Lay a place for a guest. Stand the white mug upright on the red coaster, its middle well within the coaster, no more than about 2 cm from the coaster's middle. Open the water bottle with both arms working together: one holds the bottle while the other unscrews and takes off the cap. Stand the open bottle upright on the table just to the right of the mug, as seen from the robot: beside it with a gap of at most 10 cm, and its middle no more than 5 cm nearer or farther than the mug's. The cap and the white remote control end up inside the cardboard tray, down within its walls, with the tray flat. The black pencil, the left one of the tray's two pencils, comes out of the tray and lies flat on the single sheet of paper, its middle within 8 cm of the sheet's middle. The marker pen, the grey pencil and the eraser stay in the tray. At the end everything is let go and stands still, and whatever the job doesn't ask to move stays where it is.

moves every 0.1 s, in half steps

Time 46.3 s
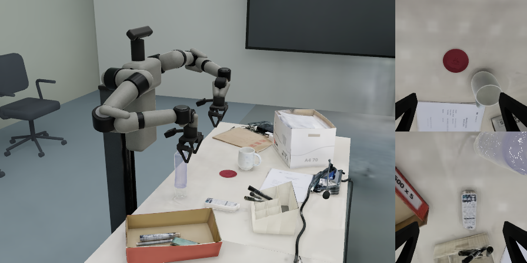C520 R495677648500600505534496594089e419621609 L526670733497600504529497596089e491603807

R502502499e500498500
R509504497501502497500e504496499 L499498496
R517508490501504496500e506492498 L499498496
R526512482500506494500e509486497
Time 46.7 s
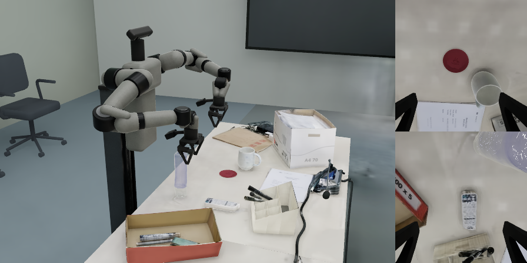C520 R496679647501600505535495594089e420620609 L526670733497600504529497596089e491603807

R530516477499508492500e511480496
R535520468497510491500e513476495
R537524461494508489500e516472497
R539526454493506487500e516468497
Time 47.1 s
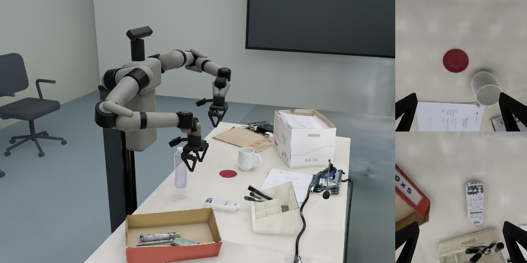C520 R502685641506600503539495592089e422616608 L526670733497600504529497596089e491603807

R538526446493506486500e514464497
R534526435490504484500e512460498
R526526429488500485500e512456498
R517524422486496486500e511454500
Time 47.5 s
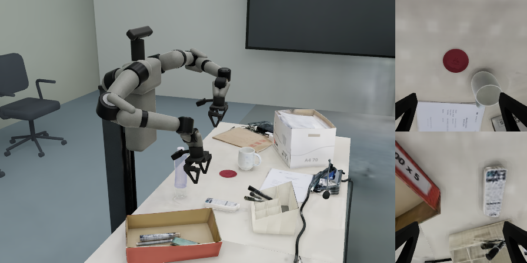C520 R505693629514599497539497592089e425608608 L526670733497600504529497596089e491603807

R510518416485492486500e507454502
R502514410485488488500e505454502
R489510410484482491500e502452506
R478506408483480493500e498452507
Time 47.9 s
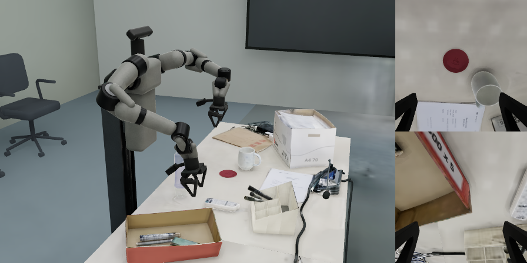C520 R502699613520597489528505596089e425599609 L526670733497600504529497596089e491603807

R468500410483478495500e496452508
R459494408485474499500e493454509
R449488412487474505500e491456510
R443482416487474507500e491460510
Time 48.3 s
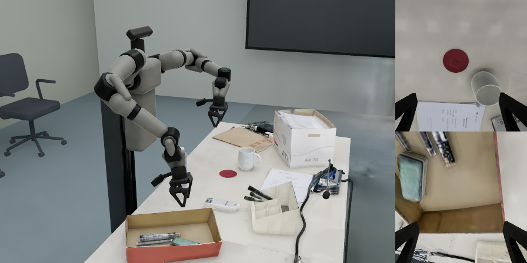C520 R489701596519597483510515598089e424591610 L526670733497600504529497596089e491603807

R435480425491474510500e489462510
R433478431492476513500e489466510
R435474436492478513500e489470510
R441474447494482513500e489474510
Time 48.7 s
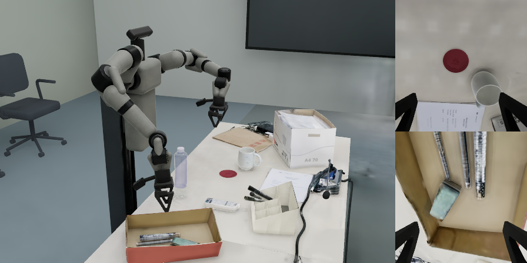C520 R473698583511598481491520598089e422585613 L526670733497600504529497596089e491603807

R445476454496484514500e490478508
R455478463498488511500e492484507
R468482475499492509500e493488505
R485486486499494504500e495492504
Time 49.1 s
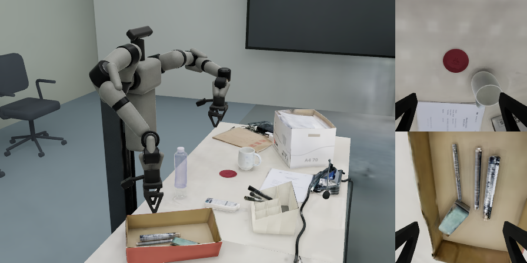C520 R464695576504598479482521596089e420582614 L526670733497600504529497596089e491603807

R498492494e498496501
R501496497
R504496499
hold
hold
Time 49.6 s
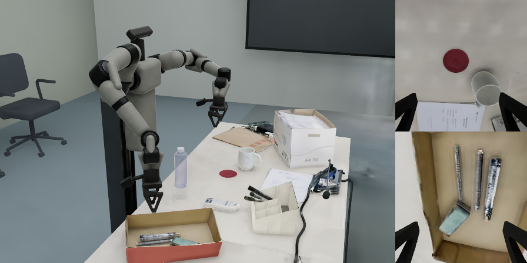C520 R463694576503598479482521596089e420582614 L526670733497600504529497596089e491603807

hold
R504498499
hold
R501514502e508506499
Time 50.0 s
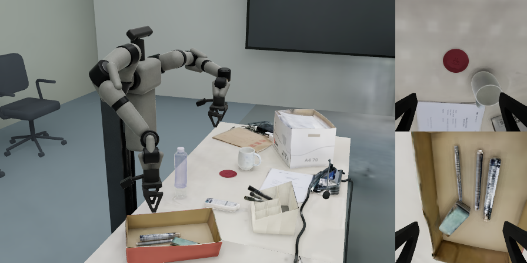C520 R463694575504598479481521596089e421582614 L526670733497600504529497596089e491603807

R496550508504502501500e530522496
R496586514505502502500e558540496
R505598513e571552498
R513586508499496498500e569550503
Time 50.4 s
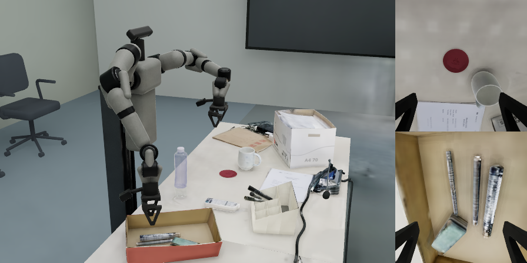C520 R462709575503598481482519596089e430588614 L526670733497600504529497596089e491603807

R515554501e548534504
R511524502e522516503
R508508504
R503506503
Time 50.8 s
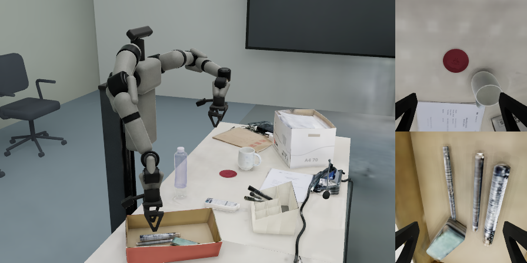C520 R463713575504598480481520596089e435592614 L526670733497600504529497596089e491603807

R503504503
R503504503
R502506506
R501504504
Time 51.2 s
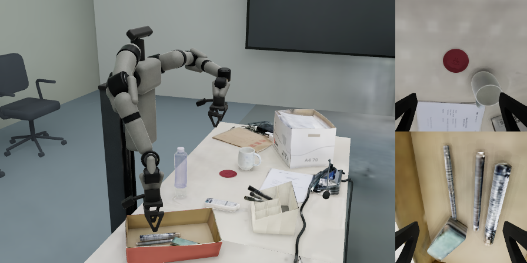C520 R464713575504598480481520596089e435592614 L526670733497600504529497596089e491603807

R501504504
R499504503
R499502503
hold
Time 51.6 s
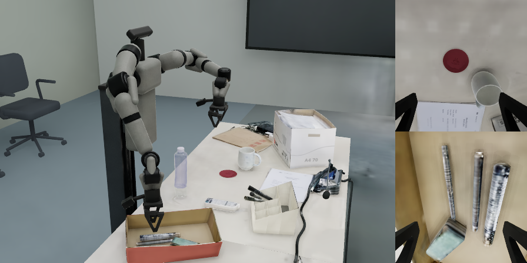C520 R464714575504598480481520596089e435592614 L526670733497600504529497596089e491603807

hold
hold
R502512506498500501460
R503524514498500501460
R500536517501498502460
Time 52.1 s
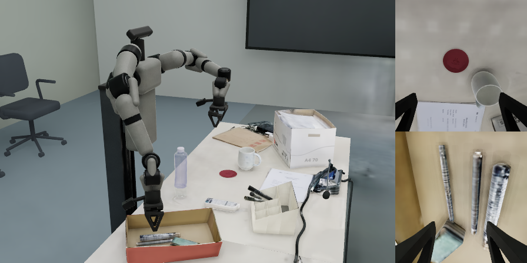C520 R464716576504598479481521596046e436594614 L526670733497600504529497596089e491603807

R500538513500498500467
R504538505497498499482
R501538504500498500495
R501540504
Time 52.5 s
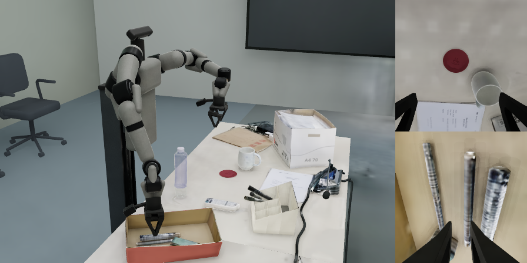C520 R464724577504598478480522596019e438599614 L526670733497600504529497596089e491603807

R501540502
R499524504
R499510504
hold
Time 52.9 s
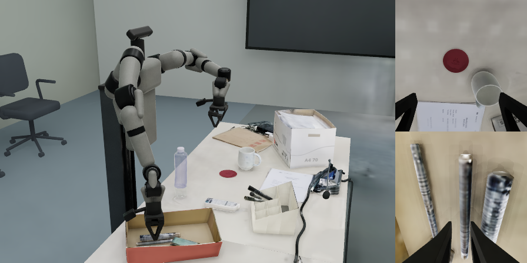C520 R464728578504598479480522596019e440604615 L526670733497600504529497596089e491603807

hold
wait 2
R501514502
R501530502
R498532505
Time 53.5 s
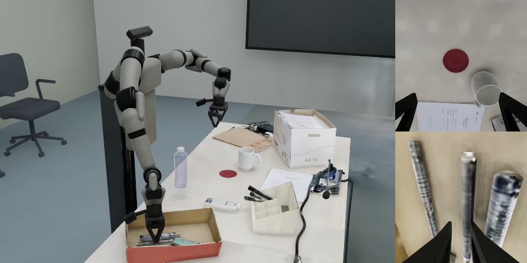C520 R465730576505597478481522596019e441606615 L526670733497600504529497596089e491603807

R496526508
R494524513501496502480
R500500500500500500500
R500500500500500500514
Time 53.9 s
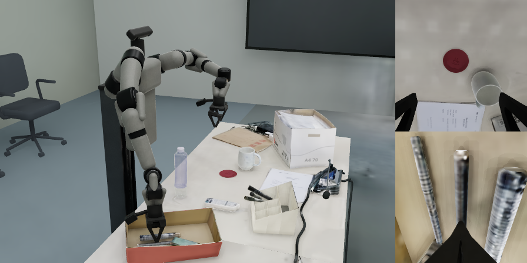C520 R466730576505598479481522596002e441606615 L526670733497600504529497596089e491603807

R499506503500500500520
R496504501500500500515
hold
hold
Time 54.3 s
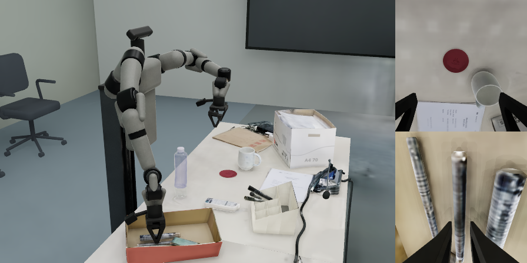C520 R465731576505598479481522596019e441607615 L526670733497600504529497596089e491603807

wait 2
R499504498
R499506496
R499510496
R504510499
R504510501
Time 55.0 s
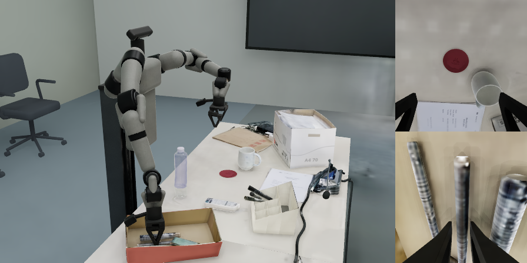C520 R465732575505597478482522596019e442608615 L526670733497600504529497596089e491603807

R503508501
R501506502
R503504501501498502481
R500500500500500500480
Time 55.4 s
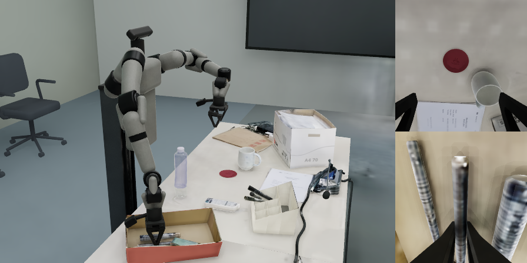C520 R465733575505597478481523596012e442609615 L526670733497600504529497596089e491603807

R500500500500500500489
R500500500500500500489
R501500502500500500489
R503472501
R504444501
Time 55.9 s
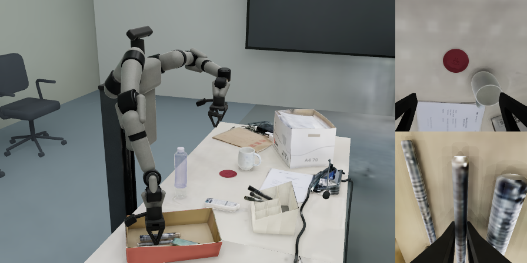C520 R465731577505598479480521596012e441607615 L526670733497600504529497596089e491603807

R509424490
R513418478
R509420484
R508426493
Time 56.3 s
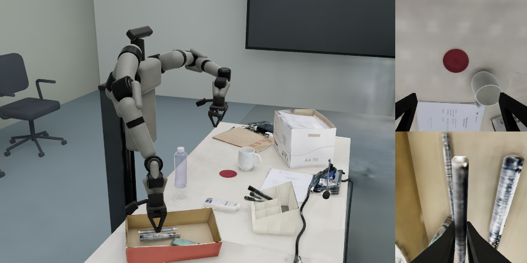C520 R467716574506597477480524595012e438595614 L526670733497600504529497596089e491603807

R509426495
R508424493
R505452496
R501480497
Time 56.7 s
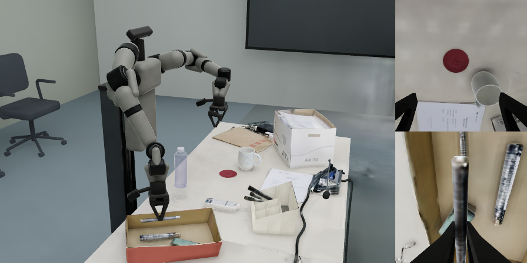C520 R470705573507597476481525595012e434587615 L526670733497600504529497596089e491603807

R495498504
R491500505
R491500505
R494500502
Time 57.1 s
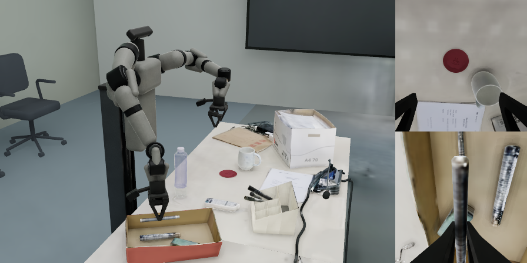C520 R469705573506597477481524595012e434586615 L526670733497600504529497596089e491603807

hold
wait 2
R506502506504502499490e502502499
R527508529511508494490e506506500
R561514559520516484490e512512498
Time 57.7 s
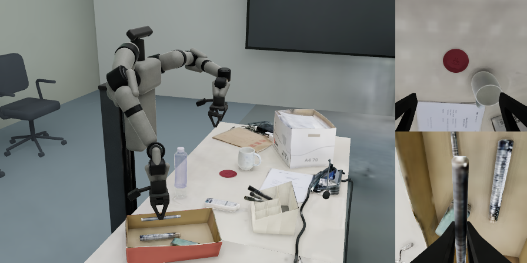C520 R472705576508598481487520597012e435587615 L526670733497600504529497596089e491603807

R592518592531522478490e518520498
R616518624540526475490e525526498
R629510643546528473490e527530497
R637496653552532473490e527534499
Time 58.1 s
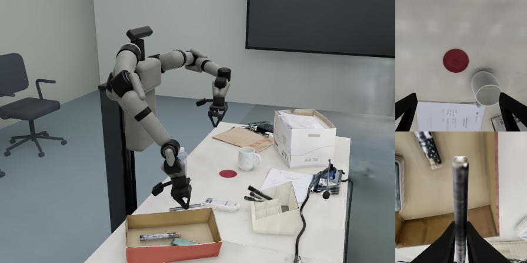C520 R496706601526596508508490599012e439592614 L526670733497600504529497596089e491603807

R641478658558534473490e527536499
R640460654561532476490e525538499
R633444646562530478490e523538500
R622432633561530480490e522536501
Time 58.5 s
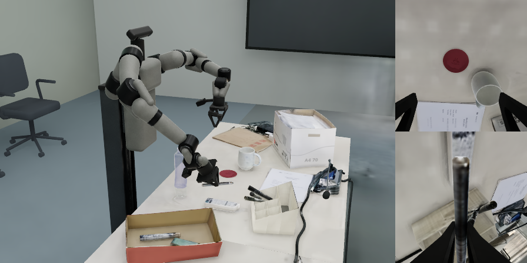C520 R526695631548579539524446580012e443598614 L526670733497600504529497596089e491603807

R607424617558526484490e518534502
R590424593550522486490e515530501
R570432571543516489490e511526502
R549450548532512495490e509520501
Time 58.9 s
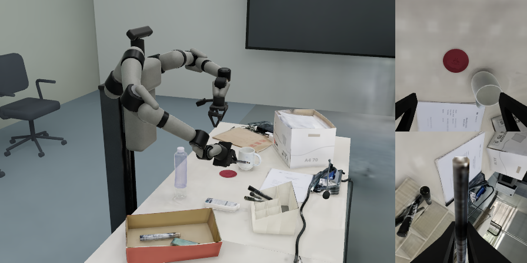C520 R543679648562556555527419553012e446603614 L526670733497600504529497596089e491603807

R529470528518508498490e507514502
R512490515506502500490e503506501
R504502505
R503504501
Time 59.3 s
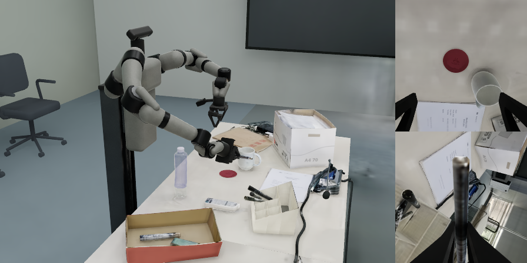C520 R545677651563553557527416548012e447605614 L526670733497600504529497596089e491603807

hold
R504502501
R504502499
hold
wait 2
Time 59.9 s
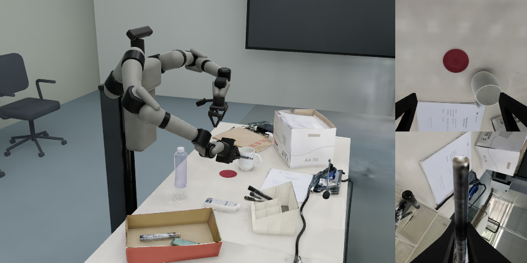C520 R546677651563553557527416548012e447605614 L526670733497600504529497596089e491603807

hold
hold
L500500500500500500460
L500498500500500500460
L500498500500500500466
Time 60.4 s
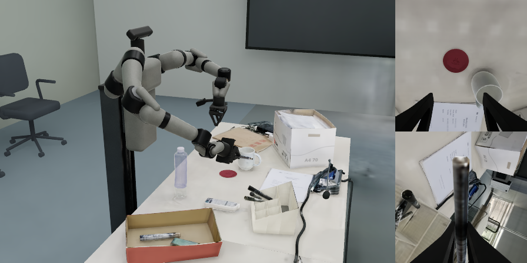C520 R546677651563553557527416548012e447605614 L526670733497600504529497596048e491603807

L500500500500500500486
hold
Le501490497
Le501490497
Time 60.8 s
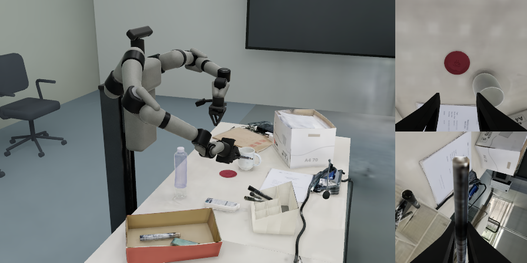C520 R546677651563553557527416548012e447605614 L524670733495600503529498596039e491602807

L504496501
L507498502
hold
hold
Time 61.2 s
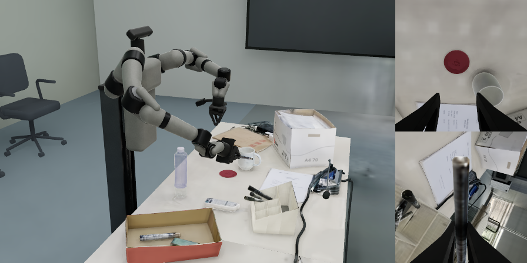C520 R546677651563553557527416548012e447605614 L525670733496600504529498596039e491602807

L503502497498498501500e502500499
L508506482493494498500e505504496
L518514462486490496500e509512490
L528518441477488495500e514518485
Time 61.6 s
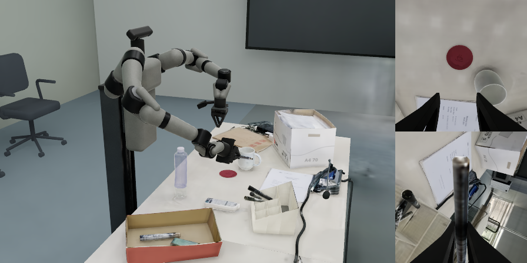C520 R546677651563553557527416548012e447605614 L528672729498600498523503597039e492602806

L536518421472488493500e520522478
L544518408468488488500e524522472
L545516393464492483500e528522467
L544512385463496479500e530520460
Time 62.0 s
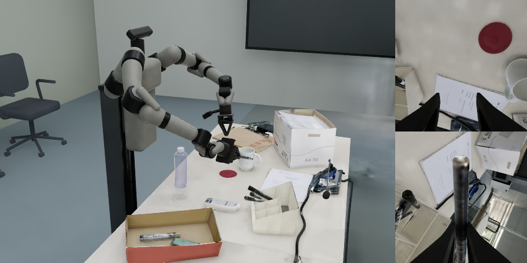C520 R546677651563553557527416548012e447605614 L537677712509597476516523596039e497606800

L539506378462504477500e534516454
L530498375463510473500e535510449
L519492374466516470500e534504446
L501486377468524469500e533500444
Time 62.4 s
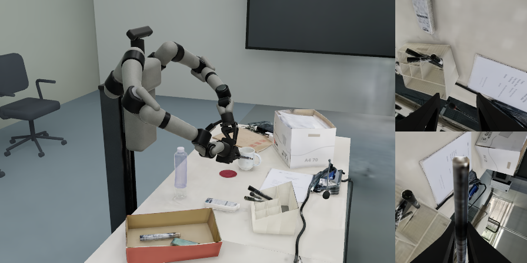C520 R546677651563553557527416548012e447605614 L543679688524584452529541586039e503608791

L489482385470530468500e529496445
L474480399472534470500e526492448
L467482414477534472500e522490454
L465482432481530477500e516490462
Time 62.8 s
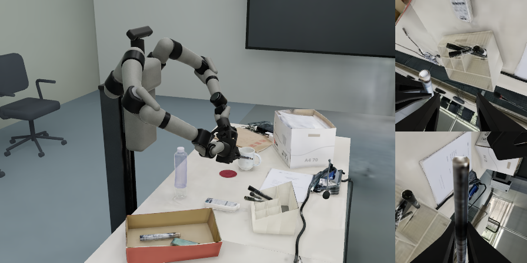C520 R546677651563553557527416548012e447605614 L539677670527568432556547569039e508607782

L469484449486524484500e513490470
L478492469492516490500e508494480
L489496487499508496500e503498490
L494500494
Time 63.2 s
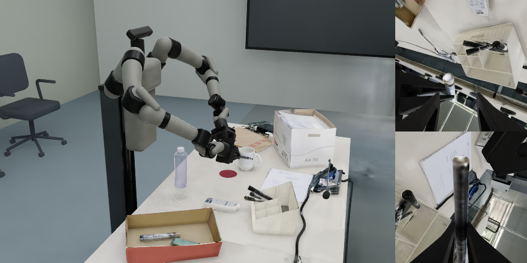C520 R546677651563553557527416548012e447605614 L536675665525563427564546561039e509606779

L494500496
L492502496
L492502496
L492502496
L495500498
hold
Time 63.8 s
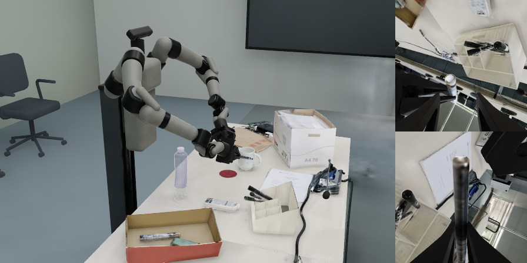C520 R546677651563553557527416548012e447605614 L535675665524563426564546561039e509606778

hold
hold
L499502492
L499504485
L498506484
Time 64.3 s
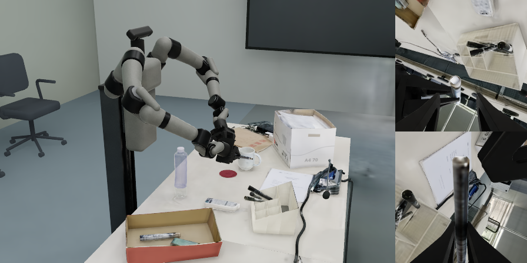C520 R546677651563553557527416548012e447605614 L535675663523563426565547560039e510607777

L499508485
Re487518494 L502508489
Re485520495 L505506490
R491508503 L504508492
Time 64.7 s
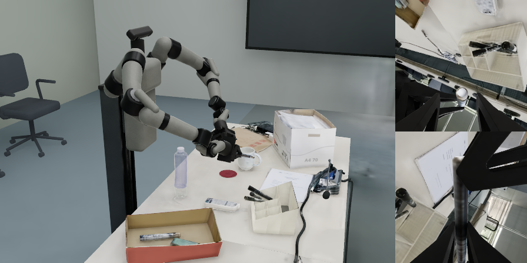C520 R547676652564552557527416547012e446607614 L535676660523563426565546560039e511608775

R491510499 L504508492
R501498496 L504508492
R502496495 L504508492
R502496499e488518496 L502506495
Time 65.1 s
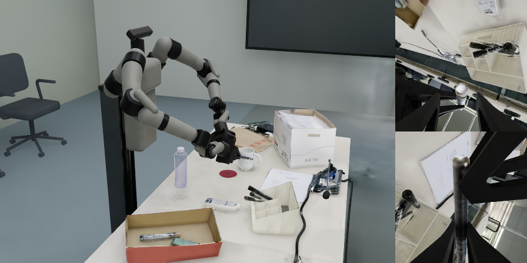C520 R546676651564553556527416547012e445607614 L535677658523563426565547560039e511609773

Re488518496 L502506495
R497506503 L507506495
R496506499 L507508495
L504508494
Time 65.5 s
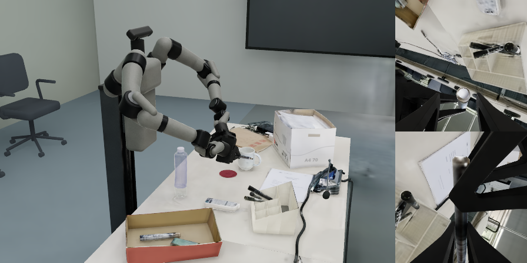C520 R546677652563553557527416547012e444609613 L536678657523563426565546560039e511610772

L502510495
L504508494
Re490516497 L504508494
Re490516497 L504506494
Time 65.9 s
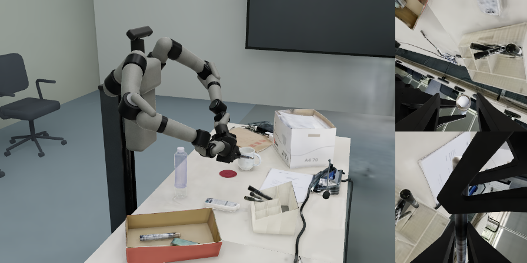C520 R546676651564552557527416547012e443610613 L536679656523563426565546560039e512611771

R498504501 L503506497500498500460
R496506501 L503504501499498498460
L503502501499498498477
L500500500498500501489
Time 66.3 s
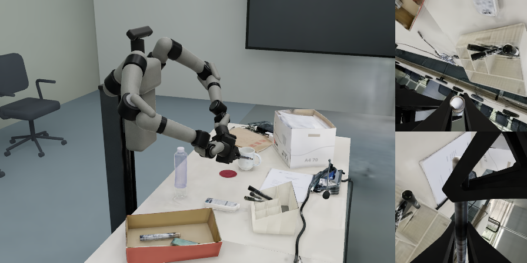C520 R546677651563553557528416547012e443611613 L537680656524564427565545561012e512612771

L500498500498500501489
L500498500498500501489
R502498499500500500540
R502498499500500500540
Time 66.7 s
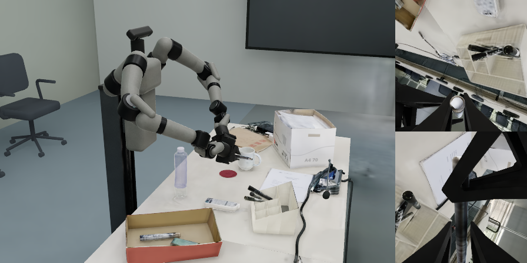C520 R546677651563553557528416547030e443611613 L536680656524564427565546561012e512612771

R502498499500500500535
R500498500500500500514
hold
hold
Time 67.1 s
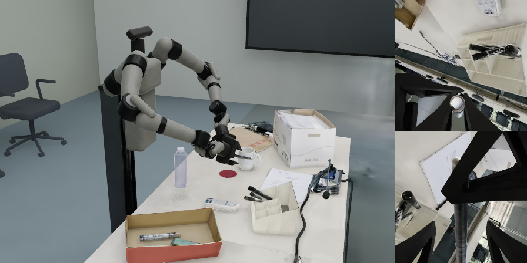C520 R546677651563553557528416547054e443611613 L536680656524563426565546561012e512613771

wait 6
L518508504503496497490e499504498
L563528516510488492490e500518494
L619558541519476487490e500538487
L653590571529466487490e497552484
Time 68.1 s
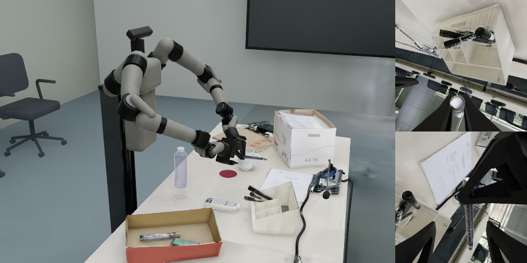C520 R546677652563553557528416547054e443611613 L555686662538566435560536572012e511617769

L657618607538458493490e493564481
L643634638542454498490e489568481
L606646660542454504490e485566482
L562644661540458511490e484558485
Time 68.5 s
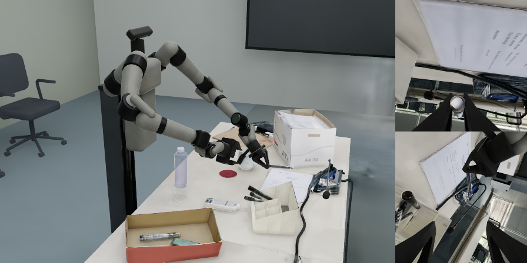C520 R546677652563553557528416547054e443611613 L585711692556578473532510594012e510629766

L522620634533468514490e485546486
L503574580520482510490e490530491
L494530525508494506490e495512493
L494506494
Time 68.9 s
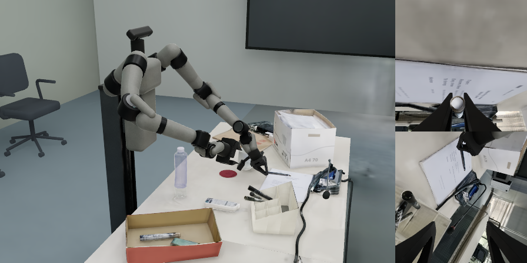C520 R546677652563553557528416547054e443611613 L586725708553584490519499598012e507635765

L497498492
L498498494
hold
hold
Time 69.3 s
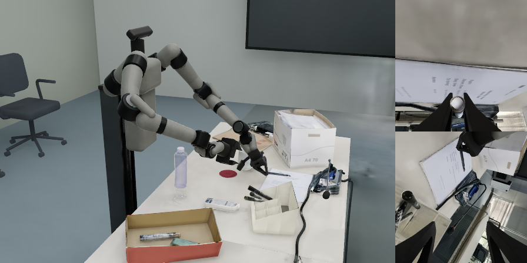C520 R546677651563553557528416547054e443611613 L586725707553584490519499598012e507635764

hold
hold
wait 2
R501510502499500503500e503504501
R498538505489496512500e515508507
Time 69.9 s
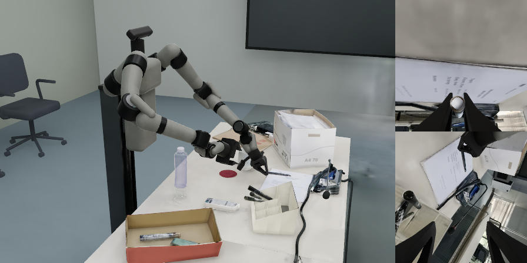C520 R546678651562555556529418549054e444612613 L586725707553584490520499598012e507635764

R491572510479490524500e531516515
R486600514467484533500e544522522
R478612514460480538500e553524530
R473612508453478540500e560522536
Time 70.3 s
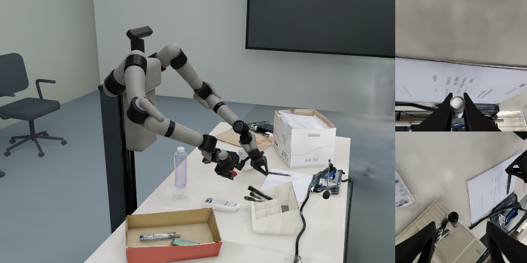C520 R541700651539581543541443571054e452616618 L586725707553584490520499598012e507635764

R467604497449476542500e563520541
R468588488448474540500e562516544
R472568480449474535500e556512544
R476546481454478527500e548506540
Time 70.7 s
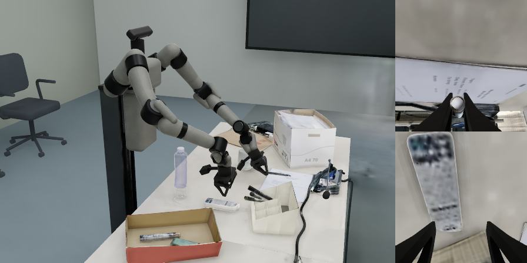C520 R533718647508599513538485591054e462619625 L586725707553584490520499598012e507635764

R483528483464482519500e535502532
R493512486479488512500e523502522
R502504493491494505500e512500511
hold
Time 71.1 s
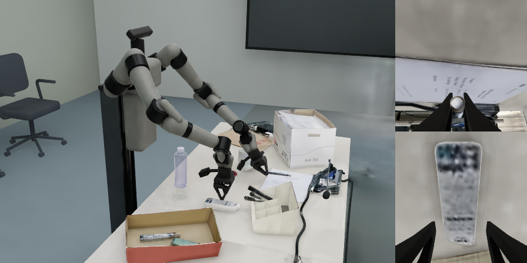C520 R530721645499600501532500595054e467620629 L586725707553584490520499598012e507635764

R504498499
hold
hold
R499510498499500498521 L504508501
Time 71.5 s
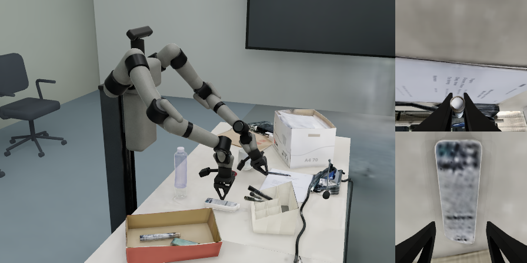C520 R531721644499600500531500595059e467620629 L586725707553584490519499598012e507635764

R496522499499500498521 L508516499
R494526502500500500511 L509518497
R492532507 L506518494
R497534510 L504520494
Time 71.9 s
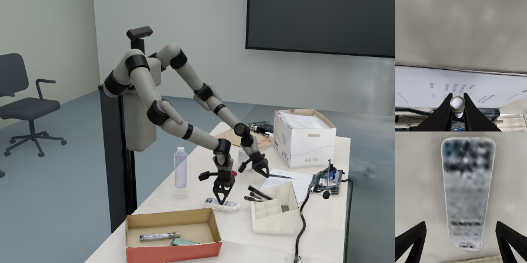C520 R530725643500600497531503595074e467622630 L588728707553584491519499598012e508636759

R500530511 L505518496
R498530511 L503518497
R498532511504498499500 L501520497
R497532510 L501520497
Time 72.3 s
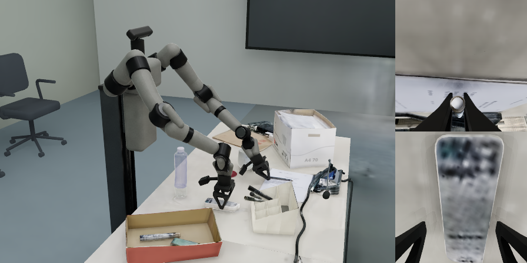C520 R530730643500600497530502595074e469625633 L589731707553584491520498598012e508637755

R497520510504500499460 L499514498497500499521
R499508509504502499460 L499506498497500499521
R503502508502502499460 L502502499497502499516
R500502506502502499460
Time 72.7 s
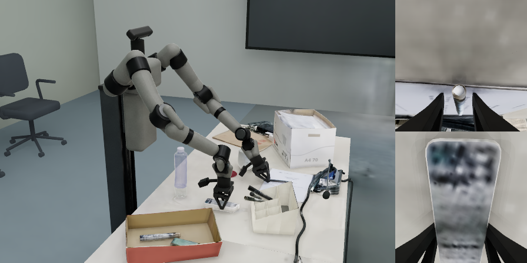C520 R530732643500600498530502595047e469626634 L588733706553584490520499598031e508638754

R501502508504500499460
R500502506502500499460
R499502504
R497472497 L491472505
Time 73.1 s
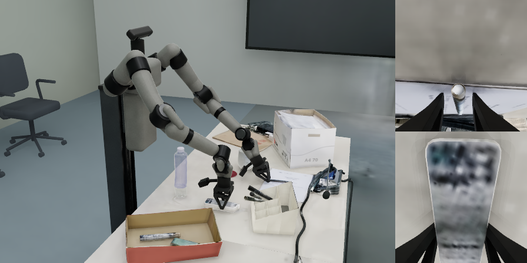C520 R530731644500600499530501595047e468625633 L588732705553584489520501598031e508637756

R495442493 L484442510
R492424473 L474430528503498501509
R498416454 L476428547506498498509
R494418453 L472428546506500498505
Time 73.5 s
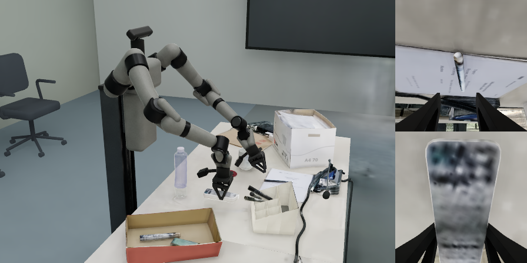C520 R529718642501600500531499595047e464617626 L582718707553584488521502598038e507631771

R487424462 L465432540
R487422464 L469426539
R489420464 L471426538
R494450472 L484456527
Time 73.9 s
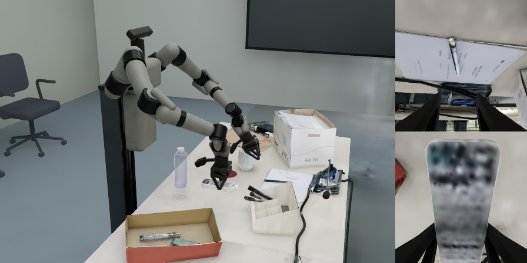C520 R527704636501600500531500595047e460608621 L576704712553584488521501598039e505622783

R497480486 L497488516
R497496497 L499502509
R494500500 L498504505
R496500499 L496504506
R496500501 L498504505
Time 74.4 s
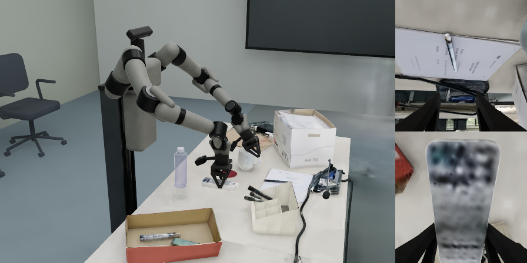C520 R527702635501600499531501595047e459606621 L576702713554583488521500598039e505621785

hold
hold
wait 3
R479512440503522501490e481500488
R420534310506566504490e438500463
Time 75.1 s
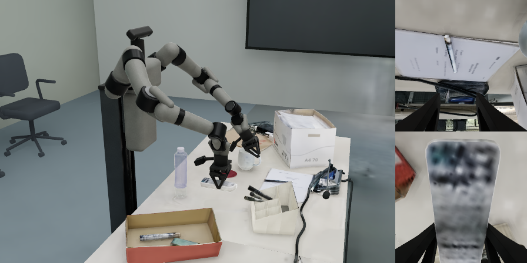C520 R525703629501600502539498592047e457606619 L576703713554584489521500598039e505621785

R351542188501604502490e403496448
R374530265491572505490e427492462
R404510362494542502490e453494481
R491500480504514494490e488502496
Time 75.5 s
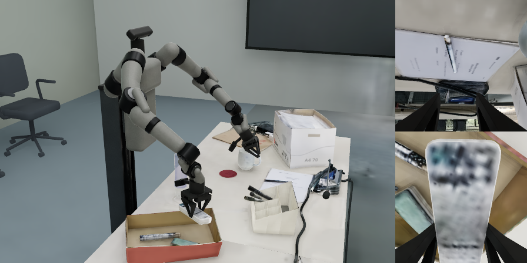C520 R502709589498600500576502565047e444606613 L576703713554584489520500598039e505621785

R504494488502506495490
R499496485
R501496491
R502498495
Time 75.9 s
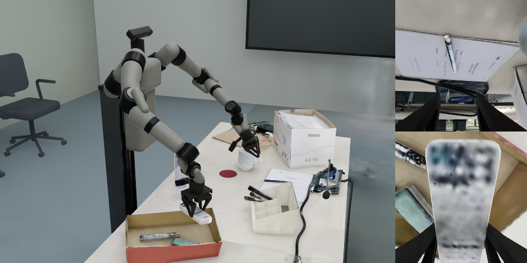C520 R502708588499600500577501564047e444605613 L576703713554584489520500598039e505621785

R502498493
R502498495
R501498496
hold
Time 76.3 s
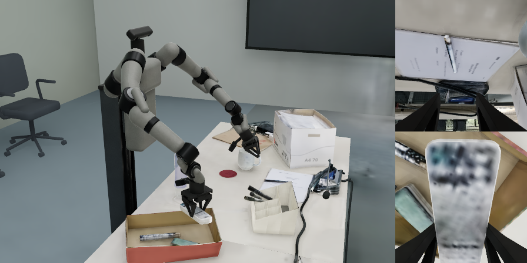C520 R502708588499600500577500564047e444605613 L576703713554584489520500598039e505621785

hold
hold
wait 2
L499502504501500504500e500498500
L495508515503506509500e504492499
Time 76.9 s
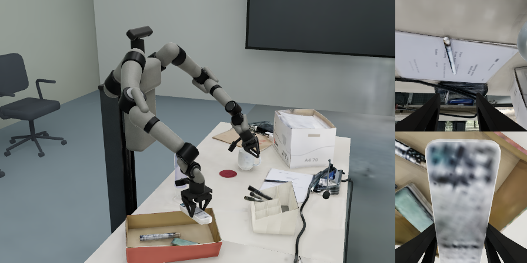C520 R502708588499600500577500564047e444605613 L575704714552585490521500598039e505620785

L490514527506512517500e508484497
L489510534508514523500e511476494
L483508542508516529500e512470492
L475502549506516536500e512468492
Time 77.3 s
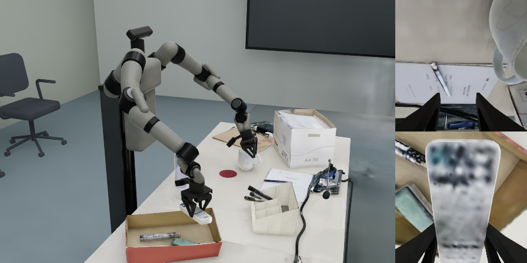C520 R502708588499600500577500564047e444605613 L571708724533594492530498595039e507616784

L470490553503512539500e512466492
L465476544499510539500e510466492
L467468539498508535500e510466492
L467466533496506531500e508472493
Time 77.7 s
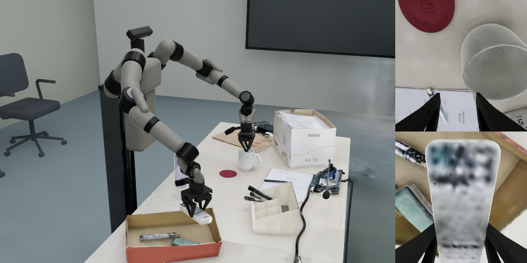C520 R502708588499600500577500564047e444605613 L563704735505599491535506593039e509610783

L474470522496504525500e506478494
L484478508497502516500e504486494
L493488498498500505500e501494497
L497494491
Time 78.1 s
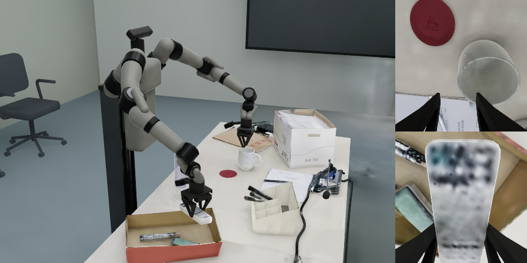C520 R502708588499600500577500564047e444605613 L560701738496599490534511593039e509607782

L498498494
L500498494
L501498496
L501498496
L501498496
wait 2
R502504499 L501510497
R502508499 L501522496
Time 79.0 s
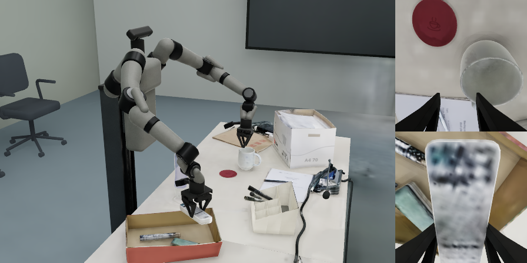C520 R502708586500600499577501564047e444605613 L560701737496599490535511593039e509607782

R503508501 L500526494
R503512509 L499530496
R503514509 L501532497501500502500
R504512505 L502528499
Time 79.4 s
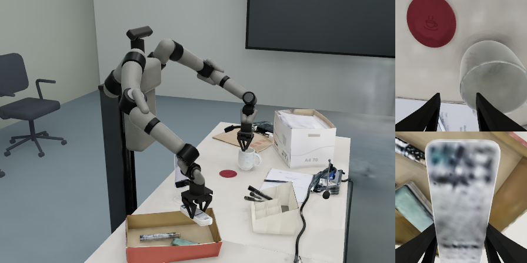C520 R503709586500600499577501564047e445606613 L561706737496599490536511593039e510611780

R501512504 L499528498
R502512506500498500490 L497530499
R502512506 L498528501
R503512508 L497530499
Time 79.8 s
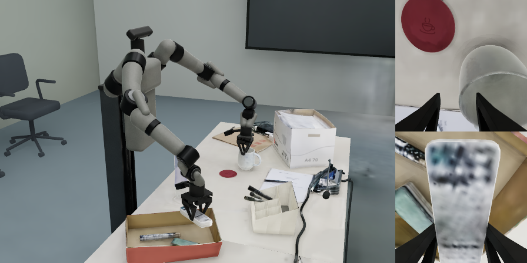C520 R502711587500600499577501564047e445608613 L560711737495599490536511593039e510614778

R502512506 L501530497
R502512506 L499528498
R501508504 L497518499498500501461
R503506503 L500508500497500499461
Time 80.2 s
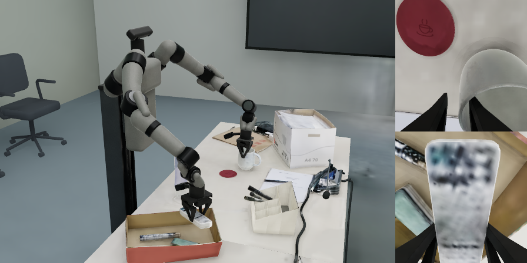C520 R502712587499600499577501564047e446609613 L560715736495599489536512592015e510617777

R505502502 L503504501499500498477
R504504505 L501502502500500500494
R502504506 L501504502500500500493
R502504506 L501504504500498500493
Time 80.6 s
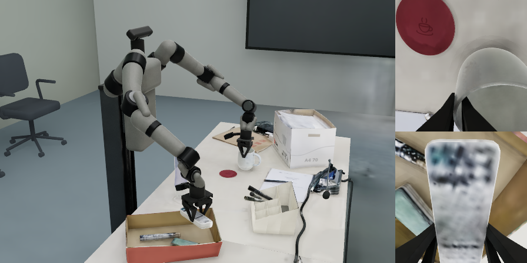C520 R503712587500600499577501564047e446609613 L560715736495599489537512592007e510617777

R501502504
hold
R501514502
R500524500
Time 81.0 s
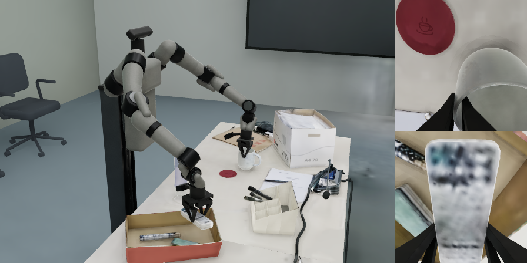C520 R503714587500600499577501564047e447610614 L560715736495599489536512592007e510617777

R499528503
R499528503
R503528501
R501526502
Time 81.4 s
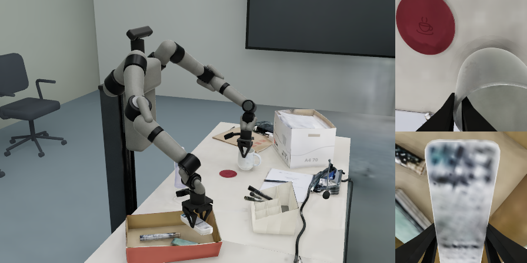C520 R503719587500600499577501564047e449614615 L560715736495599489536512592007e510617777

R499528504
R499528503
R499526503
R498528505
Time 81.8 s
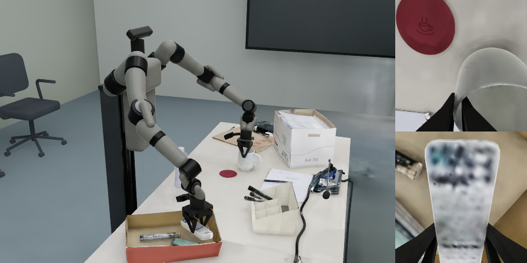C520 R503725586500600498577501564047e451618617 L560715736495599489536512592007e510617777

R499528504
R498526505
R498522507
R500520506
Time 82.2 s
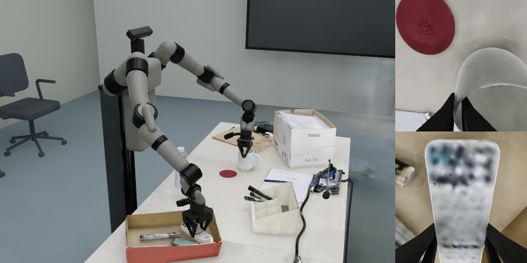C520 R503729586500600498577501564047e454622619 L560715736495599489536512592007e510617777

R499512504500498500514
R498504505500498500511
R499500503500498500509
hold
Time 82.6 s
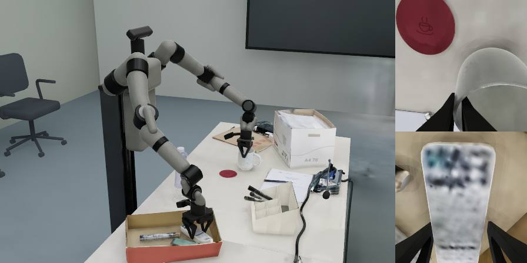C520 R503731587500600498576501565056e454623620 L560715736495599489536512592007e510617777

R497498497
R497498497
R499472498 L492476494
R501448502 L483450489
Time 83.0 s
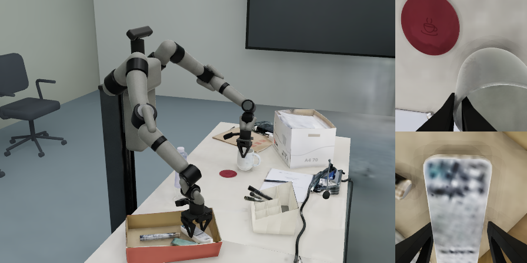C520 R502729590499600501576500565056e452621618 L557714734493599488535514593007e510616778

R504430488 L470432481
R506422476 L483420481
R502426482 L484416478
R496432489 L474422475
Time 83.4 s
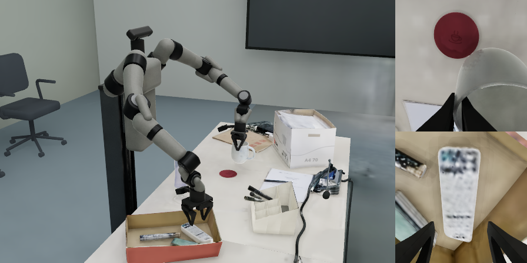C520 R503716589500600500576500565056e447611614 L550701729493599488535514593007e508607784

R499458490 L487450488
R500482489 L504476499
L506492506
R496502499 L508492504
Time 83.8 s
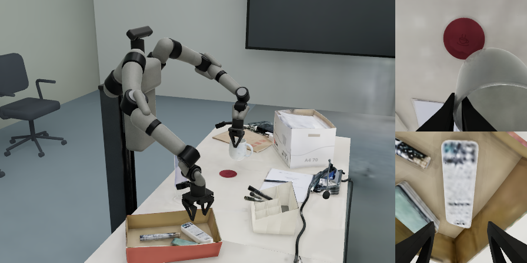C520 R504711587501600499576500565056e446608613 L548698728493599487536514592007e507603785

R496502499 L508492504
L505492502
L505492502
L503494503
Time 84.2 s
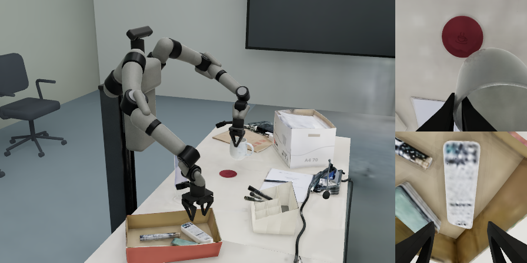C520 R503711587500600499576500565056e446608613 L549697728494599488536514592007e507603785

hold
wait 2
L491500493
L480502486
L478500480
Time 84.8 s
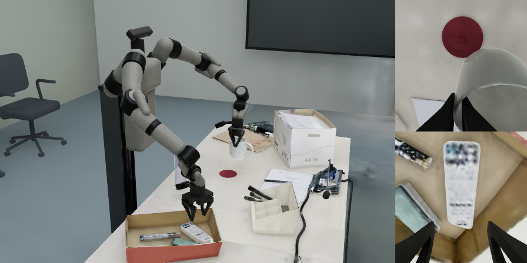C520 R503711587500600499576501565056e446608613 L547697727495599489536513592007e507602786

L476502479
L479502482
L481502481
L481504481
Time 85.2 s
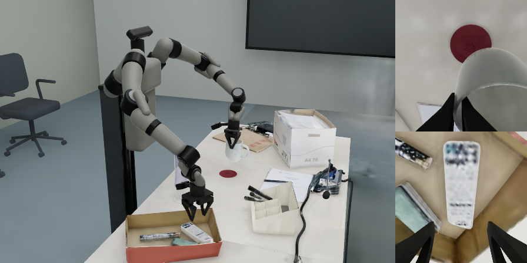C520 R503711587500600499576501565056e446608613 L543698724495599489536512592007e506602786

L479508482
L479508482
L478514485501500502493
L475520483
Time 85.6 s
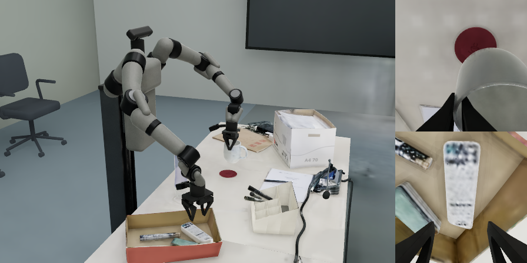C520 R503711587500600499576501565056e446608613 L541700722496599490536511593007e506603786

L477518483
L477522483
L481524481
L483524481
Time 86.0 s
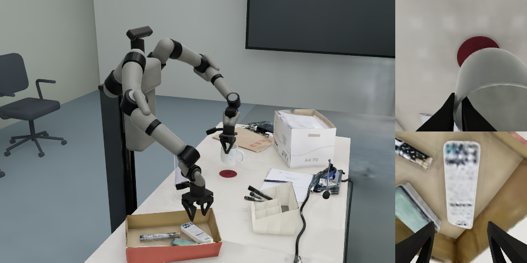C520 R503711587500600499576501565056e446608613 L537704721494599490535511593007e506605786

L486526484
L486528486
L487528488
L490528491
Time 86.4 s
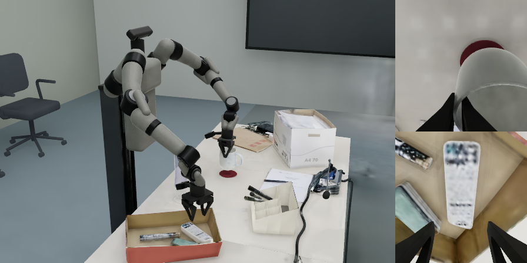C520 R503711587500600499576501565056e446608613 L536709720495599491536511593007e506609785

L493532492
L492530488
L492516488
L495504487
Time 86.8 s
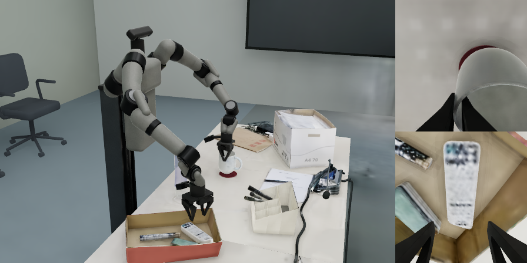C520 R503711587500600499576501565056e446608613 L535713720494599491536510593007e507611784

L499500490
L499500490
L499500490
L499500490
L497510492
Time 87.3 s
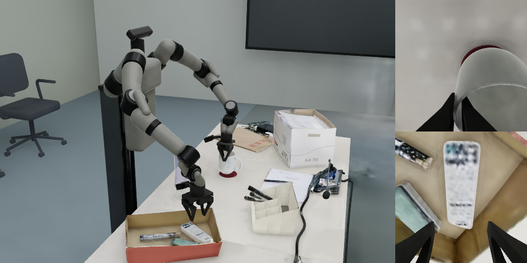C520 R503711587500600499576501565056e446608613 L535713719494599490536511593007e507611784

L499520496
L499514498500500500533
L499504498500500500533
L497502499500500500525
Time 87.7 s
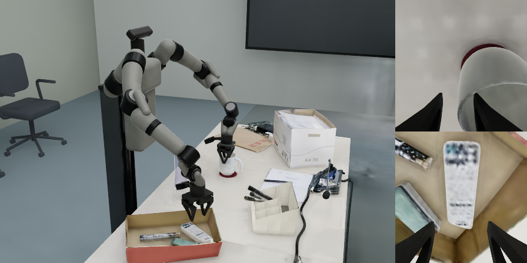C520 R503711587500600499576501565056e446608613 L535714719495599490536511593036e507613783

L497502499500500500506
L498504501
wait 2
L498468501
L498436501
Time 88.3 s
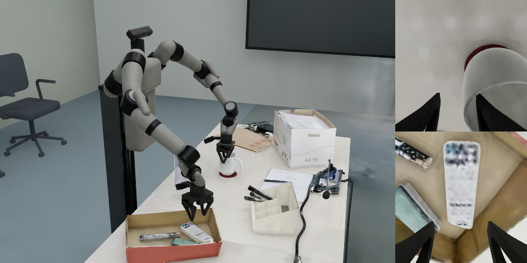C520 R503711587500600499576501565056e446608613 L534711717494599489536513592039e506611784

L487414507500500500540
L480412522502498499540
L458418530503498501536
L448424533504498499517
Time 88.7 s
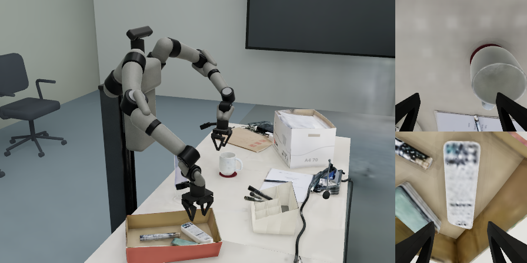C520 R503711587500600499576501565056e446608613 L528694719495599488537513592086e503599790

L471454525504498499507
L495484515
L501502510
L498502505
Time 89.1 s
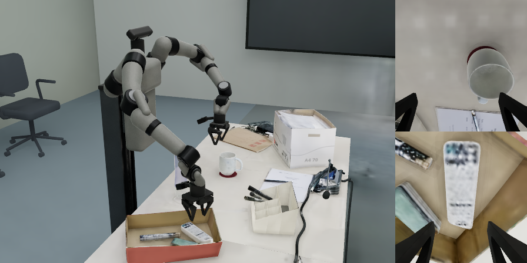C520 R503711587500600499576501565056e446608613 L527689721496599489537512592089e501594793

L498502505
L498502505
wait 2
L480506492494496508500e497506503
L434516468480484526500e493520511
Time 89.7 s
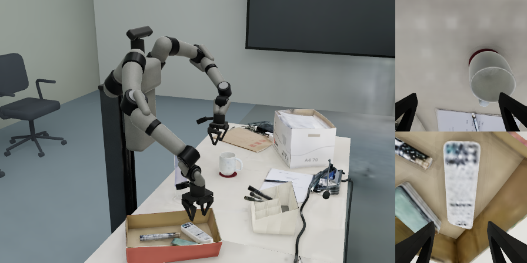C520 R503711587500600499576501565056e446608613 L524690719492599486533516593089e500595794

L379520439464466549500e487538522
L344510420456450567500e478550529
L343496418457440575500e473556531
L366484429463434575500e468552530
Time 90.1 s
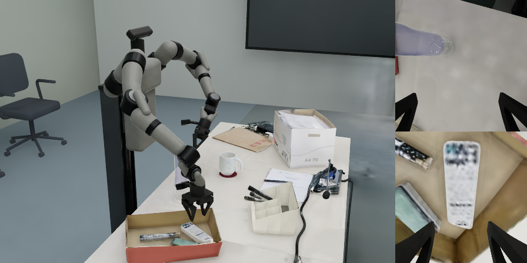C520 R503711587500600499576501565056e446608613 L496690703463578449482548586089e496604798

L400480445471436568500e468544529
L432484465483448555500e472534523
L464492481493466534500e481520513
L485496493496486514500e491508505
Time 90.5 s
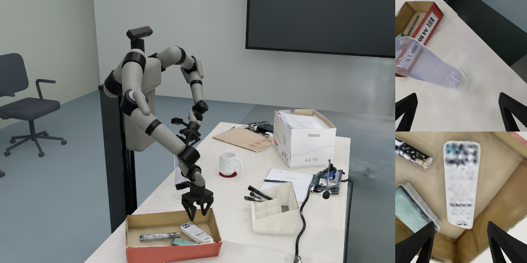C520 R503711587500600499576501565056e446608613 L483688696459558430442543569089e491610802

hold
L502496499
L502496499
L502496499
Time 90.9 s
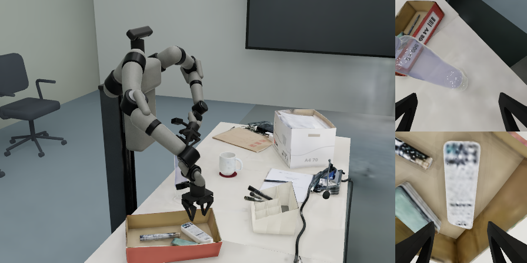C520 R503711587500600499576501565056e446608613 L483688696460558429441543568089e491611802

L501496497
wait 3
L501506491493490511500
L502514482487478522500
L500526481486474526500
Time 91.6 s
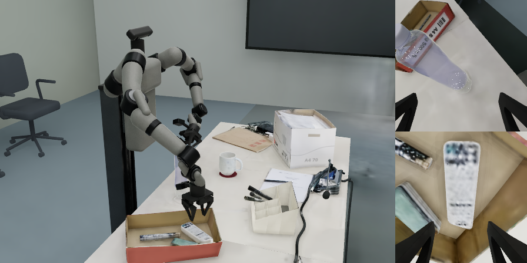C520 R503711587500600499576501565056e446608613 L484689694463550422430540559089e491614802

L495520474484476527500
L499518473484476527500
L499518475484476527500
L497518473483476525500
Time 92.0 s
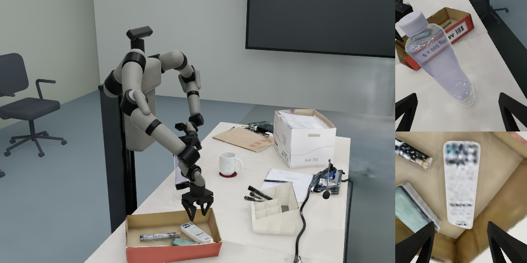C520 R503711587500600499576501565056e446608613 L484693690471535411414531541089e489624800

L498516471483476525500
L498514471484476527500
L498512471482476528500
L498510471482476528500
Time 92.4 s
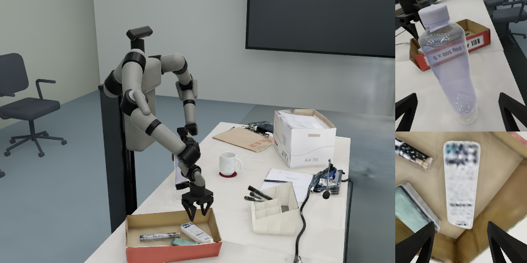C520 R503711587500600499576501565056e446608613 L484695684482519404404517521089e485634798

L497510469484474527500
L499506467483474525500
L499504467483476525500
L497504469489486517500
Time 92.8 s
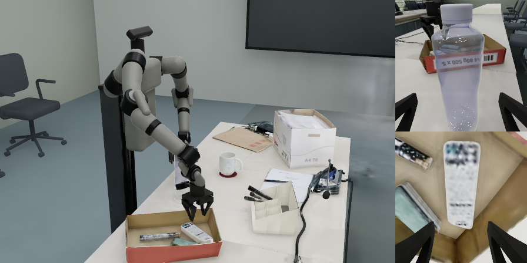C520 R503711587500600499576501565056e446608613 L484697678497508400400502503089e480644794

L497502467496496506500
L502500470
L504502469
L502506470
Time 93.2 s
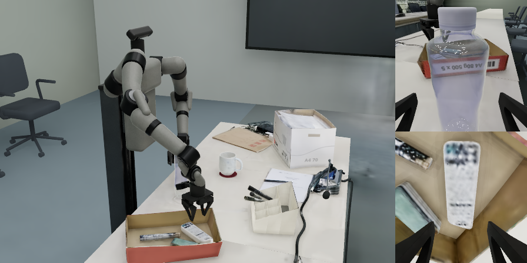C520 R503711587500600499576501565056e446608613 L484696673498506400400500502089e479647791

L503504471
L500502470
L498504471
L498504471
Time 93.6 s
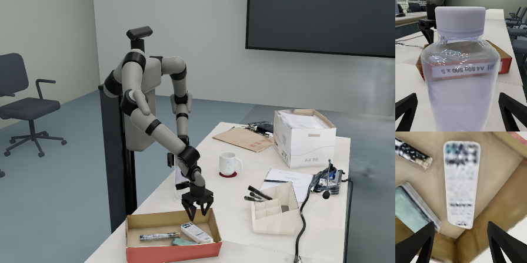C520 R503711587500600499576501565056e446608613 L484697667498505400400500502089e479650788

L498504482
L499504492
L499506498
L499506498
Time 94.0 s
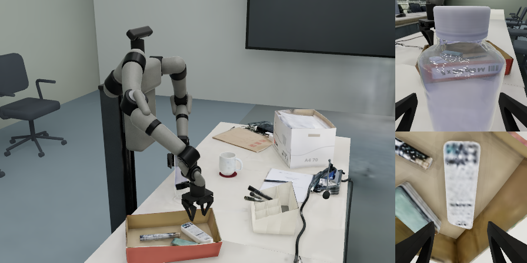C520 R503711587500600499576501565056e446608613 L484697666498505400400500502089e479651787

L499504498
L497504499
hold
L499502498500500500460
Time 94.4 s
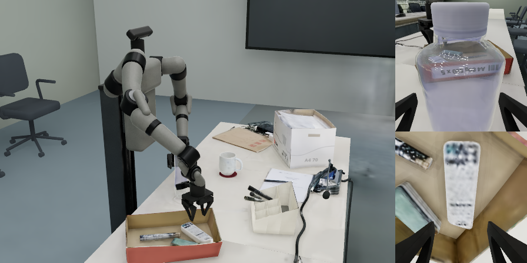C520 R503711587500600499576501565056e446608613 L484697666498506400400500502081e479651787

L499500498500500500460
L500500500500500500460
L500500500500500500460
L500500500500500500460
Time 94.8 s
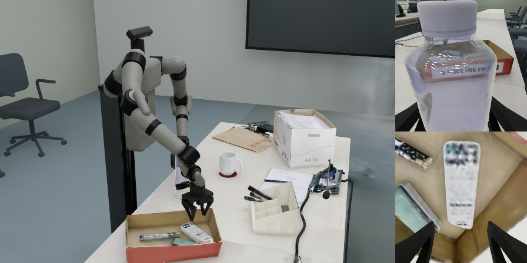C520 R503711587500600499576501565056e446608613 L484697666498505400400500502057e479652786

L500500500500500500460
hold
L508482497
L515466495
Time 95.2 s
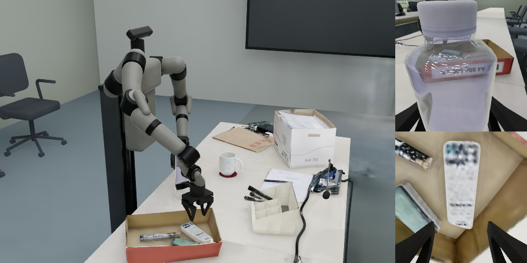C520 R503711587500600499576501565056e446608613 L485696665498506400400500502057e479651786

L526452491
L538450488
L524468491
L508484497
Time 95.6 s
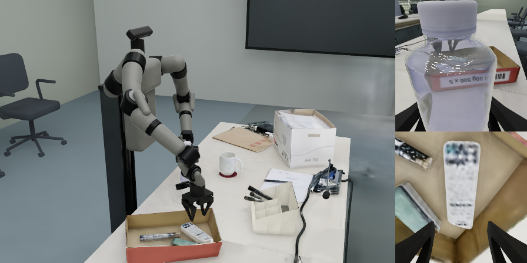C520 R503711587500600499576501565056e446608613 L490689663499506400400500501057e482648787

L500494500
L498496501
L498494501
L498494501
L500494500
hold
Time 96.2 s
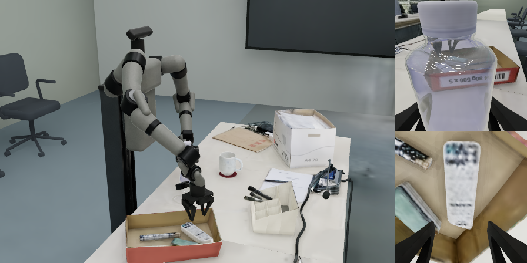C520 R503711587500600499576501565056e446608613 L490689663499506400400500501057e482648787

hold
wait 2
R510494503e503498501
R537474514499500492500e503486501
R575446531498498482500e503468501
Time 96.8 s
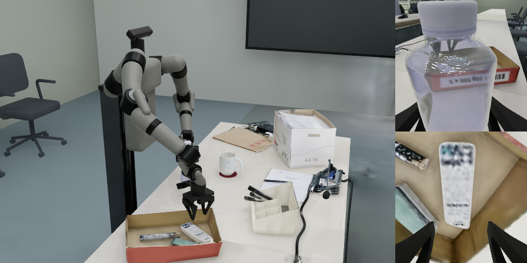C520 R506710590502600499576499565056e445606613 L490689663499506400400500501057e483648787

R609414550497496473500e503452503
R626386568496498470500e503436503
R618370587497502469500e498426507
R596366608501504472500e491420510
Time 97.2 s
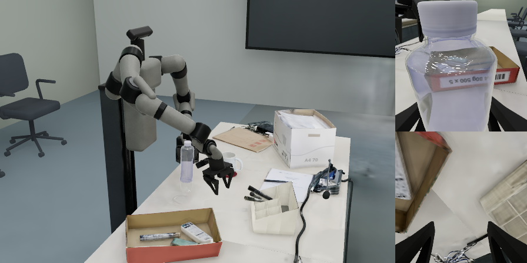C520 R529689607522598499575484565056e445594614 L490689663499506400400500501057e483648787

R566368621503506478500e486414514
R534374630504510486500e479412518
R498388632506512494500e472414523
R463408628507516502500e466418525
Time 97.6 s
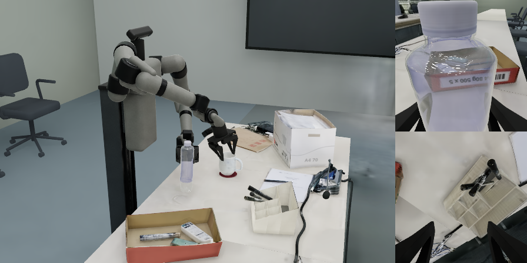C520 R532668636528596502578476557056e441578618 L490689663499506400400500501057e483648787

R428430615506520511500e461422527
R405448604503520516500e457430528
R391462588501520521500e455438529
R385474571500522523500e457448528
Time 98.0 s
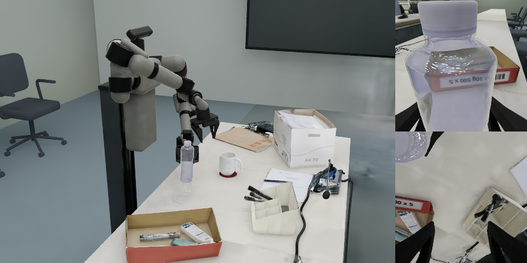C520 R510660658514599502589486543056e433565623 L490689663499506400400500501057e483648787

R388484555497520522500e458458526
R402488541497516520500e466468523
R425492529497512516500e474476518
R460492512498508507500e483486510
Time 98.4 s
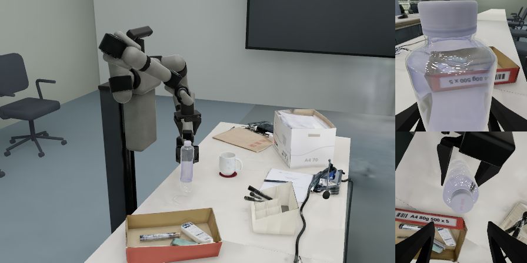C520 R491659666500600500594500534056e427559627 L490689663499506400400500501057e483648787

R486494503e491494505
R499496496
hold
hold
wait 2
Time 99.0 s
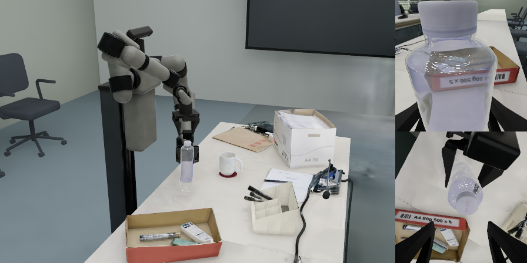C520 R490659666500600500594500533056e426558628 L490689663499506400400500501056e483648787

hold
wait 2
R506512504
R512524509
R511536513
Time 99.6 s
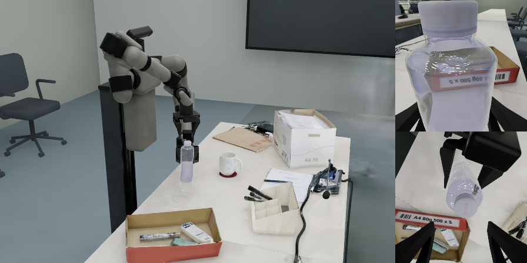C520 R491661667500600499595501532056e429559627 L490689663499506400400500501056e483648787

R509540507
R506540504
R504542501497498499500e539512503
R506526500497498499460e527504505
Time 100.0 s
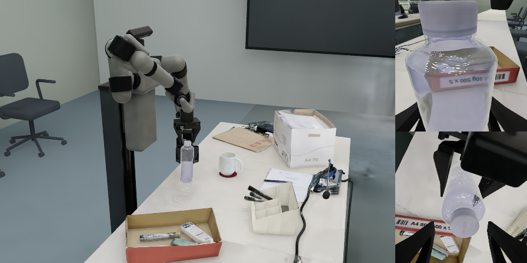C520 R491668667499600499595502532048e435561627 L490689663499506400400500501056e483648787

R505508502499498498460
R507500502501500497460
R507500502502500499472
R505500502502500499472
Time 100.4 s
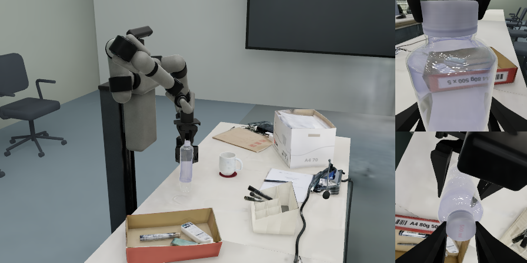C520 R491669667499600499595501532029e436561627 L490689663498506400400500502056e483648787

R504502501499500498472
R504502501499454498490
R504500501500408500490
R500498500498390501490
R499498498497390499490
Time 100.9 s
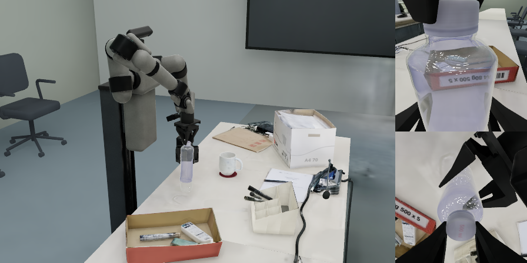C520 R491669668500600500558500582029e438560629 L490689664498506400400500502056e483648788

R501498497497390499490
R501500497497392499490
R503500497497392499490
R504500494497392499490
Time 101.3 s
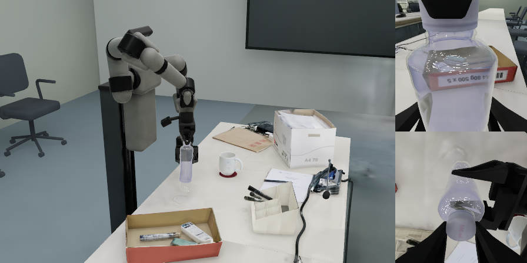C520 R491669668500600501481499598029e444560631 L489689664498506400400499502056e482648788

R504502494497392499490
R504502494497392499490
R504490494497438499490
R502478493496484499490e492500494
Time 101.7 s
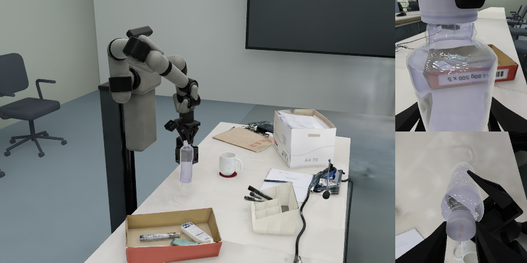C520 R491668668499600501431499572029e447562631 L490690664498507400400499502056e483648788

R502454495e476484498
R504438494
R501456497
R500482500
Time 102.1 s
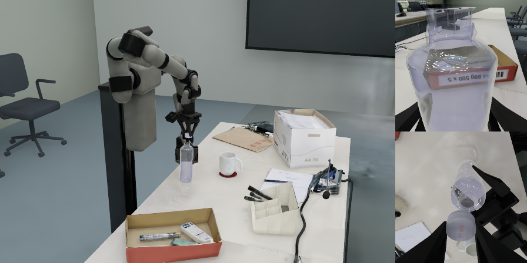C520 R493659667501600499431501572029e444559631 L490690664498507400400499502056e483648788

R496498499
R494500502
R496500501
R496500501
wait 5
L524502513500490500490e494498508
L586506550499466503490e484494527
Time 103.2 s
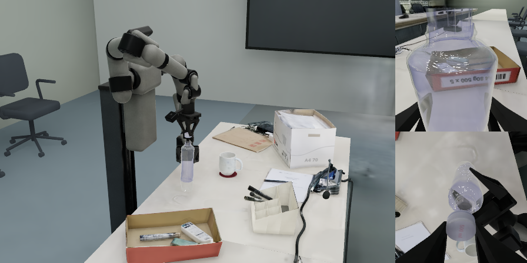C520 R492659667501600499431501572029e443559631 L494688665504505400400500496056e482647789

L651510601499442503490e473484550
L664524643505432502490e466474561
L629520643505440502490e469472556
L572512600503462503490e479480537
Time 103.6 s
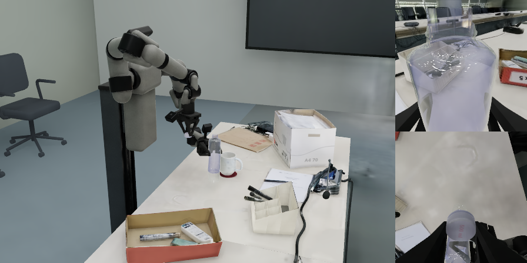C520 R492659667501600499431501572029e443559631 L525689690545505411411501455056e477644798

L522510543503486503490e489490517
L501504508
hold
L503504503
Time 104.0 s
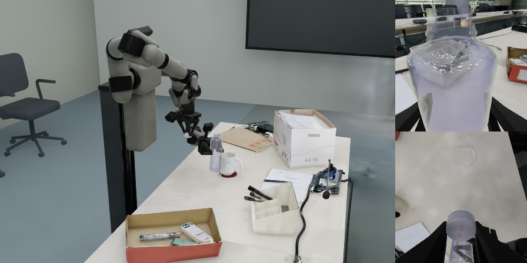C520 R492659667501600499431501572029e443559631 L526690693548506412412500452056e476642800

L503504503
L503502503
L501504502
hold
R505502496502504499490e496504495
R517510483508516499490e497514486
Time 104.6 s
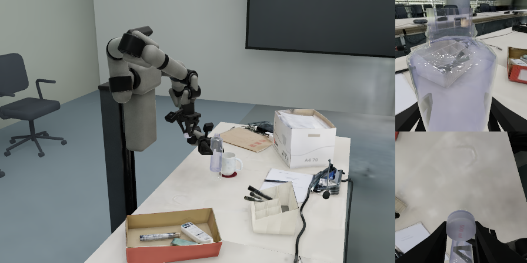C520 R492660667500600501432500573029e443560630 L526690693548506412412500452056e476642800

R536520464515532499490e498528475
R552534437518548498490e496542465
R552552414521560499490e492554458
R541574381522572501490e488564455
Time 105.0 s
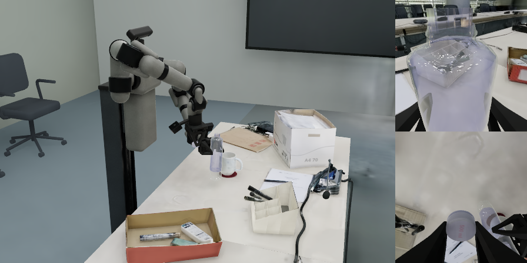C520 R502667653504599514462489592029e442569623 L526690693548506412412500452056e476642800

R521592350518580502490e479570454
R491608325511586507490e474574456
R453620309506588511490e469574462
R411626298498586513490e466568470
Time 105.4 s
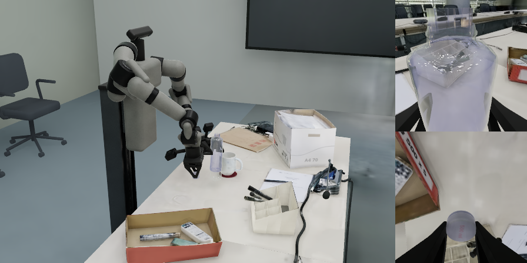C520 R499688618510598518521480596029e437583615 L526690693548506412412500452056e476642800

R373622299491582516490e463562475
R348604312487574517490e463554479
R340582338485564518490e465544485
R349560369485552516490e471534489
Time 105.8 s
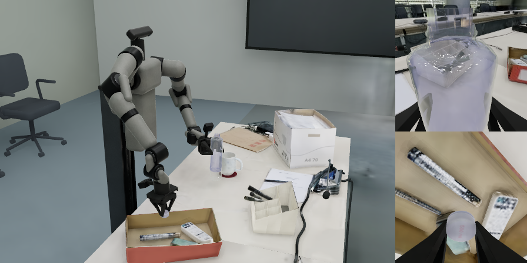C520 R469707582504600506566492575029e430593612 L526690693548506412412500452056e476642800

R379540405486538514490e479524495
R427520443488522508490e489514498
R475506473492508503490e496504499
R501500491
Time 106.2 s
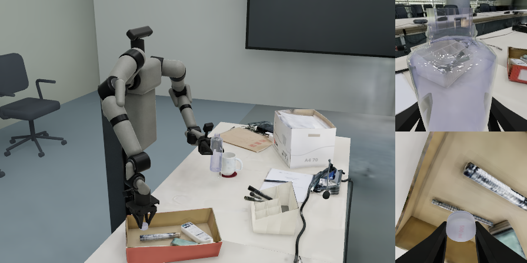C520 R455711573500600501576500565029e427595611 L526690693548506412412500452056e476642800

R506498494
R506498492
R506498494
R504498494
R502498495
R502500495
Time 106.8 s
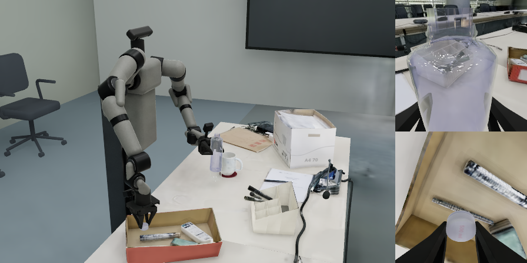C520 R455711572499600500576500565029e427595611 L526690693548506412412500452056e476642800

hold
hold
hold
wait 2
R500512500 L502510499
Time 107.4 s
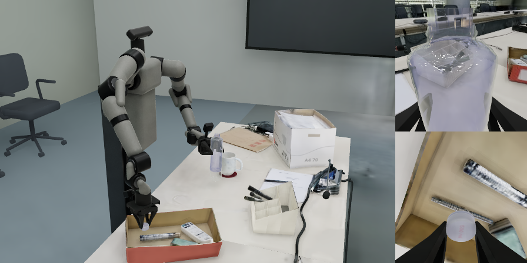C520 R456711572500600499576501565029e428596611 L526690693548506413412500452056e476643800

R500524500 L502518499
R499522504 L500516500
R494526506 L496510495e476524494
R496528501 L500512494e471530491
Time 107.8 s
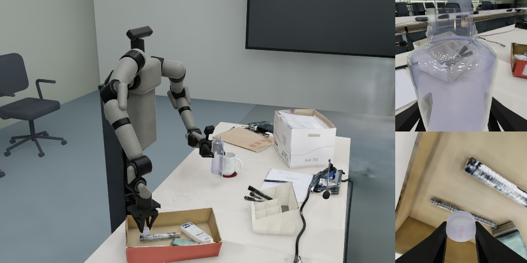C520 R456716571499600498576502564029e429599611 L528694694549507413413501451056e474645799

R498524505 L493512492
R499524509 L489508493
R501526504 L494502496
R499522504 L494498496
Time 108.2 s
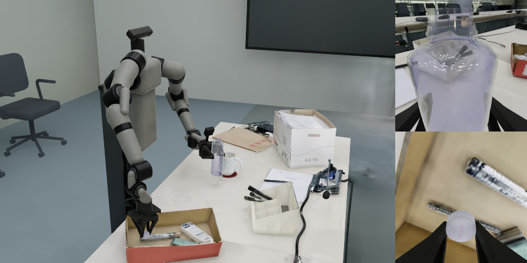C520 R456720571499600498576502564029e431603611 L527695694549506413413500451056e471648799

R497526510 L494498494e482512498
R498528505 L496500495e478514499
R498524505 L496498495
R499526509 L496496495
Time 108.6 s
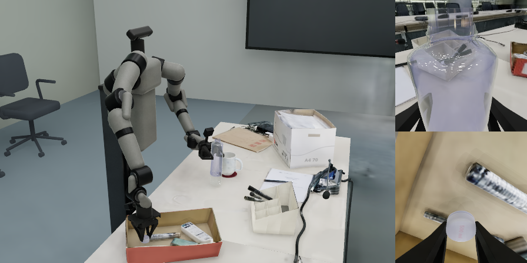C520 R456725571499600498576502564029e433607611 L526696694549507413413500451056e469649799

R499528504 L499496498
R500522506
R497524510 L500506500e479516495
R499528504 L502514499e476520492
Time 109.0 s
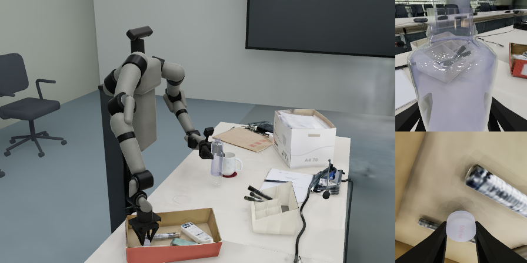C520 R456729571500600498576502564029e435611612 L527696693548506413413501452056e468650798

R498524505 L496514501
R497514510504496501514 L496510501500500500535
R500504506504498499514 L499508503500500500535
R499500504502500499512e488500496 L501504502500500500529
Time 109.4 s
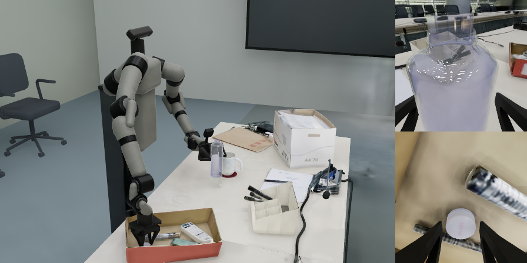C520 R457731571501600499576500565040e436614613 L526696693548505413412500452084e466652797

R498500505e488500496 L499504504500500500509
R487502505 L499506504
R487502500 L499506503
L501504502
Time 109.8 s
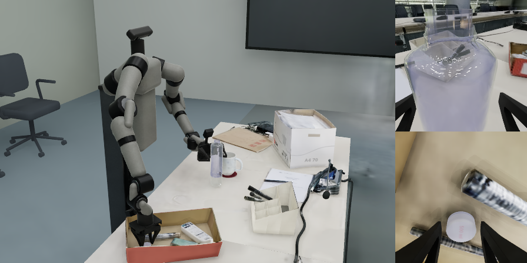C520 R456731572500600500576500565041e435613612 L526697693548506412412500452089e466651798

R500472500 L496474512
R503446501 L489446523
R504428494 L479436543
R512422485 L471444557
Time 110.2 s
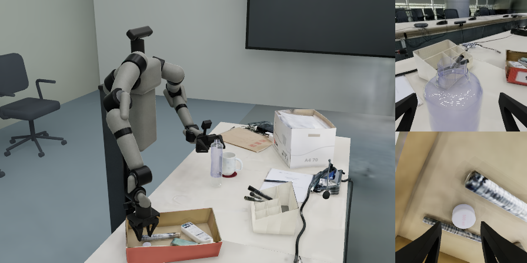C520 R455722573499600500575501566041e431605611 L523686698548504412412500452089e469642804

R508426493 L467446563
R505428496 L468444560
R507454495 L481470536
R509480495 L493496515
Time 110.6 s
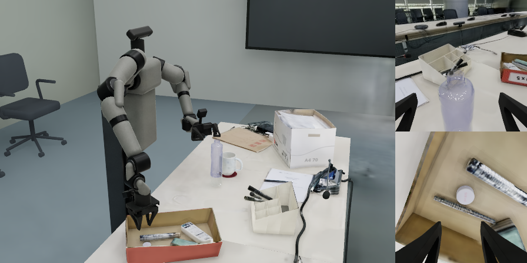C520 R455711571500600499576501566041e427596611 L518677707547505412412502453089e474626812

R507498502 L499502504
R506500506
R506500506
R506502506
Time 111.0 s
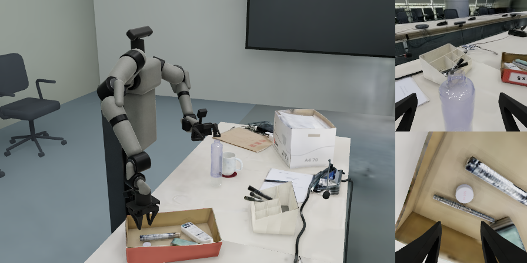C520 R456711571500600499576501565041e427596611 L519677707548505412412501452089e474626812

R505500502
hold
hold
hold
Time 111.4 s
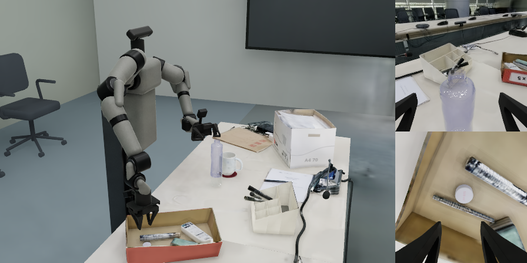C520 R456711571500600499576501565041e427596611 L519677707548505412412501452089e474626812

hold
hold
hold
hold
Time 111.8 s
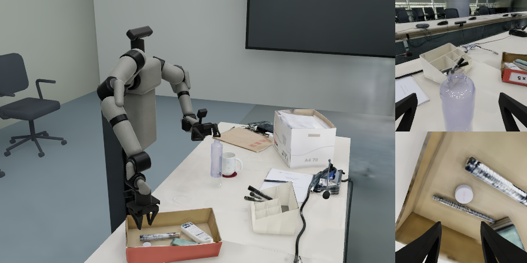C520 R456711571500600499576501565041e427596611 L519677707548505412412501452089e474626812

hold
hold
hold
hold
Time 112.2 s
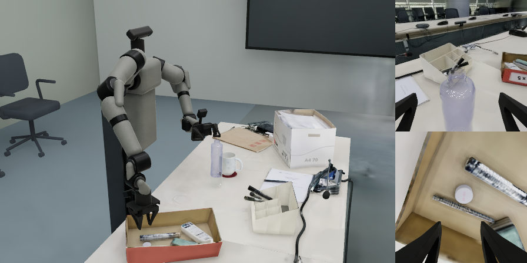C520 R456711571500600499576501565041e427596611 L519677707548505412412501452089e474626812

done
